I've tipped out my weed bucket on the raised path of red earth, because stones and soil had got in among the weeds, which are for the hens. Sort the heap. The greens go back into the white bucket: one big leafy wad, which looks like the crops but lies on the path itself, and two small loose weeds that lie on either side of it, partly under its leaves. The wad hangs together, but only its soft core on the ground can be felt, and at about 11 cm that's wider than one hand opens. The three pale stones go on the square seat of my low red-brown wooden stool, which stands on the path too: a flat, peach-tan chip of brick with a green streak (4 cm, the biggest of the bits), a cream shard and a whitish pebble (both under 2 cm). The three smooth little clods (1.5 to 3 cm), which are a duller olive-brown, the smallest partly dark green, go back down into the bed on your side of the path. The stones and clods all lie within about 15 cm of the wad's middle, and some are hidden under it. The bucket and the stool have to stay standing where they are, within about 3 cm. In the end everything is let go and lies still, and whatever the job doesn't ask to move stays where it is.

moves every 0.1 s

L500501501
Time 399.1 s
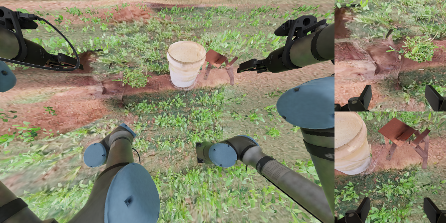C570 R588584329502588547600497500087 L391586330503589546600496500087

L500503504499498498500
L500506508498496497500
L500509512496494495500
L500511517495492494500
L501515521494490492500
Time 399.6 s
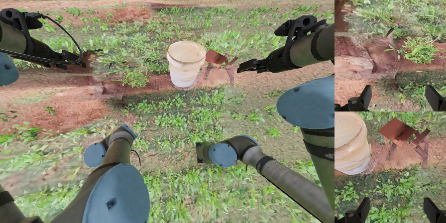C570 R588584329502588547600497500087 L391590335506591542599490509087

L503519525493488492500
L506522528492487492500
L508526531491485492500
L511530533490484492500
L514534535490483493500
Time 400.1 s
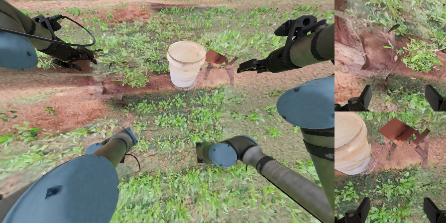C570 R588584329502588547600497500087 L395601348509595531592480533087

L518537536489483494500
L522540536489482496500
L525543535489482497500
L529545533489482498500
L531546531490482499500
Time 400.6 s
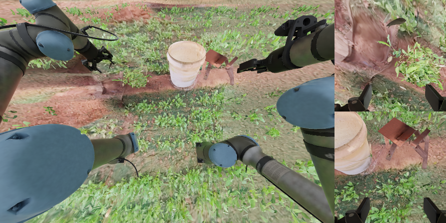C570 R588584329502588547600497500087 L405620364508598517578483560087

L533546528490483500500
L533546525491484501500
L532544521492485501500
L532542518493486502500
L529538514494488503500
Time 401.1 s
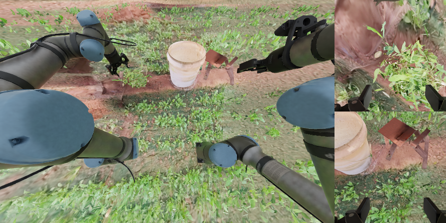C570 R588584329502588547600497500087 L420640373504600505561494579087

L526533511495490503500
L521527508496492503500
L517520506497494502500
L511512504499496501500
L505505502
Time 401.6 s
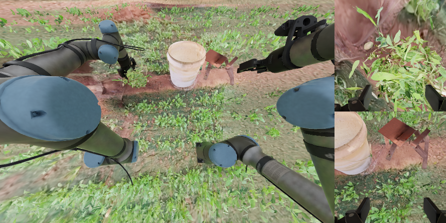C570 R588584329502588547600497500087 L428650376500600500553500585087

hold
hold
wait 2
L498515505
L494543511
L492556513
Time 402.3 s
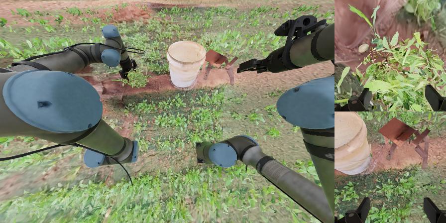C570 R588584329502588547600497500087 L427659379500600501553499585087

L494538507
L498512502
hold
hold
hold
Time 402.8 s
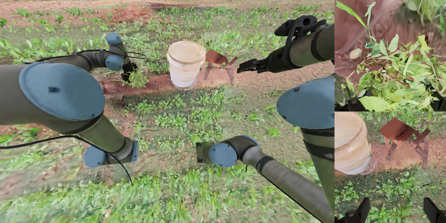C570 R588584329502588547600497500087 L426665380500600501553499585088

L500500500499500500460
L500499500499500500460
L500499501500500500460
L500499501501500500460
L500499501501500500460
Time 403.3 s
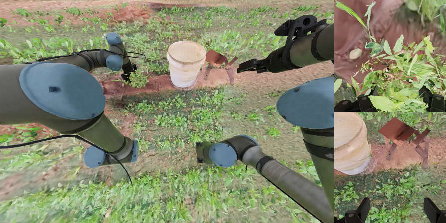C570 R588584329502588547600497500087 L426665380500600500553500585070

L500499500500500500460
L502476501500502500460
L504453503501503501490
L510435508504510501490
L515436511505516501490
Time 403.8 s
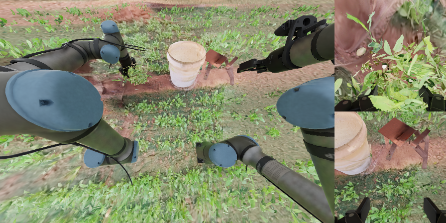C570 R588584329502588547600497500087 L428650381500600502559498581070

L519437514506521501490
L520437515507522502490
L521437515507521502490
L521437515507521502490
L521437515506521501490
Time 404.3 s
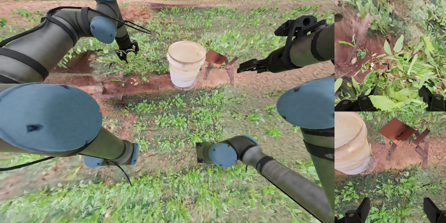C570 R588584329502588547600497500087 L437622388500599512582493557070

L520438514507522501490
L521437514507521501490
L521438514507521502490
L514460510504513501490
L506484505502506501490
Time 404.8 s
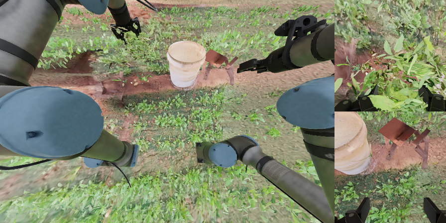C570 R588584329502588547600497500087 L445597393503598520595491531070

hold
hold
hold
hold
L510497504501503500490
L537490512503511501490
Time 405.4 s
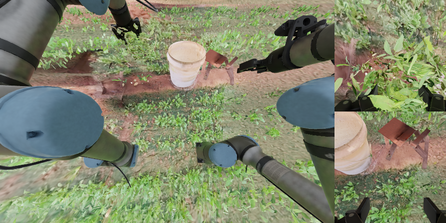C570 R588584329502588547600497500087 L447597394503598521595491529070

L576481522506522502490
L613475524508531503490
L637473518510536503490
L647474506511538502490
L641478493510536502490
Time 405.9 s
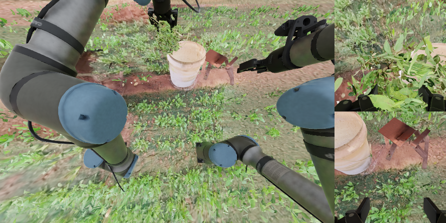C570 R588584329502588547600497500087 L501586400513594531598494479070

L619484485509529501490
L579491485506519501490
L537497493503509501490
L509499499
hold
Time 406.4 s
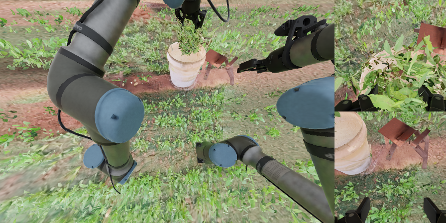C570 R588584329502588547600497500087 L527582396519592534590498457069

hold
hold
L504523502497500500490
L511577503491501501490
L518643498482501502490
L512614496486501502490
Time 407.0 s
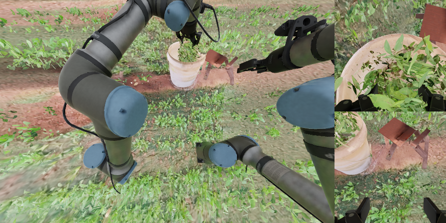C570 R588584329502588547600497500087 L530605397518595525590495457069

L509625484484501502490
L504621476485501502490
L503606477486501502490
L501561484492500502490
L500521494
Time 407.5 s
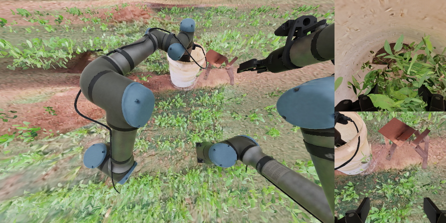C570 R588584329502588547600497500087 L532652389515599504590489458069

L500517495
hold
hold
hold
L500500500500500500519
L500499500500500500519
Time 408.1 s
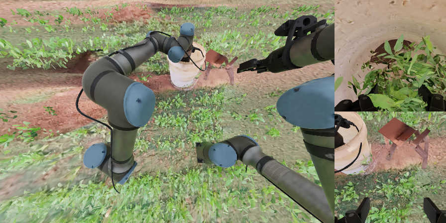C570 R588584329502588547600497500087 L532654388514599503590489458071

L500498500500500500519
L500496500500500500514
L499474503501500499500
L499453506502500498500
L498435509503500498460
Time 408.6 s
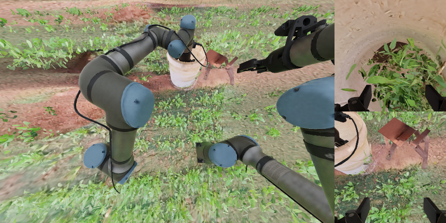C570 R588584329502588547600497500087 L532644389515599504590488458087

L498436509503500498460
L497436508502500498460
L497436508502500498460
L495436507502500498460
L494436506503500498468
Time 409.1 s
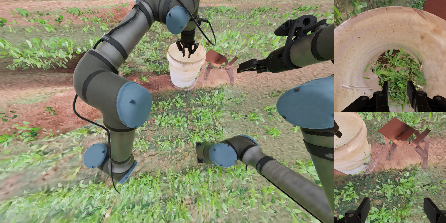C570 R588584329502588547600497500087 L531616393518598507590487458026

L481443498502500499481
L471446491
L458455483501500501500
L455461480502501502500
L452465477502501502500
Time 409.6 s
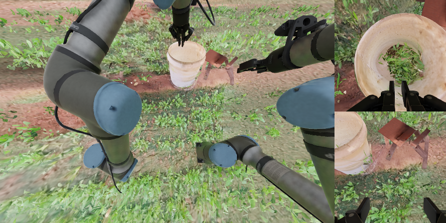C570 R588584329502588547600497500087 L516595387517598510589488457015

L452465477
L469477485
L486489493
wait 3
L496502501500500501500
L486508505
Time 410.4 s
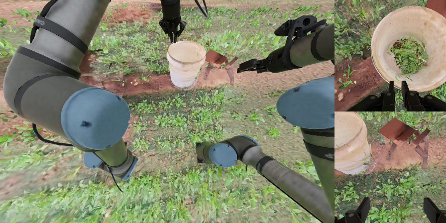C570 R588584329502588547600497500087 L506588383517598510589490456015

L471517509501500502500
L454526513
L441534512502500502500
L430541510
L423547504502501502500
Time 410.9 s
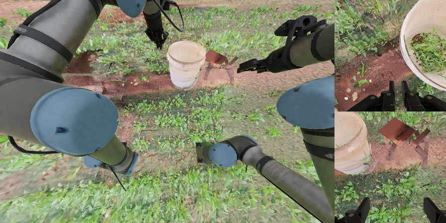C570 R588584329502588547600497500087 L483603388514598512590492456015

L418551497502501502500
L418554488502501503500
L420554481502500503500
L425554474502500503500
L433551470
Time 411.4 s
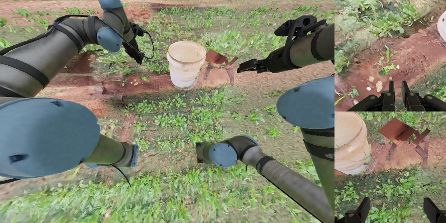C570 R588584329502588547600497500087 L447627381510598515589497455015

L443546468501500502500
L454538470
L467528475
L479517484500500501500
L491507493
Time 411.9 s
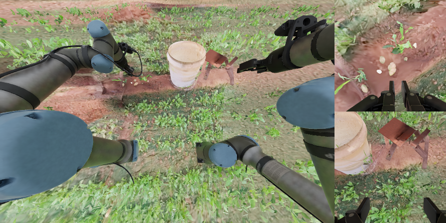C570 R588584329502588547600497500087 L431641370509598515589499455015

L497502498
hold
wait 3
L503508507500504499500
L512529523501512494500
L523555541502522489500
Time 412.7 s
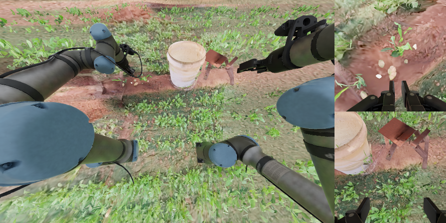C570 R588584329502588547600497500087 L432644372511598515587498450015

L529573550504527486500
L528572545505526487500
L520554530504519490500
L510526514502509495500
L502507504
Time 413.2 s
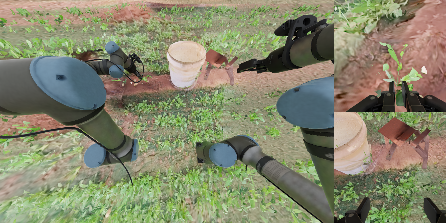C570 R588584329502588547600497500087 L442671388532594513565488425015

hold
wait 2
L500501500
L500502500
hold
L500503500
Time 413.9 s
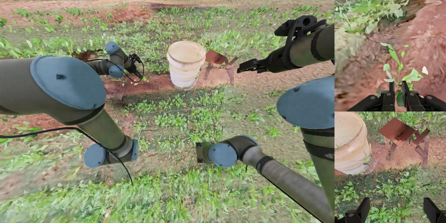C570 R588584329502588547600497500087 L442671389532594513565488425015

L500503500
L500503500
L500503499
L500503499
L501503499
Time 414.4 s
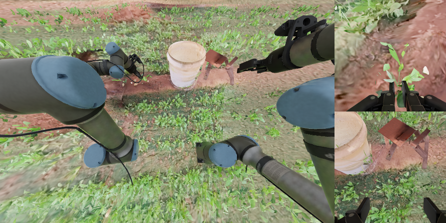C570 R588584329502588547600497500087 L442672389532594513565488425015

L500503500
L500503499
L500503499
L500503499
L500503500
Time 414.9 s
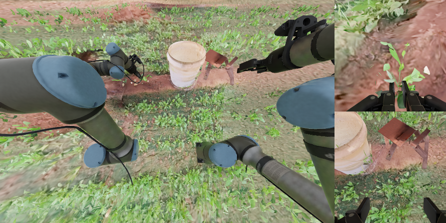C570 R588584329502588547600497500087 L442672389532594513565488425015

L500503500
L500503499
L501503499
L500503499
L500503500
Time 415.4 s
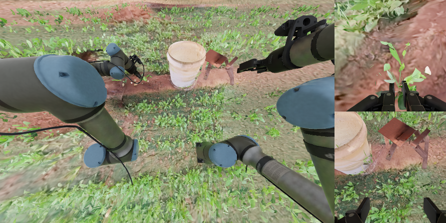C570 R588584329502588547600497500087 L442673389532594513565488425015

L500503499
L500503499
L500503499
L500500500
hold
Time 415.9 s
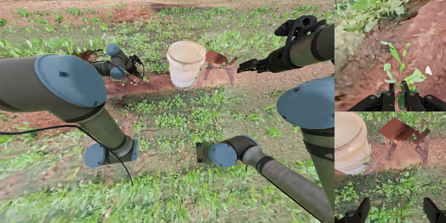C570 R588584329502588547600497500087 L442674389532594513565488425015

L500499499
hold
L500499499500500500485
L499499499500500500485
L499499499500500500485
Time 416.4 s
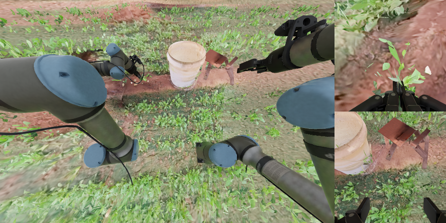C570 R588584329502588547600497500087 L442673389532594513565488425004

hold
hold
hold
hold
L504477502
L507454504
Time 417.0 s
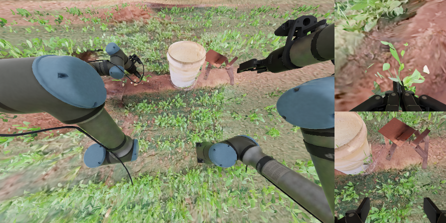C570 R588584329502588547600497500087 L442669389532594513565488425004

L519438512501501501497
L527442517
L535446521502501501497
L535447521502501501497
L536447521
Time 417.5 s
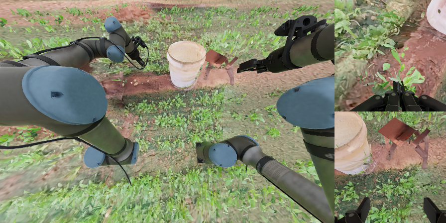C570 R588584329502588547600497500087 L455644396531594514564491423004

L536447522501502501497
L536449522
L537450522501502502497
L537450521
L537449521
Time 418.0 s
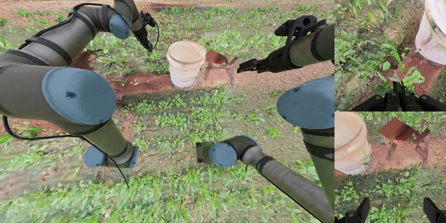C570 R588584329502588547600497500087 L471620406530594515562493422004

L536449521501501501497
L536449522
L536450522501502501497
L536450522
L524470514
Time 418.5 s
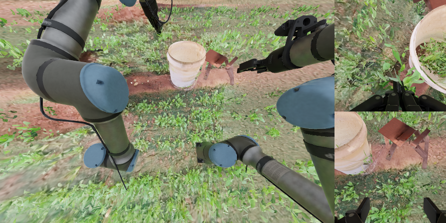C570 R588584329502588547600497500087 L487597415529594516560495421004

L511488506
L500503500
hold
hold
hold
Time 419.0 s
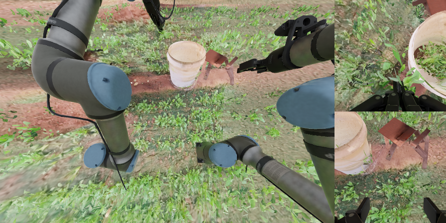C570 R588584329502588547600497500087 L488596416529595515560494421004

hold
L526493491501501502497
L583480468502502503497
L633468441502504504497
L600478454501503502497
L566485464
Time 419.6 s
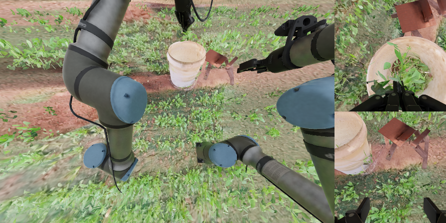C570 R588584329502588547600497500087 L523587400526595517558499418004

L523496486
L520496488
hold
hold
hold
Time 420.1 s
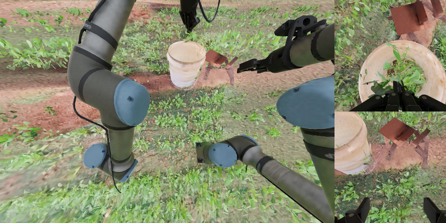C570 R588584329502588547600497500087 L529586397526595517558498418004

hold
L501514501
L504547501496501503497
L507589497492501505497
L507619489488501507497
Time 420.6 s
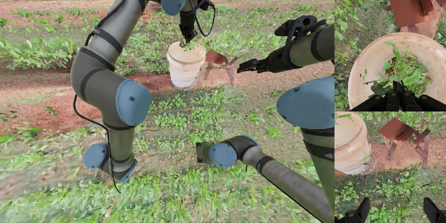C570 R588584329502588547600497500087 L530606397522597510557496418004

L503632480487501507497
L499618474489501507497
L497581478492501505497
L498538488496500502497
L500509497
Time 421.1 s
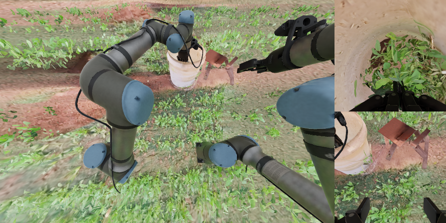C570 R588584329502588547600497500087 L530645389515599497557489419004

hold
hold
hold
hold
L500499500501500500525
L500498500501500500525
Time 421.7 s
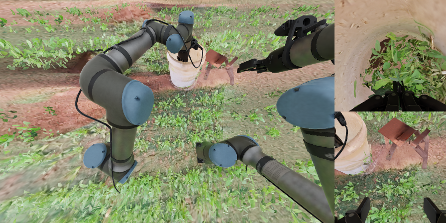C570 R588584329502588547600497500087 L530645389515599497557489419004

L500497500500500500525
L500495500500500500513
L500474503502500498500
L498454506504500497500
L498435509505500496487
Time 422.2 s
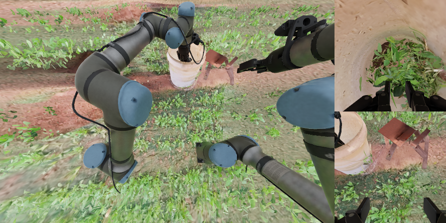C570 R588584329502588547600497500087 L530634390517598500557490418028

L498434510506500496487
L496435508506500496487
L494435507506500496500
L483441498504494498500
L475447491504489499500
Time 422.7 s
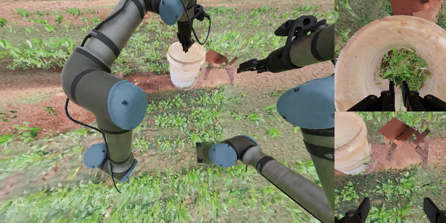C570 R588584329502588547600497500087 L526606392522597508560493420015

L462455480503482501500
L457461476502480502500
L452464473501478503500
L452465473501479503500
L469478483501487502500
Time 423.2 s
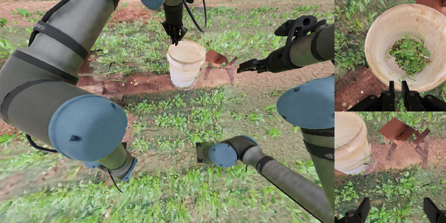C570 R588584329502588547600497500087 L507589381515597517581498441015

L486490493501494501500
hold
hold
hold
hold
L498504501500499500500
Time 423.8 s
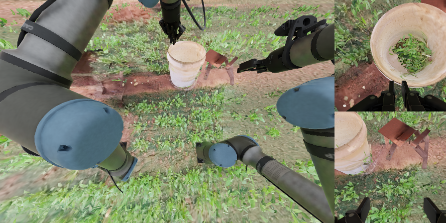C570 R588584329502588547600497500087 L505588380514597518583498444015

L491510506499495501500
L480520513499488501500
L467530521498481502500
L456542525498476503500
L447547526498471504500
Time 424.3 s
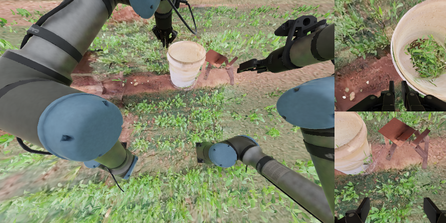C570 R588584329502588547600497500087 L493600387507598518594500465015

L438556526499467505500
L430562523499463505500
L423565519499461505500
L418567513500459506500
L415567507501459507500
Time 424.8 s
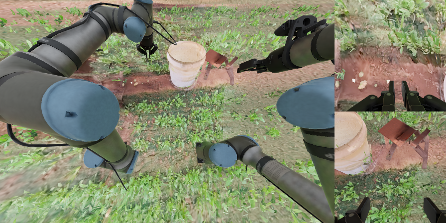C570 R588584329502588547600497500087 L460627396488598516597508523015

L415566499502459507500
L416564492502459507500
L420560485503460507500
L424555480504462507500
L431549476504466507500
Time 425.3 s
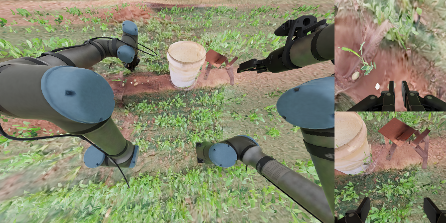C570 R588584329502588547600497500087 L424654391470595507564515576015

L439542475504470507500
L449535476503474507500
L459529478503478506500
L470521482502484504500
L482513488502490502500
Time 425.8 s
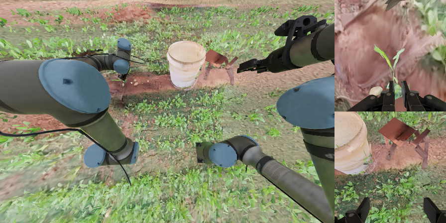C570 R588584329502588547600497500087 L404668381461592499532515593015

L492506495501496501500
L497501499
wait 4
L500501500
hold
L500502500
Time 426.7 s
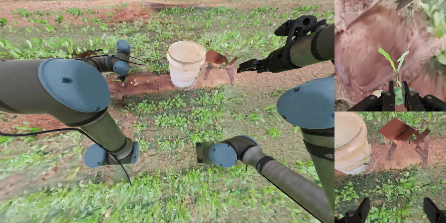C570 R588584329502588547600497500087 L403669380460592499530514594015

L500503500
L500504500
L500504500
L500503500
L500503500
L500503499
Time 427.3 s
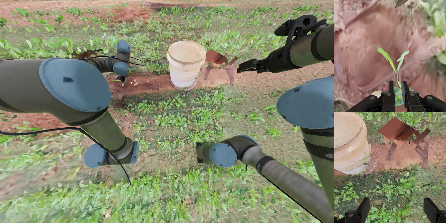C570 R588584329502588547600497500087 L403670380460592499530514594015

L500503499
L500503500
L500503500
L500504500
L500503500
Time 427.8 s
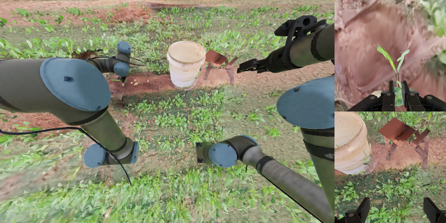C570 R588584329502588547600497500087 L403671380460592499530514594015

L500503500
L500503500
L500503500
L500503500
L500503500
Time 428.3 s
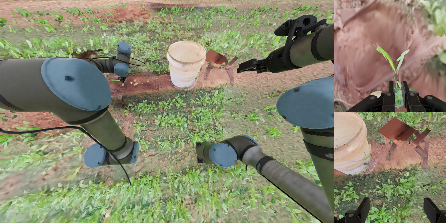C570 R588584329502588547600497500087 L403672380460592499530514594015

L500504500
L500504500
L500503499
L500503499
L500503499
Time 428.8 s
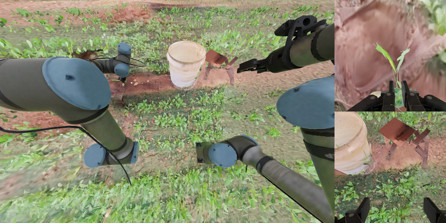C570 R588584329502588547600497500087 L403673380460592499530514594015

L500503500
L500503500
L500503500
L500504500
L500500500
hold
L500499500
hold
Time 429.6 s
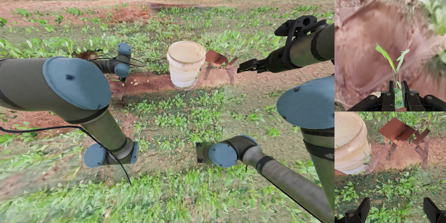C570 R588584329502588547600497500087 L403673380460592499530514594015

L501499500500500500485
L501500500501500500485
L501500500501500500485
L501500500500500500493
L501500500500500500493
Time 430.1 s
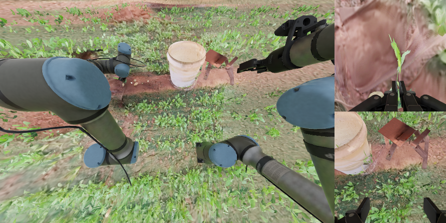C570 R588584329502588547600497500087 L403673380460592499530514594007

L501500500500500500493
hold
hold
hold
L502478501
L503456502
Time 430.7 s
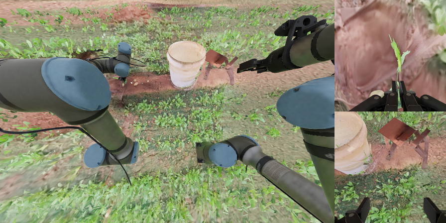C570 R588584329502588547600497500087 L403672380460592499530514594007

L509438507501503499493
L513440510501505498493
L518441513501507498493
L519441513500506498493
L520442513501506498493
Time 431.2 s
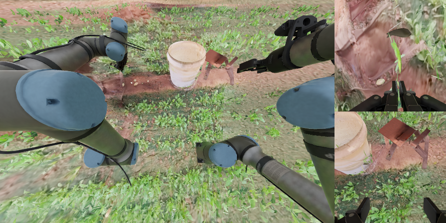C570 R588584329502588547600497500087 L409645384462592502537513592007

L519442513501506498493
L519442513501507498493
L519441513500507498493
L520441513501506498493
L520442513501506498493
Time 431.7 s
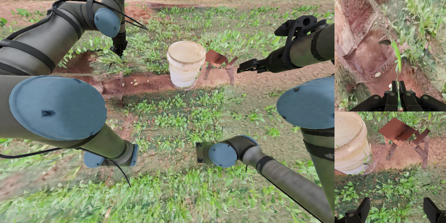C570 R588584329502588547600497500087 L419617390466594507547511588007

L513464509501504498493
L505485505
L500501500
hold
hold
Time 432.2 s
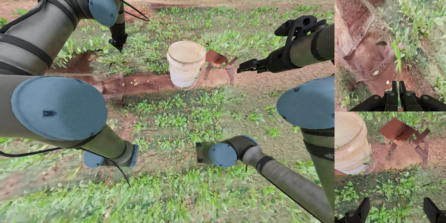C570 R588584329502588547600497500087 L421610392467594508549510587007

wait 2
L507497504500502499493
L528492513500508497493
L560485524501516494493
L593480531501525491493
L619474531502531489493
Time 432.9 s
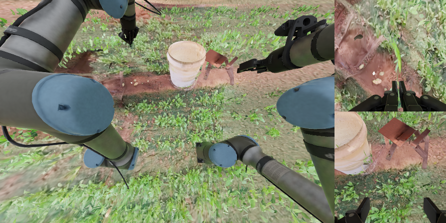C570 R588584329502588547600497500087 L444604400478596516567504574007

L638471524502536487493
L648469512503538487493
L648470499503538487493
L640471487503536489493
L622475479503532490493
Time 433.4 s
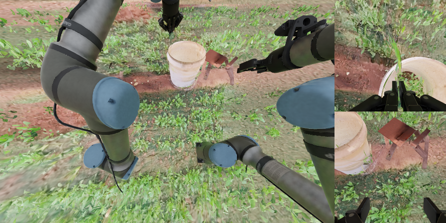C570 R588584329502588547600497500087 L508590402509597524596485526007

L596481477502525492493
L561489482501516495493
L527496492500507498493
L507501498
hold
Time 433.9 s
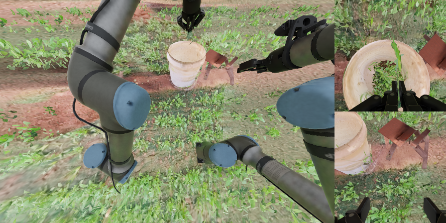C570 R588584329502588547600497500087 L528586396519595523597479507007

hold
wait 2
L502514501499500500493
L508547500495501500493
L513590496490501500493
L515621487487502501493
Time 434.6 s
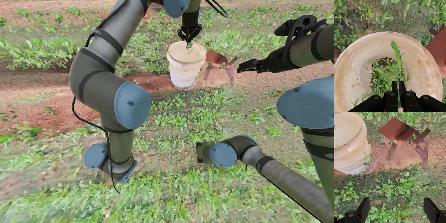C570 R588584329502588547600497500087 L531606396519597516598479507007

L512633477485501501493
L507618471487501501493
L502581476491500500493
L501538487496501500493
L501509497
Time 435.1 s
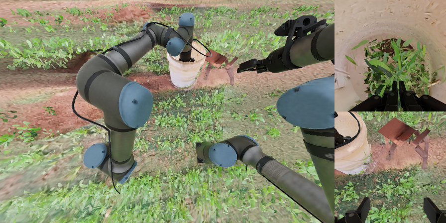C570 R588584329502588547600497500087 L533645387518598501598481509007

hold
hold
hold
hold
L500499500500500500525
L500499499500500500525
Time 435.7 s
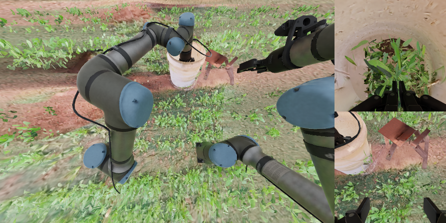C570 R588584329502588547600497500087 L534645387518598501598482509012

L500498499500500500525
L500496500500500500514
L499474503501500499500
L499452506
L498435508503500498493
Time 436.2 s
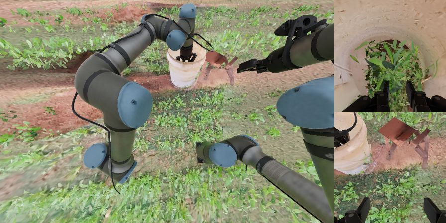C570 R588584329502588547600497500087 L534635388519598502598481509031

L497435509503500498493
L496436508503499498494
L495435508503499498500
L485441500506502499500
L476447494509506501500
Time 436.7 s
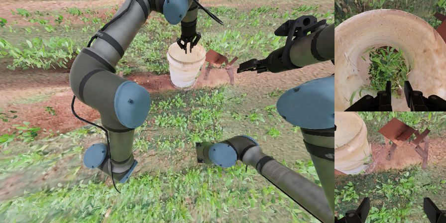C570 R588584329502588547600497500087 L530607390522597508597478506025

L463455484513510504500
L458459480516511505500
L452464475517512506500
L452463475517512506500
L452463476516512506500
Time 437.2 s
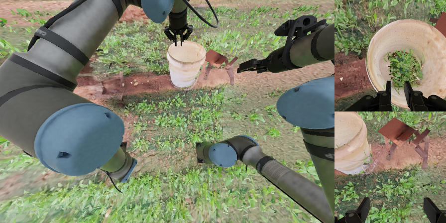C570 R588584329502588547600497500087 L511590381517595527598487484025

L452464476516512506500
L469477485510507503500
L486489493505503501500
hold
hold
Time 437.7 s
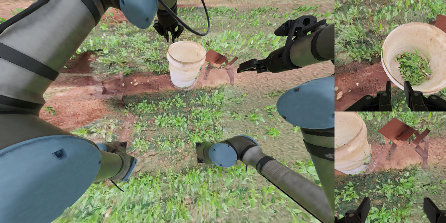C570 R588584329502588547600497500087 L502582376516592537596493475025

hold
hold
L496505503
L488519513
L474539526
L459560537500501501500
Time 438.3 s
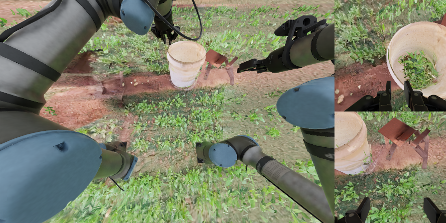C570 R588584329502588547600497500087 L496591382516591537596493475025

L443578541
L430591539
L420599532500501500500
L414601522501502501500
L411600509
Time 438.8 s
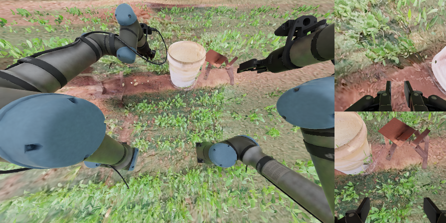C570 R588584329502588547600497500087 L463632396516591537596494473025

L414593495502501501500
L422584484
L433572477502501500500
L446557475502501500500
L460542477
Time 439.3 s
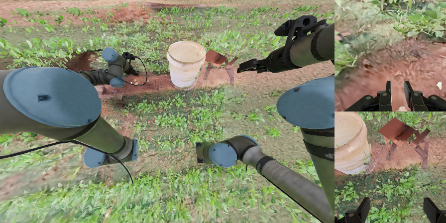C570 R588584329502588547600497500087 L431665388516590540596496471025

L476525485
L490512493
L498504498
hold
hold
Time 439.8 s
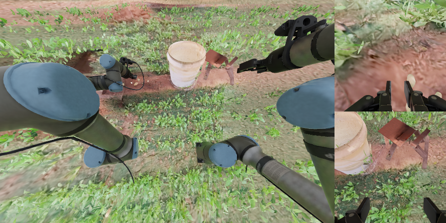C570 R588584329502588547600497500087 L427669386516590540596496471025

hold
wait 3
L508499502500502500500
L524498505500506499500
L531497507500508498500
L521498505500506499500
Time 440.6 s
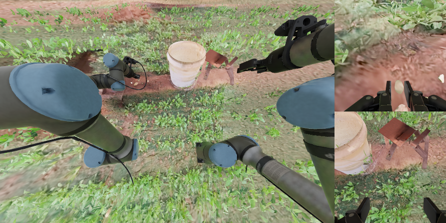C570 R588584329502588547600497500087 L435669387520590539593495465025

L506499502
hold
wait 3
L500501501
hold
L500502500
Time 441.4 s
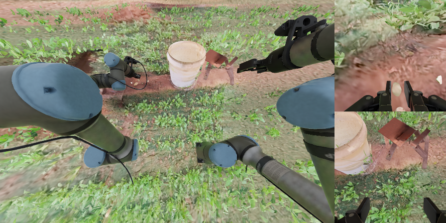C570 R588584329502588547600497500087 L435669387520590539593495464025

L500502500
L500502500
L500504499
L500504499
L500504499
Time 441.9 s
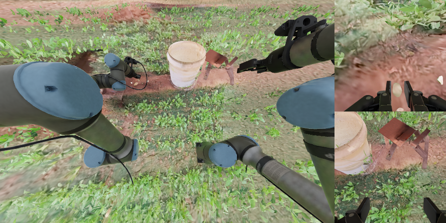C570 R588584329502588547600497500087 L435670388520590539593495464025

L500503499
L500503499
L500503499
L500504499
L500504499
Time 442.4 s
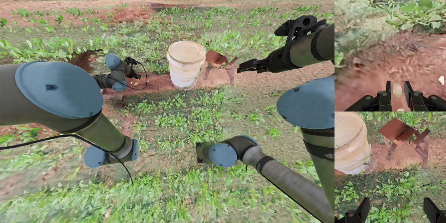C570 R588584329502588547600497500087 L435671388520590539593495464025

L500504499
L500503499
L500503499
L500503499
L500503499
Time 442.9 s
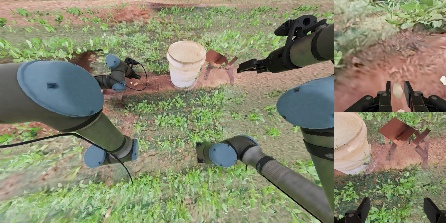C570 R588584329502588547600497500087 L435672388520590539593495464025

L500503499
L500503499
L500503499
L500503499
L500504499
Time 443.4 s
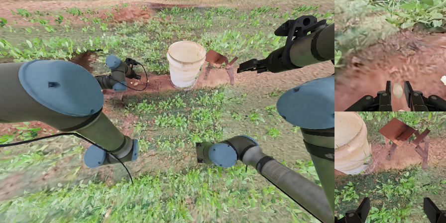C570 R588584329502588547600497500087 L435673388520590539593495464025

L500504499
L500503499
L500503499
L500503499
L500504499
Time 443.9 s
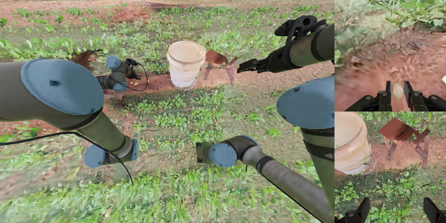C570 R588584329502588547600497500087 L435674388520590539593495464025

L500503499
L500503499
L500503499
L500503499
L500503499
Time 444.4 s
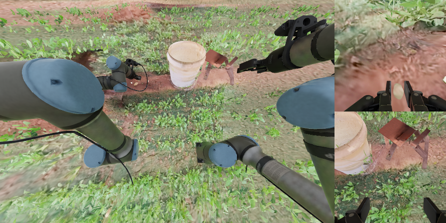C570 R588584329502588547600497500087 L435674388520590539593495464025

L500500500
hold
hold
hold
L500500499500500500475
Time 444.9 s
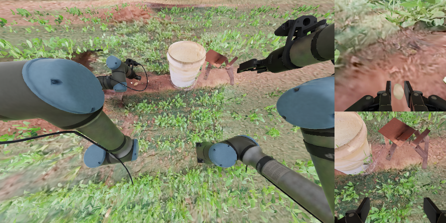C570 R588584329502588547600497500087 L435674388520590539593495464025

L500500499500500500475
L500500499500500500475
L500500499500500500484
L500500499500500500484
L500500499500500500484
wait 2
L506481494
L511461488501499501490
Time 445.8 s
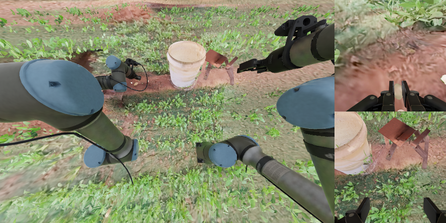C570 R588584329502588547600497500087 L436671386520590539593495464016

L522451478503499501490
L528456472504498502490
L533461467503499502490
L533460467503498502490
L521475479
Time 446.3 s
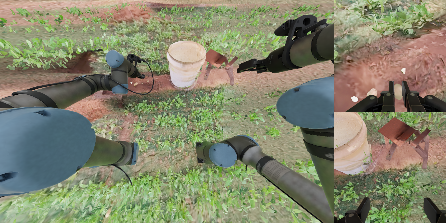C570 R588584329502588547600497500087 L449652374517588544594499466016

L510489490
hold
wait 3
L508509496
L530531483
L556557462
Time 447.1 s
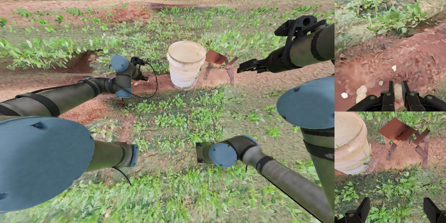C570 R588584329502588547600497500087 L456657369516588544594500466016

L573574441499500501490
L571574427
L557561427
L535539446
L515518474
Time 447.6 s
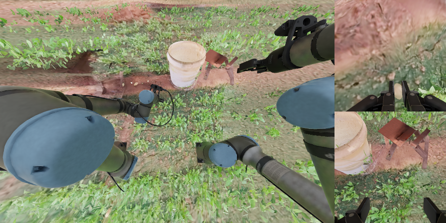C570 R588584329502588547600497500087 L481683342516589544594500466016

L504505494
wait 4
L500501500
L500502500
L500502500
L500502500
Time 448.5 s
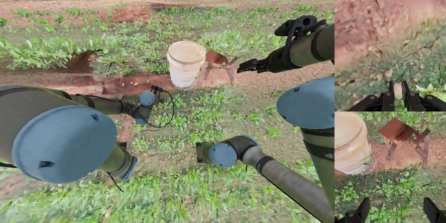C570 R588584329502588547600497500087 L481684341516589544594500466016

L500502500
L500503500
L500502500
L500502499
L500502499
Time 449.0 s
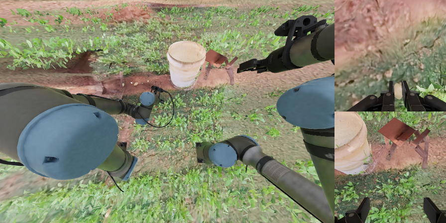C570 R588584329502588547600497500087 L481685341516589544594500466016

L500503499
L500503500
L500502499
L500502499
L500502500
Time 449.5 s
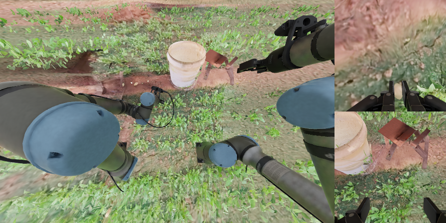C570 R588584329502588547600497500087 L481686341516589544594500466016

L499503500
L499502500
L500502499
L500502499
L500503499
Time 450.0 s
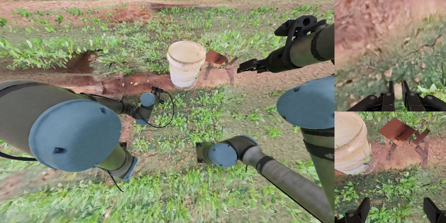C570 R588584329502588547600497500087 L481687341516589544594500466016

L500502500
L500503499
L500502499
L499503500
L500500500
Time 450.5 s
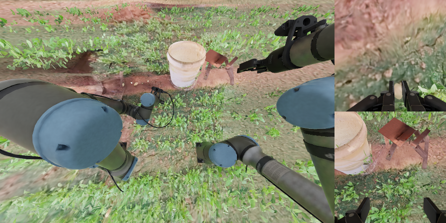C570 R588584329502588547600497500087 L481687341516588544594500466016

hold
L500500499
L499502496
L499501497499500500514
L500497500501500500511
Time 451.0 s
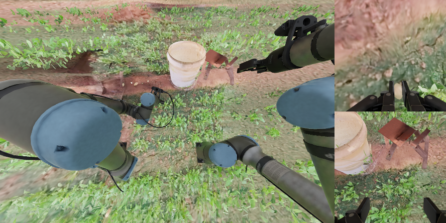C570 R588584329502588547600497500087 L481687341516589544594500466019

L500497500501500500511
L500498500500500500505
hold
hold
hold
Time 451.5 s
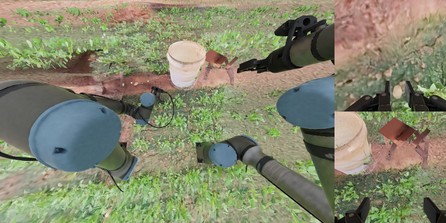C570 R588584329502588547600497500087 L481686341516589544594500466027

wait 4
L495481500
L490462501501499500500
L476453504502497501500
L465461506503495502500
L455468507503494503500
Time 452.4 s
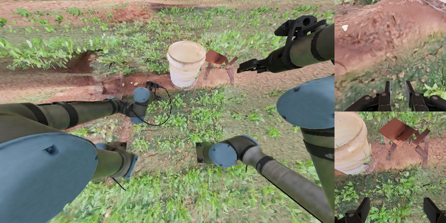C570 R588584329502588547600497500087 L472671343513587547595502470027

L453470506504494503500
L453471506504494502495
L453471507504494502495
L470482504502497501495
L487493501
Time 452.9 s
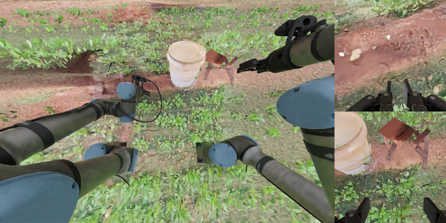C570 R588584329502588547600497500087 L454659346506585552597506478022

L500502498
hold
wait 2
L491503507501498501500
L466506528503494501500
L431510550506489503500
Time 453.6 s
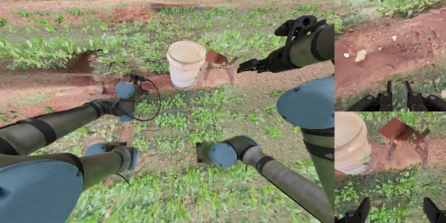C570 R588584329502588547600497500087 L447661351503584554598508482022

L401513562509486504500
L387515556510485506500
L393514542508486506500
L423510524505490505500
L463504511502495502500
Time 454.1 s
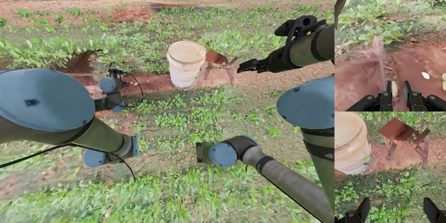C570 R588584329502588547600497500087 L406666371485577562599516503022

L491501503
hold
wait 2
L500500501
L500501501500500501500
L500502501
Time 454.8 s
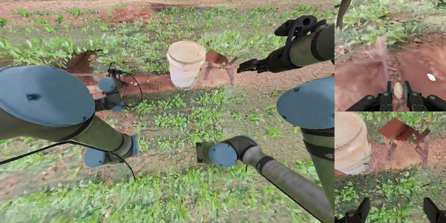C570 R588584329502588547600497500087 L405667371485577563599517504022

L500504500
L500503500
L500503500500500501500
L500503499
L500503499
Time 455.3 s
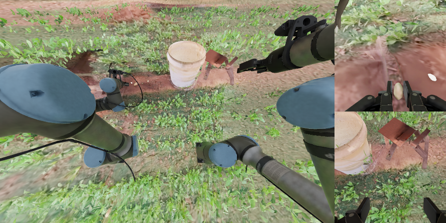C570 R588584329502588547600497500087 L404667371484576563598518504022

L500503499499500501500
L500504499
L500504499
L500503500
L500502500
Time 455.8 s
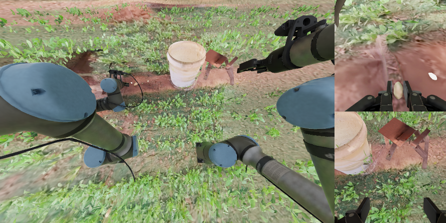C570 R588584329502588547600497500087 L404668371483576562598519504022

L500503500
L500502500
L500503500
L500502499
L500503499
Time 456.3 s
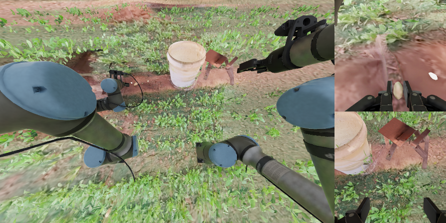C570 R588584329502588547600497500087 L404669371483576562598519504022

L500503499
L500503500
L500503499
L500503499
L500502499
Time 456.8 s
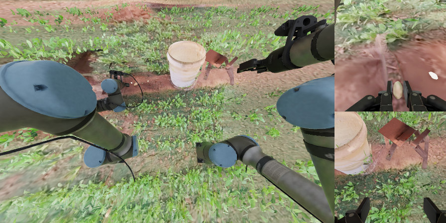C570 R588584329502588547600497500087 L404670371483576562598519504022

L500503499
L500503499
L500503499
L500502500
L500502500
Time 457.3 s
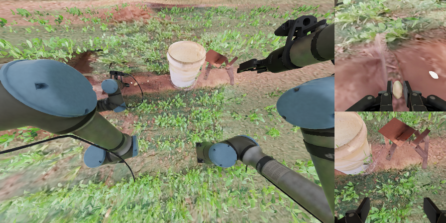C570 R588584329502588547600497500087 L404670371483576562598519504022

L500503500
L500500500
hold
hold
hold
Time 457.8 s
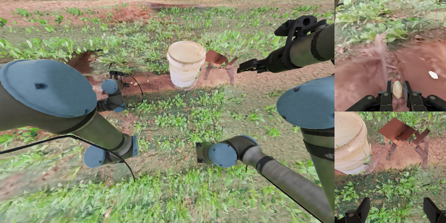C570 R588584329502588547600497500087 L405670371483576563598519504022

L500501500500500500478
L500500500
hold
L500500500500500500508
L500500500500500500508
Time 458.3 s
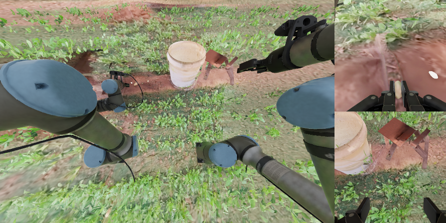C570 R588584329502588547600497500087 L405670371483576563598519504016

L500500500500500500486
L500500500500500500482
L500500500500500500478
L500500500500500500486
L500500500500500500486
L500500500500500500486
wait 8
L510481495499501499490
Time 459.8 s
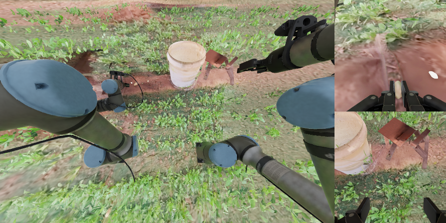C570 R588584329502588547600497500087 L405670371483576562598519504014

L519461491498502499490
L536451484497504498490
L543458481497504497490
L550464478496505496490
L550463478496505496490
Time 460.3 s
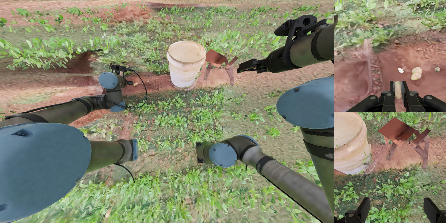C570 R588584329502588547600497500087 L422652363490580559599514497014

L550463478496505496490
L550463477496505496490
L532476486498503498490
L514488494
hold
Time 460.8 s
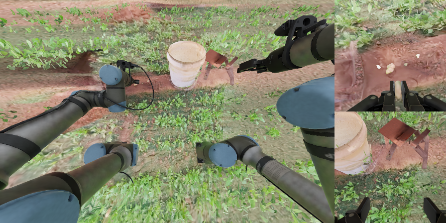C570 R588584329502588547600497500087 L436641356496583556599511491014

hold
hold
L508510500499501499490
L530536498497503497490
L558570491495505495490
L577595476494507494490
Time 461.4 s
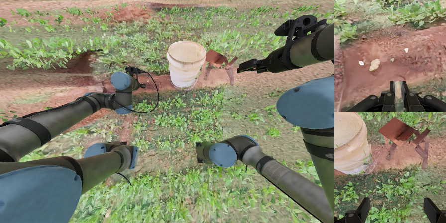C570 R588584329502588547600497500087 L449657354502585553599506487014

L579600461493508494490
L566587454493507496490
L544559463495505497490
L520527480498502499490
L505507494
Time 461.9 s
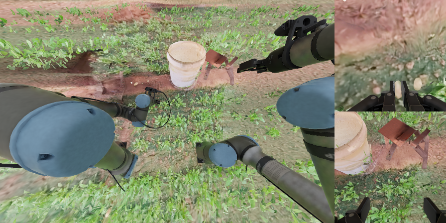C570 R588584329502588547600497500087 L471685340510588546598500479014

hold
hold
hold
hold
L500499501500500500514
L500499501500500500511
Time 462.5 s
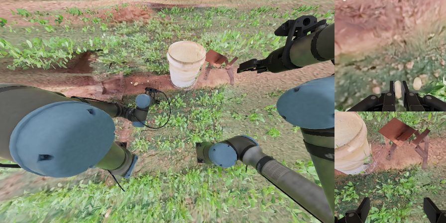C570 R588584329502588547600497500087 L471685340510588546598500479017

L500498500500500500511
L500496501
L499478505500502499500
L497461508500504499500
L493450519501510498500
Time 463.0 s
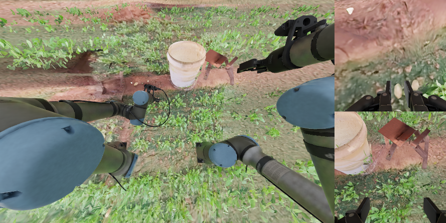C570 R588584329502588547600497500087 L470677341512588545597499475025

L490454525502514497500
L488457532502517496492
L488457531502517495492
L492472521501511497492
L496488509501505499500
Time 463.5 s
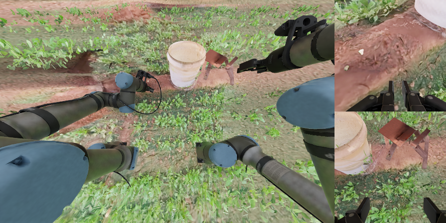C570 R588584329502588547600497500087 L466660353527586543589495455017

hold
hold
hold
hold
L489504516
L462515552
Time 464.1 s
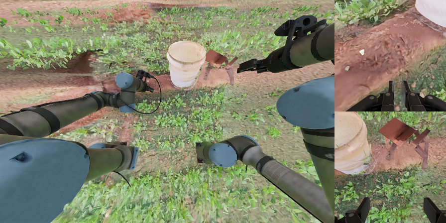C570 R588584329502588547600497500087 L464661356527586543589495455017

L432525583
L431526577
L459515541
L489504511
hold
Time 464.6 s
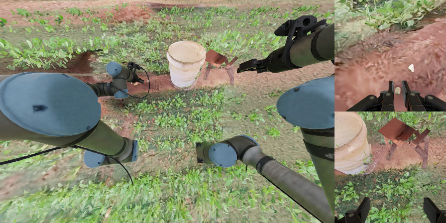C570 R588584329502588547600497500087 L445668378527586543589495455017

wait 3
L500500500
L500502500
hold
L500503500
L500503500
L500503500
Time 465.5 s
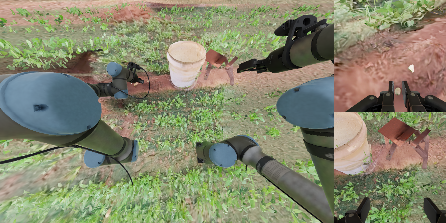C570 R588584329502588547600497500087 L445669378527586544589495455017

L500503499
L500503499
L501504499
L501504500
L501503500
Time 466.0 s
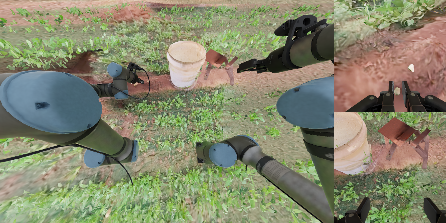C570 R588584329502588547600497500087 L445670378527586543589495455017

L500503500
L500502500
L500503500
L500503500
L500503500
L500503499
L500503499
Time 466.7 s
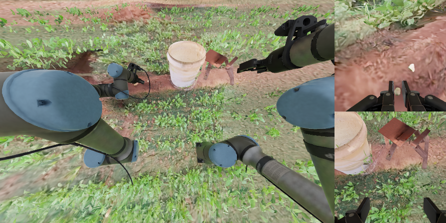C570 R588584329502588547600497500087 L445671378527586544589495455017

L500503499
L500503500
L500503500
L500503500
L500502500
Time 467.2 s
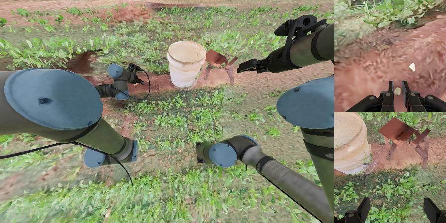C570 R588584329502588547600497500087 L445672378527586543589495455017

L500502500
L500503500
L500503500
L500503500
L500502500
L500503499
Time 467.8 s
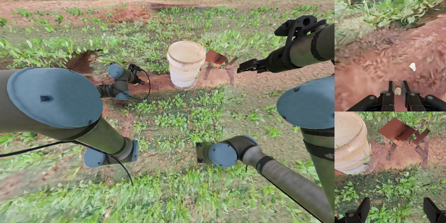C570 R588584329502588547600497500087 L445672378527586543589495455017

L500502499
L500503499
L500502500
L500503500
L500502500
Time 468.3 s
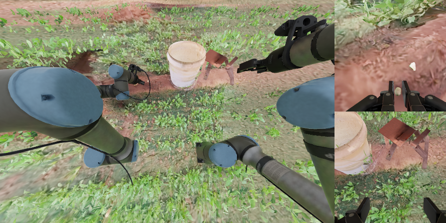C570 R588584329502588547600497500087 L445673378527586544589495455017

L500500500
hold
L500499500
hold
L500499500500500500483
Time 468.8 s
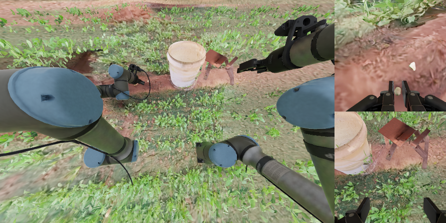C570 R588584329502588547600497500087 L445673377527586543589495455017

L500499500501500500483
L500499500501500500483
L499500500500500500490
L500500500500500500490
L500499500500500500490
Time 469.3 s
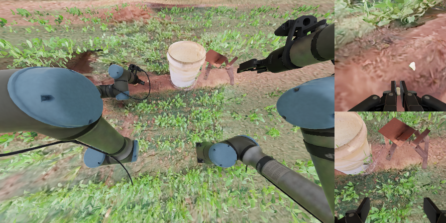C570 R588584329502588547600497500087 L445673378527586544589495455010

L500499501
hold
hold
hold
L504480496
L509460491
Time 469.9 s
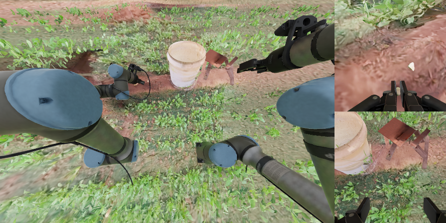C570 R588584329502588547600497500087 L446669377527586543589495455010

L518445483
L524449478500500501490
L518469484
L508486493
hold
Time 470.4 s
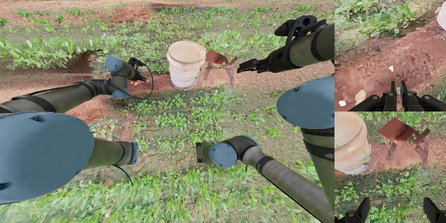C570 R588584329502588547600497500087 L453654371526586543589496455010

hold
L505505497
L517520486499499501490
L534539468
L546555449498499502490
L549560435498499503490
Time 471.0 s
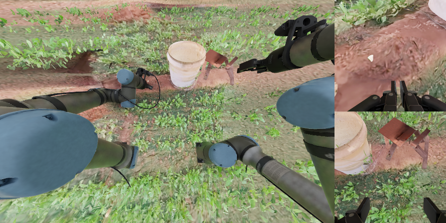C570 R588584329502588547600497500087 L462665362524587543590497456010

L545557428498499503490
L536548428499499503490
L525536438
L514523458
L506510480
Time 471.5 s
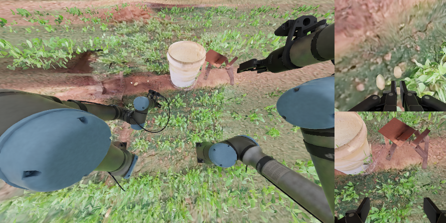C570 R588584329502588547600497500087 L477685333521588542590499457010

L501503495
hold
hold
hold
L500500499500500500514
L500499499500500500511
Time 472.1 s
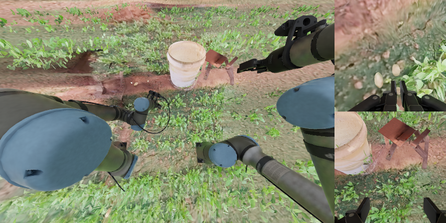C570 R588584329502588547600497500087 L478685332521588542590499457010

L500498500500500500511
L500496500
L494476498500498500500
L489455497500496500500
L477442495501492500500
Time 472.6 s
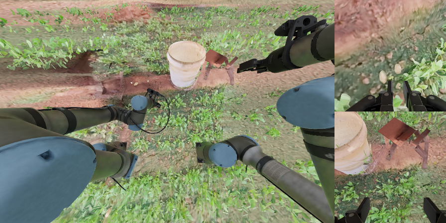C570 R588584329502588547600497500087 L475676331519589542592499460021

L470445494501489500500
L463448492501487500500
L464449491500487500500
L464449491500487500500
L464448491500487500500
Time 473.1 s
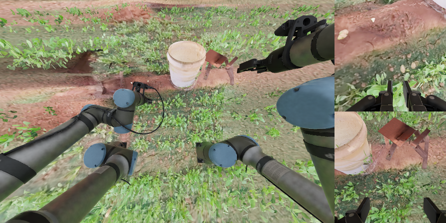C570 R588584329502588547600497500087 L461655327511589545597500476021

L463448491500488500500
L463448491501488500500
L464448491501488500500
L464448491501487500500
L464448491500487500500
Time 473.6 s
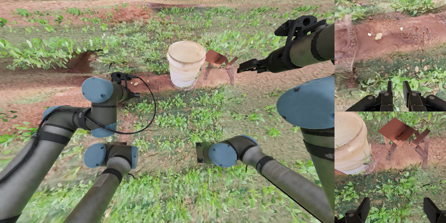C570 R588584329502588547600497500087 L443630322502588547600500497021

L464449491500487500500
L464448490500487500500
L463448490500488500500
L463448490501488500500
L464449491501488500500
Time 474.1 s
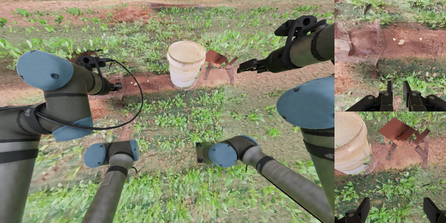C570 R588584329502588547600497500087 L426607318492588546599500516021

L464448490501487500500
L464448490500487500500
L464448490500488500500
L464449490500488500500
L464448490500488500500
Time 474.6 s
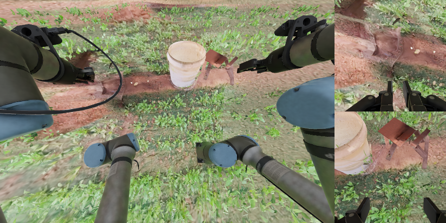C570 R588584329502588547600497500087 L410584314484588544593500535021

L464449490500487500500
L477467494500492500500
L490486497500496500500
hold
hold
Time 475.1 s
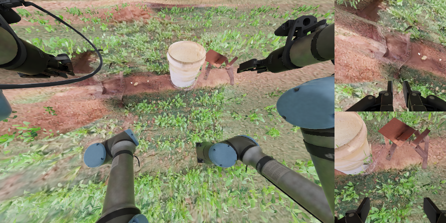C570 R588584329502588547600497500087 L403573311479588542590500544021

hold
hold
R485484501500501500460
R470468502500502500460
R453458504501502500460
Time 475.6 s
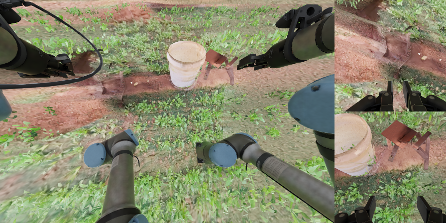C570 R582577329503588547600498498063 L403573311479588542590500544021

R449463505501502501461
R445465505501502501476
R446465505500503501486
R465477503
R485491502
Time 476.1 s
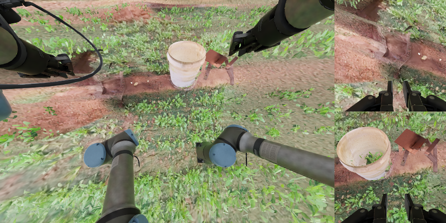C570 R561564331504588548600499495032 L403573311479588542590500544021

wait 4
R496501503
R485503513500501500500
R467507528500502500500
R447512543500503500500
R429519553500504500500
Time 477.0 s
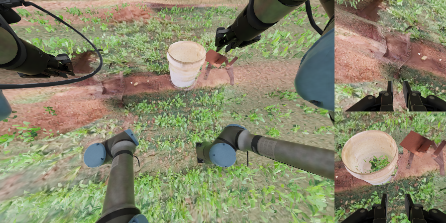C570 R548567342505588547600499492032 L403573311479588542590500544021

R413530560500505500500
R399542563500505501500
R387556562501506501500
R380570557501506501500
R376584549501506500500
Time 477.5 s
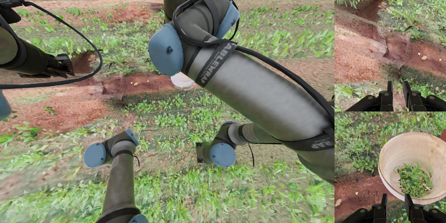C570 R501590369508588547599500484032 L403573311479588542590500544021

R421557529501504500500
R421564522501504500500
R417576518502504501500
R425570514501503501500
R433572508502503501500
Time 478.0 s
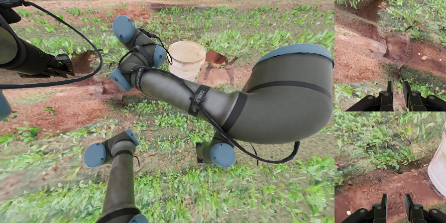C570 R465622378510587548598501478032 L403573311479588542590500544021

R433578503502504501500
R415608500502505501500
R431598494502504500500
R446583492502503500500
R462563492
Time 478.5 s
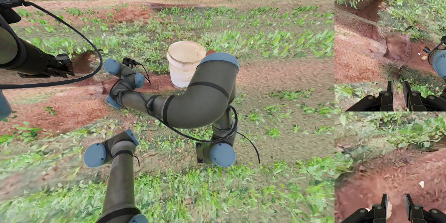C570 R436661377512585550596502472032 L403573311479588542590500544021

R477539495501502501500
R490517497
R496504499
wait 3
R499501500
R499502499500501500500
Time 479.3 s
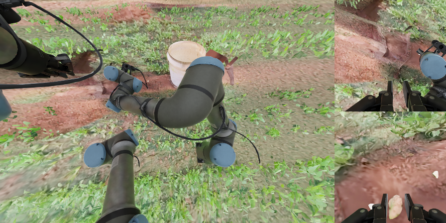C570 R432668376512585551596503471032 L403573311479588542590500544021

R499503499500502500500
R499503499
R500503499501502500500
R500503499501502500500
R500502499
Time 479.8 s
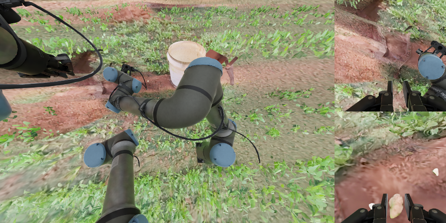C570 R431669376514585551595504468032 L403573311479588542590500544021

R500503499500502500500
R500502499
R500503499
R500503500
R500503500
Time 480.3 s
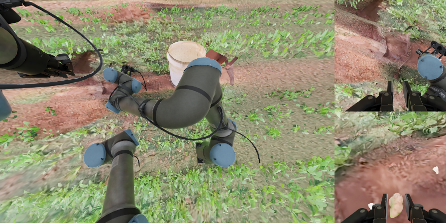C570 R431670375514585551594504467032 L403573311479588542590500544021

R500503500
R500502500
R500503500
R500503500
R500504500
R501503500
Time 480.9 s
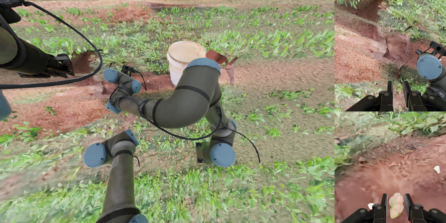C570 R431671376514585551594504467032 L403573311479588542590500544021

R501503500
R501503499
R500503500
R501504500
R501504500
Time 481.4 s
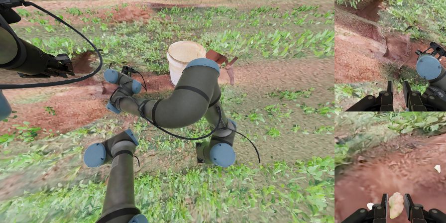C570 R431672375514585551594504467032 L403573311479588542590500544021

R500503500
R501503500
R500500500
hold
hold
hold
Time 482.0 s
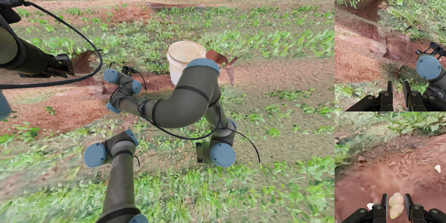C570 R431672376515585551594504467032 L403573311479588542590500544021

R500500500500500500468
R499500499500500500468
R500500499500500500469
R500500499500500500475
R500500499500500500475
R500500499500500500475
R507480505500499500490
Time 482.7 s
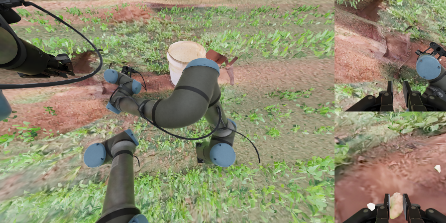C570 R431672376515585551594504467024 L403573311479588542590500544021

R514460511500498500490
R526448522500496500490
R533453529500495500490
R538457533500494500490
R539458532500495500490
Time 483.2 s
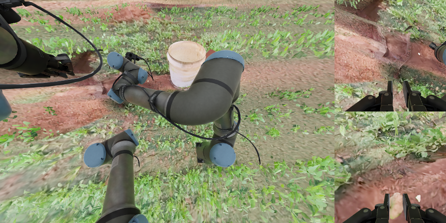C570 R443652386511585552596503473025 L403573311479588542590500544021

R539457532500495500490
R539457532500495500490
R539458532500494500490
R538457532500494500490
R539457533501494500490
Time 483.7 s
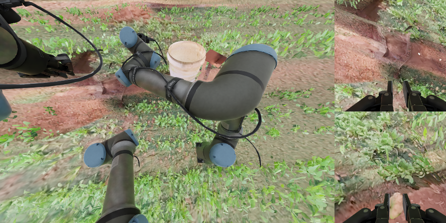C570 R460634400507585552598503482025 L403573311479588542590500544021

R538456533501495500490
R539457532500495500490
R538456532500495500490
R539457532500494499490
R539457532501494499490
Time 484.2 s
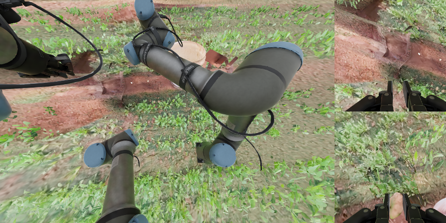C570 R477616414503585553600502490025 L403573311479588542590500544021

R539457532500494500490
R539457532500495500490
R539456532500495500490
R539459532500495499490
R539459532500494500490
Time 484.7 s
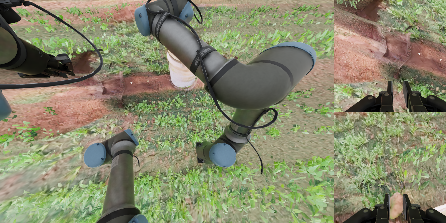C570 R494597428499585553600502499024 L403573311479588542590500544021

R538460532500494500490
R539459532500494500490
R539460532500495499490
R539459532500495499490
R538460532500495499490
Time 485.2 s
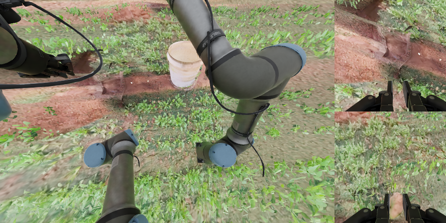C570 R511578442495585553600501508024 L403573311479588542590500544021

R525475520500496500490
R512489509
R502501500
R502498500
hold
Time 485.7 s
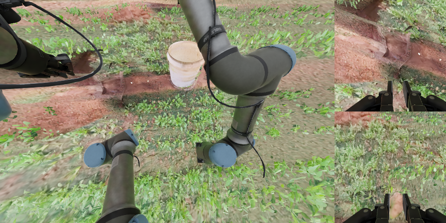C570 R516574446493585553599501510024 L403573311479588542590500544021

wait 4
R503502501
R512511503
R526523505499498499490
R542535506498496499490
R555544504498495499490
R565553499499495500490
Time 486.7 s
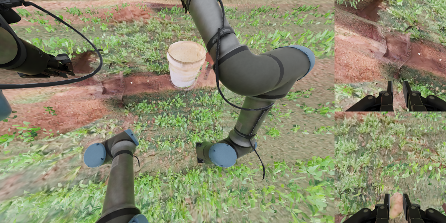C570 R532587448492586551599501515024 L403573311479588542590500544021

R573560492499494500490
R579564483499494500490
R581566474500494499490
R579565465500494499490
R574562458501494500490
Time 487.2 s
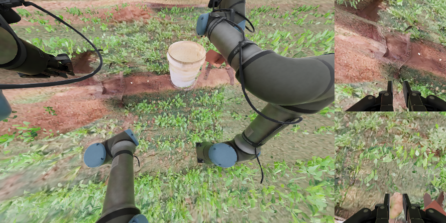C570 R567616438488586549597500524024 L403573311479588542590500544021

R566556454501494500490
R556550453501495500490
R545540457501495500490
R534531465501497500490
R520518477
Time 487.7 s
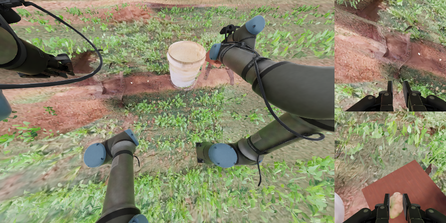C570 R589635419484585550595500531024 L403573311479588542590500544021

R509508489
R502502497
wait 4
R500502500
R500503500
R500503500
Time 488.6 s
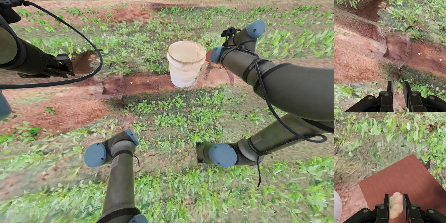C570 R590637417484585550595499531024 L403573311479588542590500544021

R500503500
R500503500
R500503500
R500503500
R500503500
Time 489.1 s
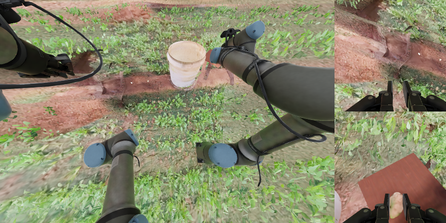C570 R590638417484585550595499531024 L403573311479588542590500544021

R500503500
R500503500
R500503500
R500503500
R500503500
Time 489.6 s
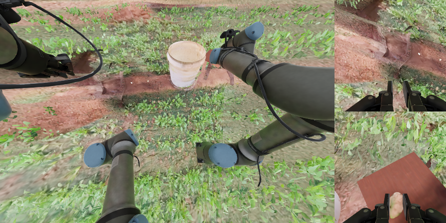C570 R590639417484585550595499531024 L403573311479588542590500544021

R500503500
R500503500
R500502500
R500502500
R500503500
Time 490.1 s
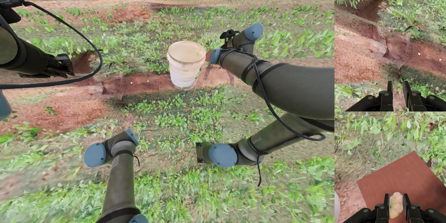C570 R590639417484585550595499531024 L403573311479588542590500544021

R500503500
R500503500
R500502500
R500503500
R500500500
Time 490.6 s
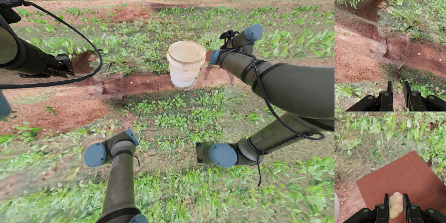C570 R590640417484585550595499531024 L403573311479588542590500544021

hold
R500499499
hold
R500498499500500500514
R500497500500500500511
R500497500500500500511
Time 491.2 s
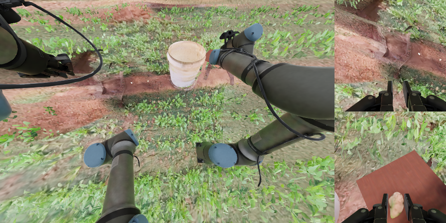C570 R590640417484585550595500531033 L403573311479588542590500544021

R500498500500500500505
R500498500
R500498500
hold
hold
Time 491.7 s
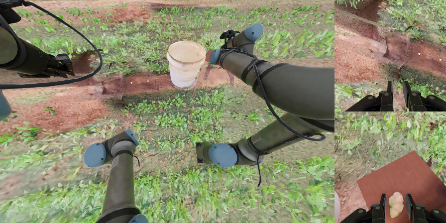C570 R590639417484585550595499531035 L403573311479588542590500544021

hold
R496478501
R493457501
R481443502500503500500
R473448502500505499500
R464452503500507499483
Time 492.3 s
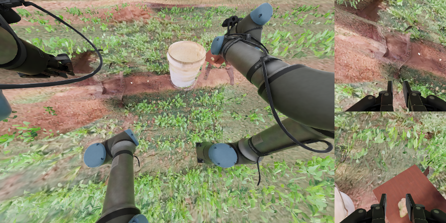C570 R583621418486585551596499527035 L403573311479588542590500544021

R463453503500506499483
R462453503499506500483
R462452503499506500500
R463452503499506500500
R462453503500506499500
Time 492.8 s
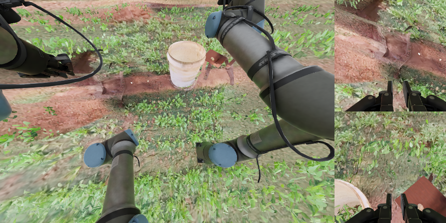C570 R567600419492586551598499518018 L403573311479588542590500544021

R463453503500506499500
R462453503500506499500
R463453503499506500500
R462454503499506499500
R463455503499506499500
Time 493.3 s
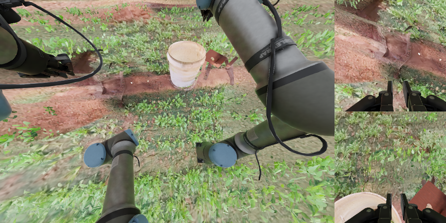C570 R550578420497586551600498509018 L403573311479588542590500544021

R462455503500506499500
R462455503500506500500
R462456503499506500500
R462455503499506499500
R463456504499506499500
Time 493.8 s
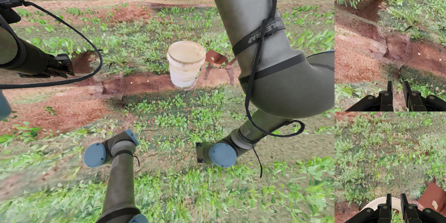C570 R533557421503587550600497500018 L403573311479588542590500544021

R475473503500504499500
R489489502
R499503500
hold
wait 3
R495506501
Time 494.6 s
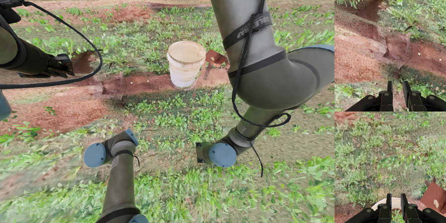C570 R529553422504587550600497497018 L403573311479588542590500544021

R480523504498502501500
R458547506497505501500
R437573505495508501500
R421597500495510500500
R411614490495512500500
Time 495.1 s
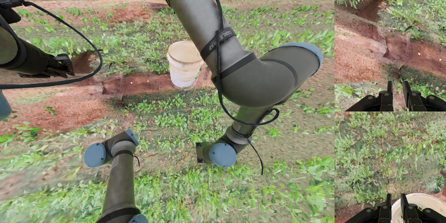C570 R505580423508589544599498487018 L403573311479588542590500544021

R407625478496513499500
R440584481497508499500
R444586473498508498500
R443596463499510498500
R449585465499509498500
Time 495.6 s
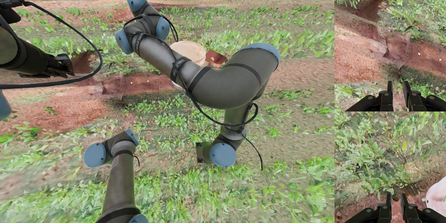C570 R474625410517590539596495471018 L403573311479588542590500544021

R458581461500508498500
R462582456501508498500
R456605439502510497500
R469586446503509497500
R482564456503506498500
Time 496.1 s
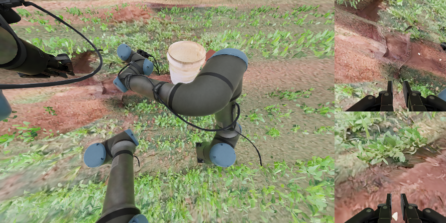C570 R458662389525589539591493459018 L403573311479588542590500544021

R490540472502504499500
R497518487
R499506497
hold
hold
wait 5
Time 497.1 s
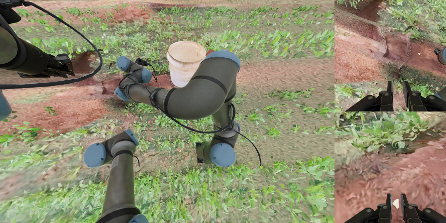C570 R456669384526588539590493457018 L403573311479588542590500544021

hold
R500501500
R500502500
R500503500
R500503500
hold
R500501500
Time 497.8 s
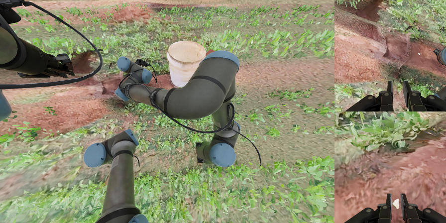C570 R456670384526588539590493457018 L403573311479588542590500544021

R500502500
hold
R500502500
R500502500
hold
R500502500
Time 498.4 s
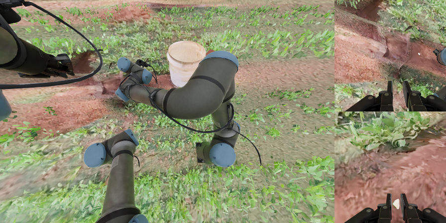C570 R456671384526588539590493457018 L403573311479588542590500544021

hold
R500502500
hold
R500502500
R500502500
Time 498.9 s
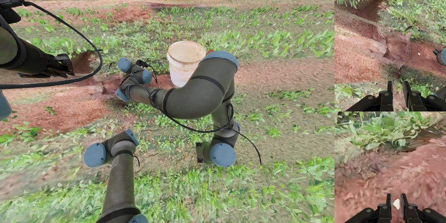C570 R456672384526588539590493457018 L403573311479588542590500544021

R500502500
R500502500
R500502500
R500502500
R500502500
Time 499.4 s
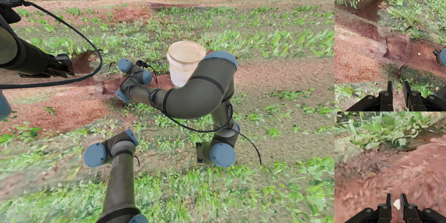C570 R456673384526588540590493457018 L403573311479588542590500544021

R500502499
R501503499
R500500500
hold
R500499500
hold
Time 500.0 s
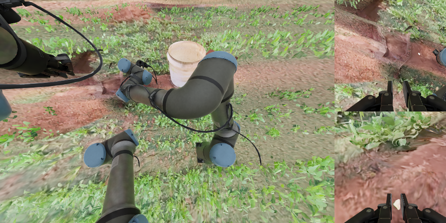C570 R456673384526588540590493457018 L403573311479588542590500544021

R500499499500500500482
R500499499500500500482
R500499499500500500483
R499499499500500501488
R499499499500500501488
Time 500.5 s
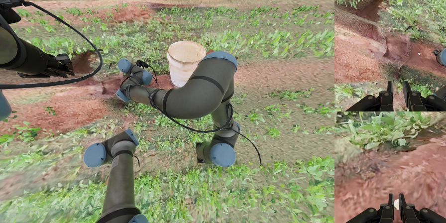C570 R456673384526588540590493457011 L403573311479588542590500544021

R499499499500500501488
hold
hold
R500487500
R500475500
R499477501
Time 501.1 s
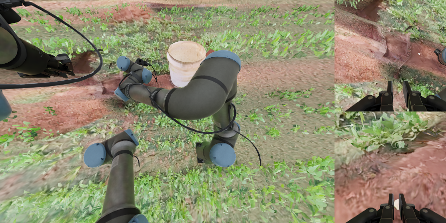C570 R456668384526588540590493457011 L403573311479588542590500544021

R499489501
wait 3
R501496504
R503483515499498500490
R509463531498496501490
R517442548498493502490
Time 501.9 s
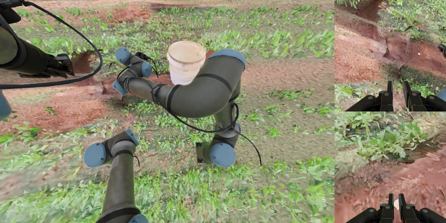C570 R458658390524589539591493460011 L403573311479588542590500544021

R527423559498492502490
R539408566498490502490
R551395567499489502490
R564388564500488503490
R574384557502488502490
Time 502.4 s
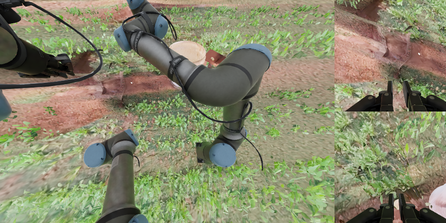C570 R479615419514590541597496475011 L403573311479588542590500544021

R581386546503488502490
R583392534504489501490
R579403523504490500490
R570418514504491499490
R555438506503493499490
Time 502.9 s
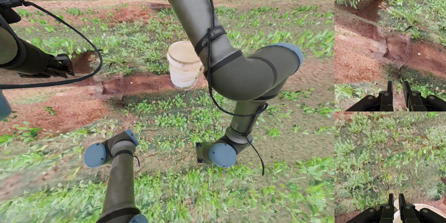C570 R513571432507588547600497491011 L403573311479588542590500544021

R535461502502496499490
R516482500
R504496500
hold
hold
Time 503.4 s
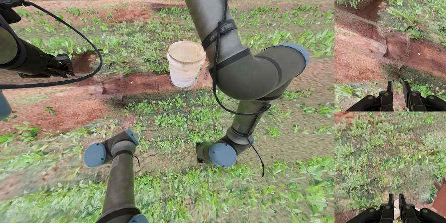C570 R519564432506587548600497493011 L403573311479588542590500544021

hold
hold
R504503502500499500490
R512513507500498500490
R525528514499496501490
R539543519498494501490
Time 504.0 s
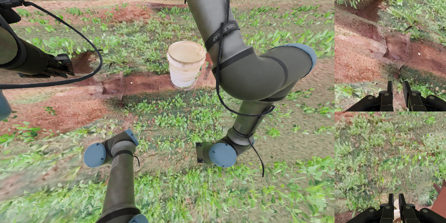C570 R524571435504587548600497496011 L403573311479588542590500544021

R552555521497492501490
R564566519498491501490
R574574514498490502490
R581578505499489502490
R584578495500488502490
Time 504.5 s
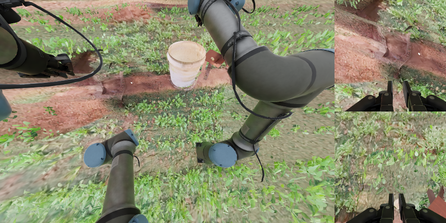C570 R555602441495589546599499512011 L403573311479588542590500544021

R585577485502489501490
R582573476503489501490
R575567469504490501490
R565557465504491501490
R552546466504492501490
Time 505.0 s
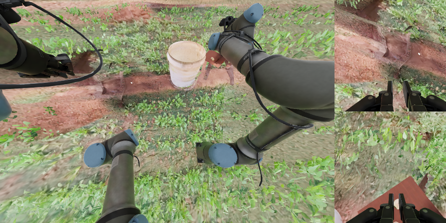C570 R589632429486586549596500527011 L403573311479588542590500544021

R538533471503494501490
R523520481502496501490
R510508491
R502502498
hold
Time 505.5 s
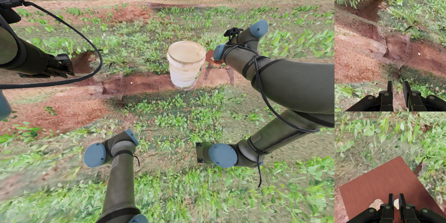C570 R597639423483585550595500531011 L403573311479588542590500544021

hold
hold
R500499500500500500514
R500499500500500500511
R500498500500500500511
R500496500
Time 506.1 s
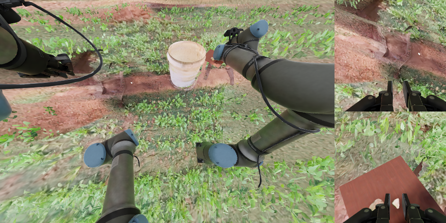C570 R597639423483585550595500532022 L403573311479588542590500544021

R493476500
R487456500
R471447500500498500500
R462453499
R453459499500497500494
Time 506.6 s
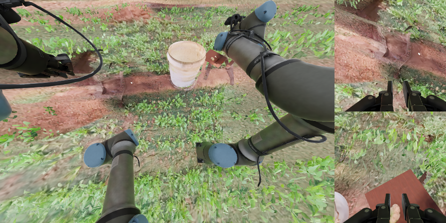C570 R587622422482585549594500534022 L403573311479588542590500544021

R453459498500497500494
R452460499500496500495
R452459498500497499500
R453459499500497499500
R452459498500497500500
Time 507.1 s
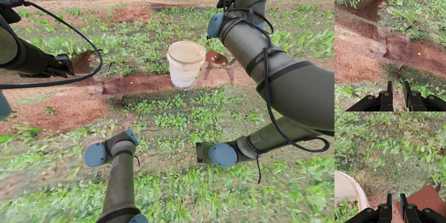C570 R565604421480585548592500538017 L403573311479588542590500544021

R453459499500497500500
R452460498500497500500
R453459498
R452460498500497500500
R452459498500497500500
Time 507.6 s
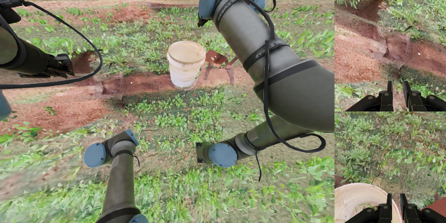C570 R544586420478585547591500543017 L403573311479588542590500544021

R452460499500496500500
R470476500
R487490501
hold
hold
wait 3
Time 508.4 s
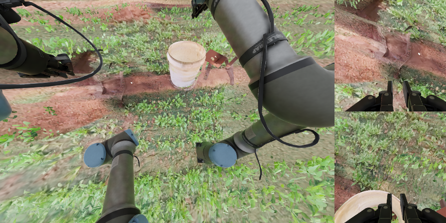C570 R534578420477586546589500545017 L403573311479588542590500544021

R490507502
R461526506499498500500
R420554508499495500500
R380583503498492500500
R412561498499495500500
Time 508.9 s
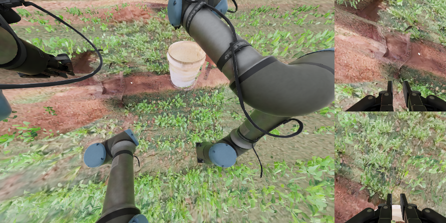C570 R506597422474586544586501550017 L403573311479588542590500544021

R397574487499494500500
R378589471500493500500
R390580472499493500500
R394582457499493500500
R392589441499492500500
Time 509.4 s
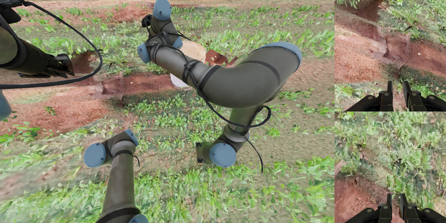C570 R467625414471586541582501557017 L403573311479588542590500544021

R402580444500493500500
R420571441500494500500
R430566438500494500500
R438559443500494500500
R459542456500496500500
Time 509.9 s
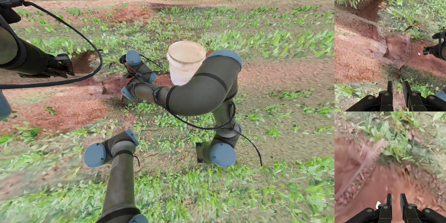C570 R425662384466586537575501566017 L403573311479588542590500544021

R476526471
R480522475
R495506493
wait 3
R500502499
R500503499
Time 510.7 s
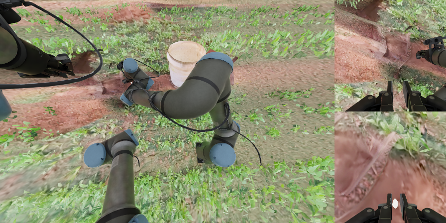C570 R419668378465586537574502567017 L403573311479588542590500544021

R500503499
R500502500
R499502500
R499502500
R499502500
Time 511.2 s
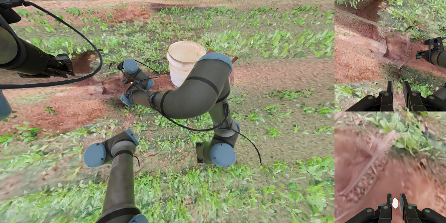C570 R419669377466587536574501567017 L403573311479588542590500544021

R499501500
R499502500
R499502499
R499502499
R499502499
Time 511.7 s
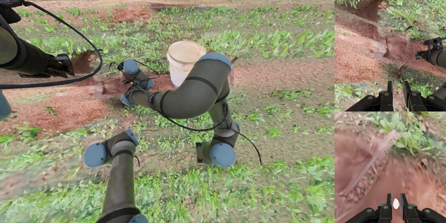C570 R419670377465586536574502567017 L403573311479588542590500544021

R500502500
R500502500
R500502500
R500503500
R500503500
R500502500
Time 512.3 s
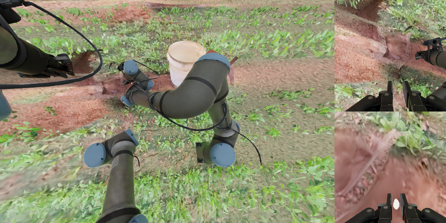C570 R419671377465586536574502567017 L403573311479588542590500544021

R501502500
R501502500
R500503500
R500503500
R500503500
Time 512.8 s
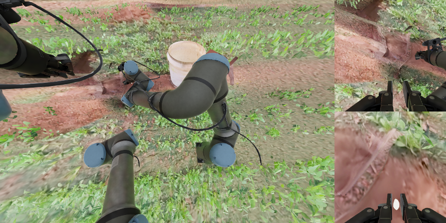C570 R419672378465586537574502567017 L403573311479588542590500544021

R500500500
hold
hold
hold
R500500499500500500483
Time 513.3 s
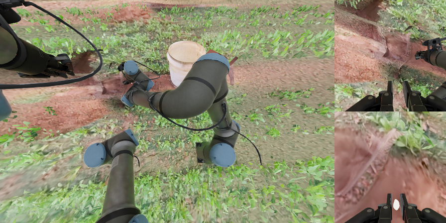C570 R419672378465586537574502567016 L403573311479588542590500544021

R501500499500500500483
R501500499500500500483
R501499499500500500490
R500500500500500500490
R500500500500500500490
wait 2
R508480507
R516461514
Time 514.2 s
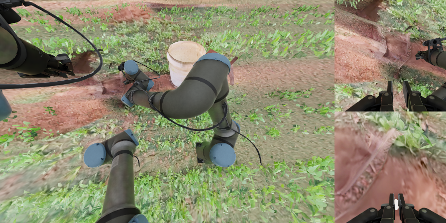C570 R420669378466587536574501567009 L403573311479588542590500544021

R530450526500502501490
R536457532
R542462536501503500490
R542462536
R543462536501503500490
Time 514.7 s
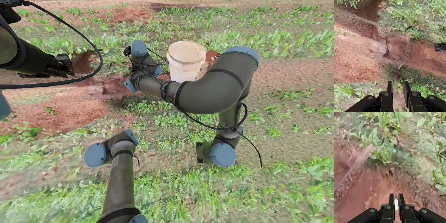C570 R437651392467586538576501564009 L403573311479588542590500544021

R543462537
R542462536500503501490
R542462537
R542462536501502500490
R543462536501502500490
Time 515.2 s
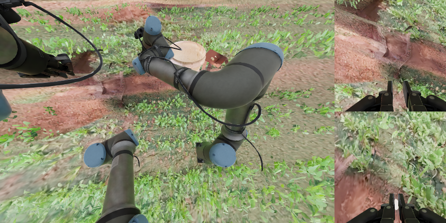C570 R456635408468586539579501562009 L403573311479588542590500544021

R543462536
R543462537500503501490
R542462536
R542463536500503500490
R543465536
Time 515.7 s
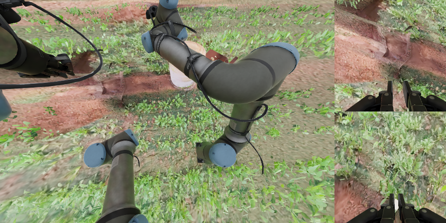C570 R475618424469586541581501559009 L403573311479588542590500544021

R543465536501503500490
R543465536
R543465536501503500490
R543465537
R543466536500502500490
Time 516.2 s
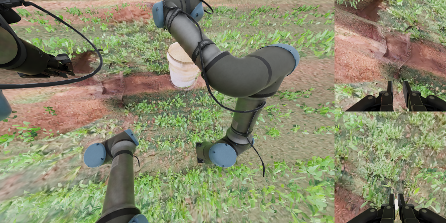C570 R494602441471586543583500556009 L403573311479588542590500544021

R527478523
R512491510
hold
hold
hold
R512505503
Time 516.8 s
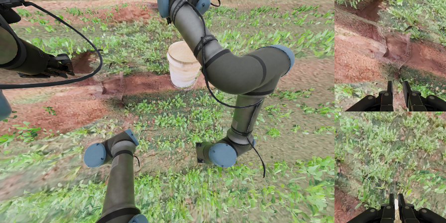C570 R499598445471586543583501555009 L403573311479588542590500544021

R545518508500502500490
R592536511499503499490
R636550507500505499490
R599535502500503500490
R610541492501504500490
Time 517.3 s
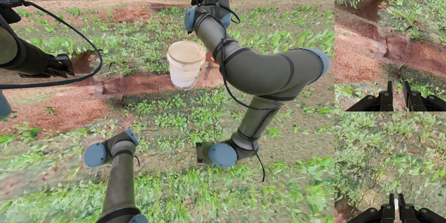C570 R538614447474586544586500551009 L403573311479588542590500544021

R624546478501504500490
R614543479500504500490
R603537468501504501490
R596537461501504501490
R614546448501505500490
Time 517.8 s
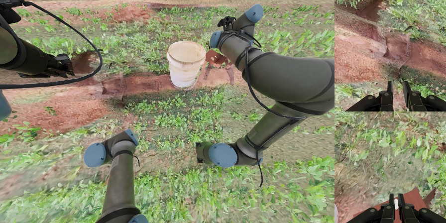C570 R590634433476585546589500546009 L403573311479588542590500544021

R571526463
R532511482
R508502495
hold
hold
hold
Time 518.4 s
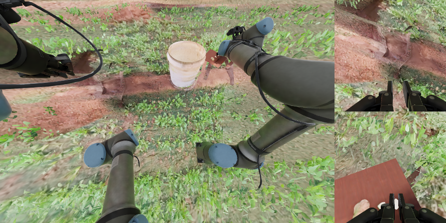C570 R602639426477585547590500544009 L403573311479588542590500544021

R500498500500500500514
R500498500500500500511
R500497500500500500511
R500495500
R503474495
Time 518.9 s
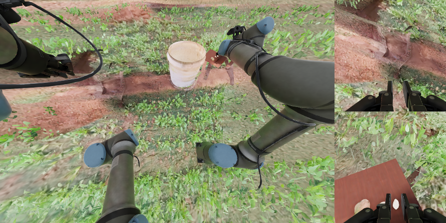C570 R602639426477585547590500544020 L403573311479588542590500544021

R505454490
R511442479
R515448470
R518452464
R518453463
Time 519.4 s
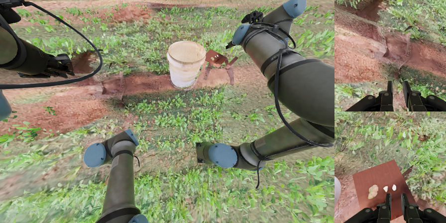C570 R608615415477585547590500544020 L403573311479588542590500544021

R511470476
R505487489
hold
hold
hold
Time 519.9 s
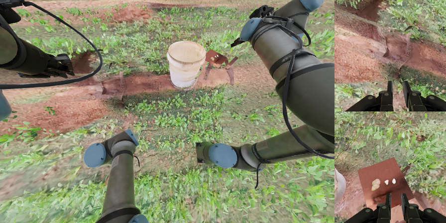C570 R610610411477585547590500544020 L403573311479588542590500544021

hold
hold
hold
hold
hold
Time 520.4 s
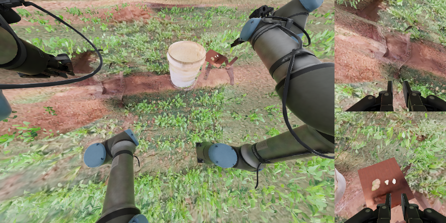C570 R610610411477585547590500544020 L403573311479588542590500544021

hold
hold
hold
hold
hold
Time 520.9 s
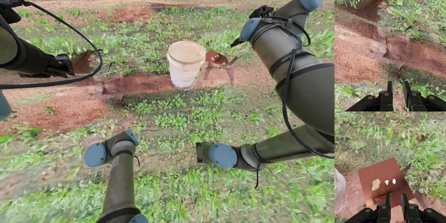C570 R610610411477585547590500544020 L403573311479588542590500544021

done
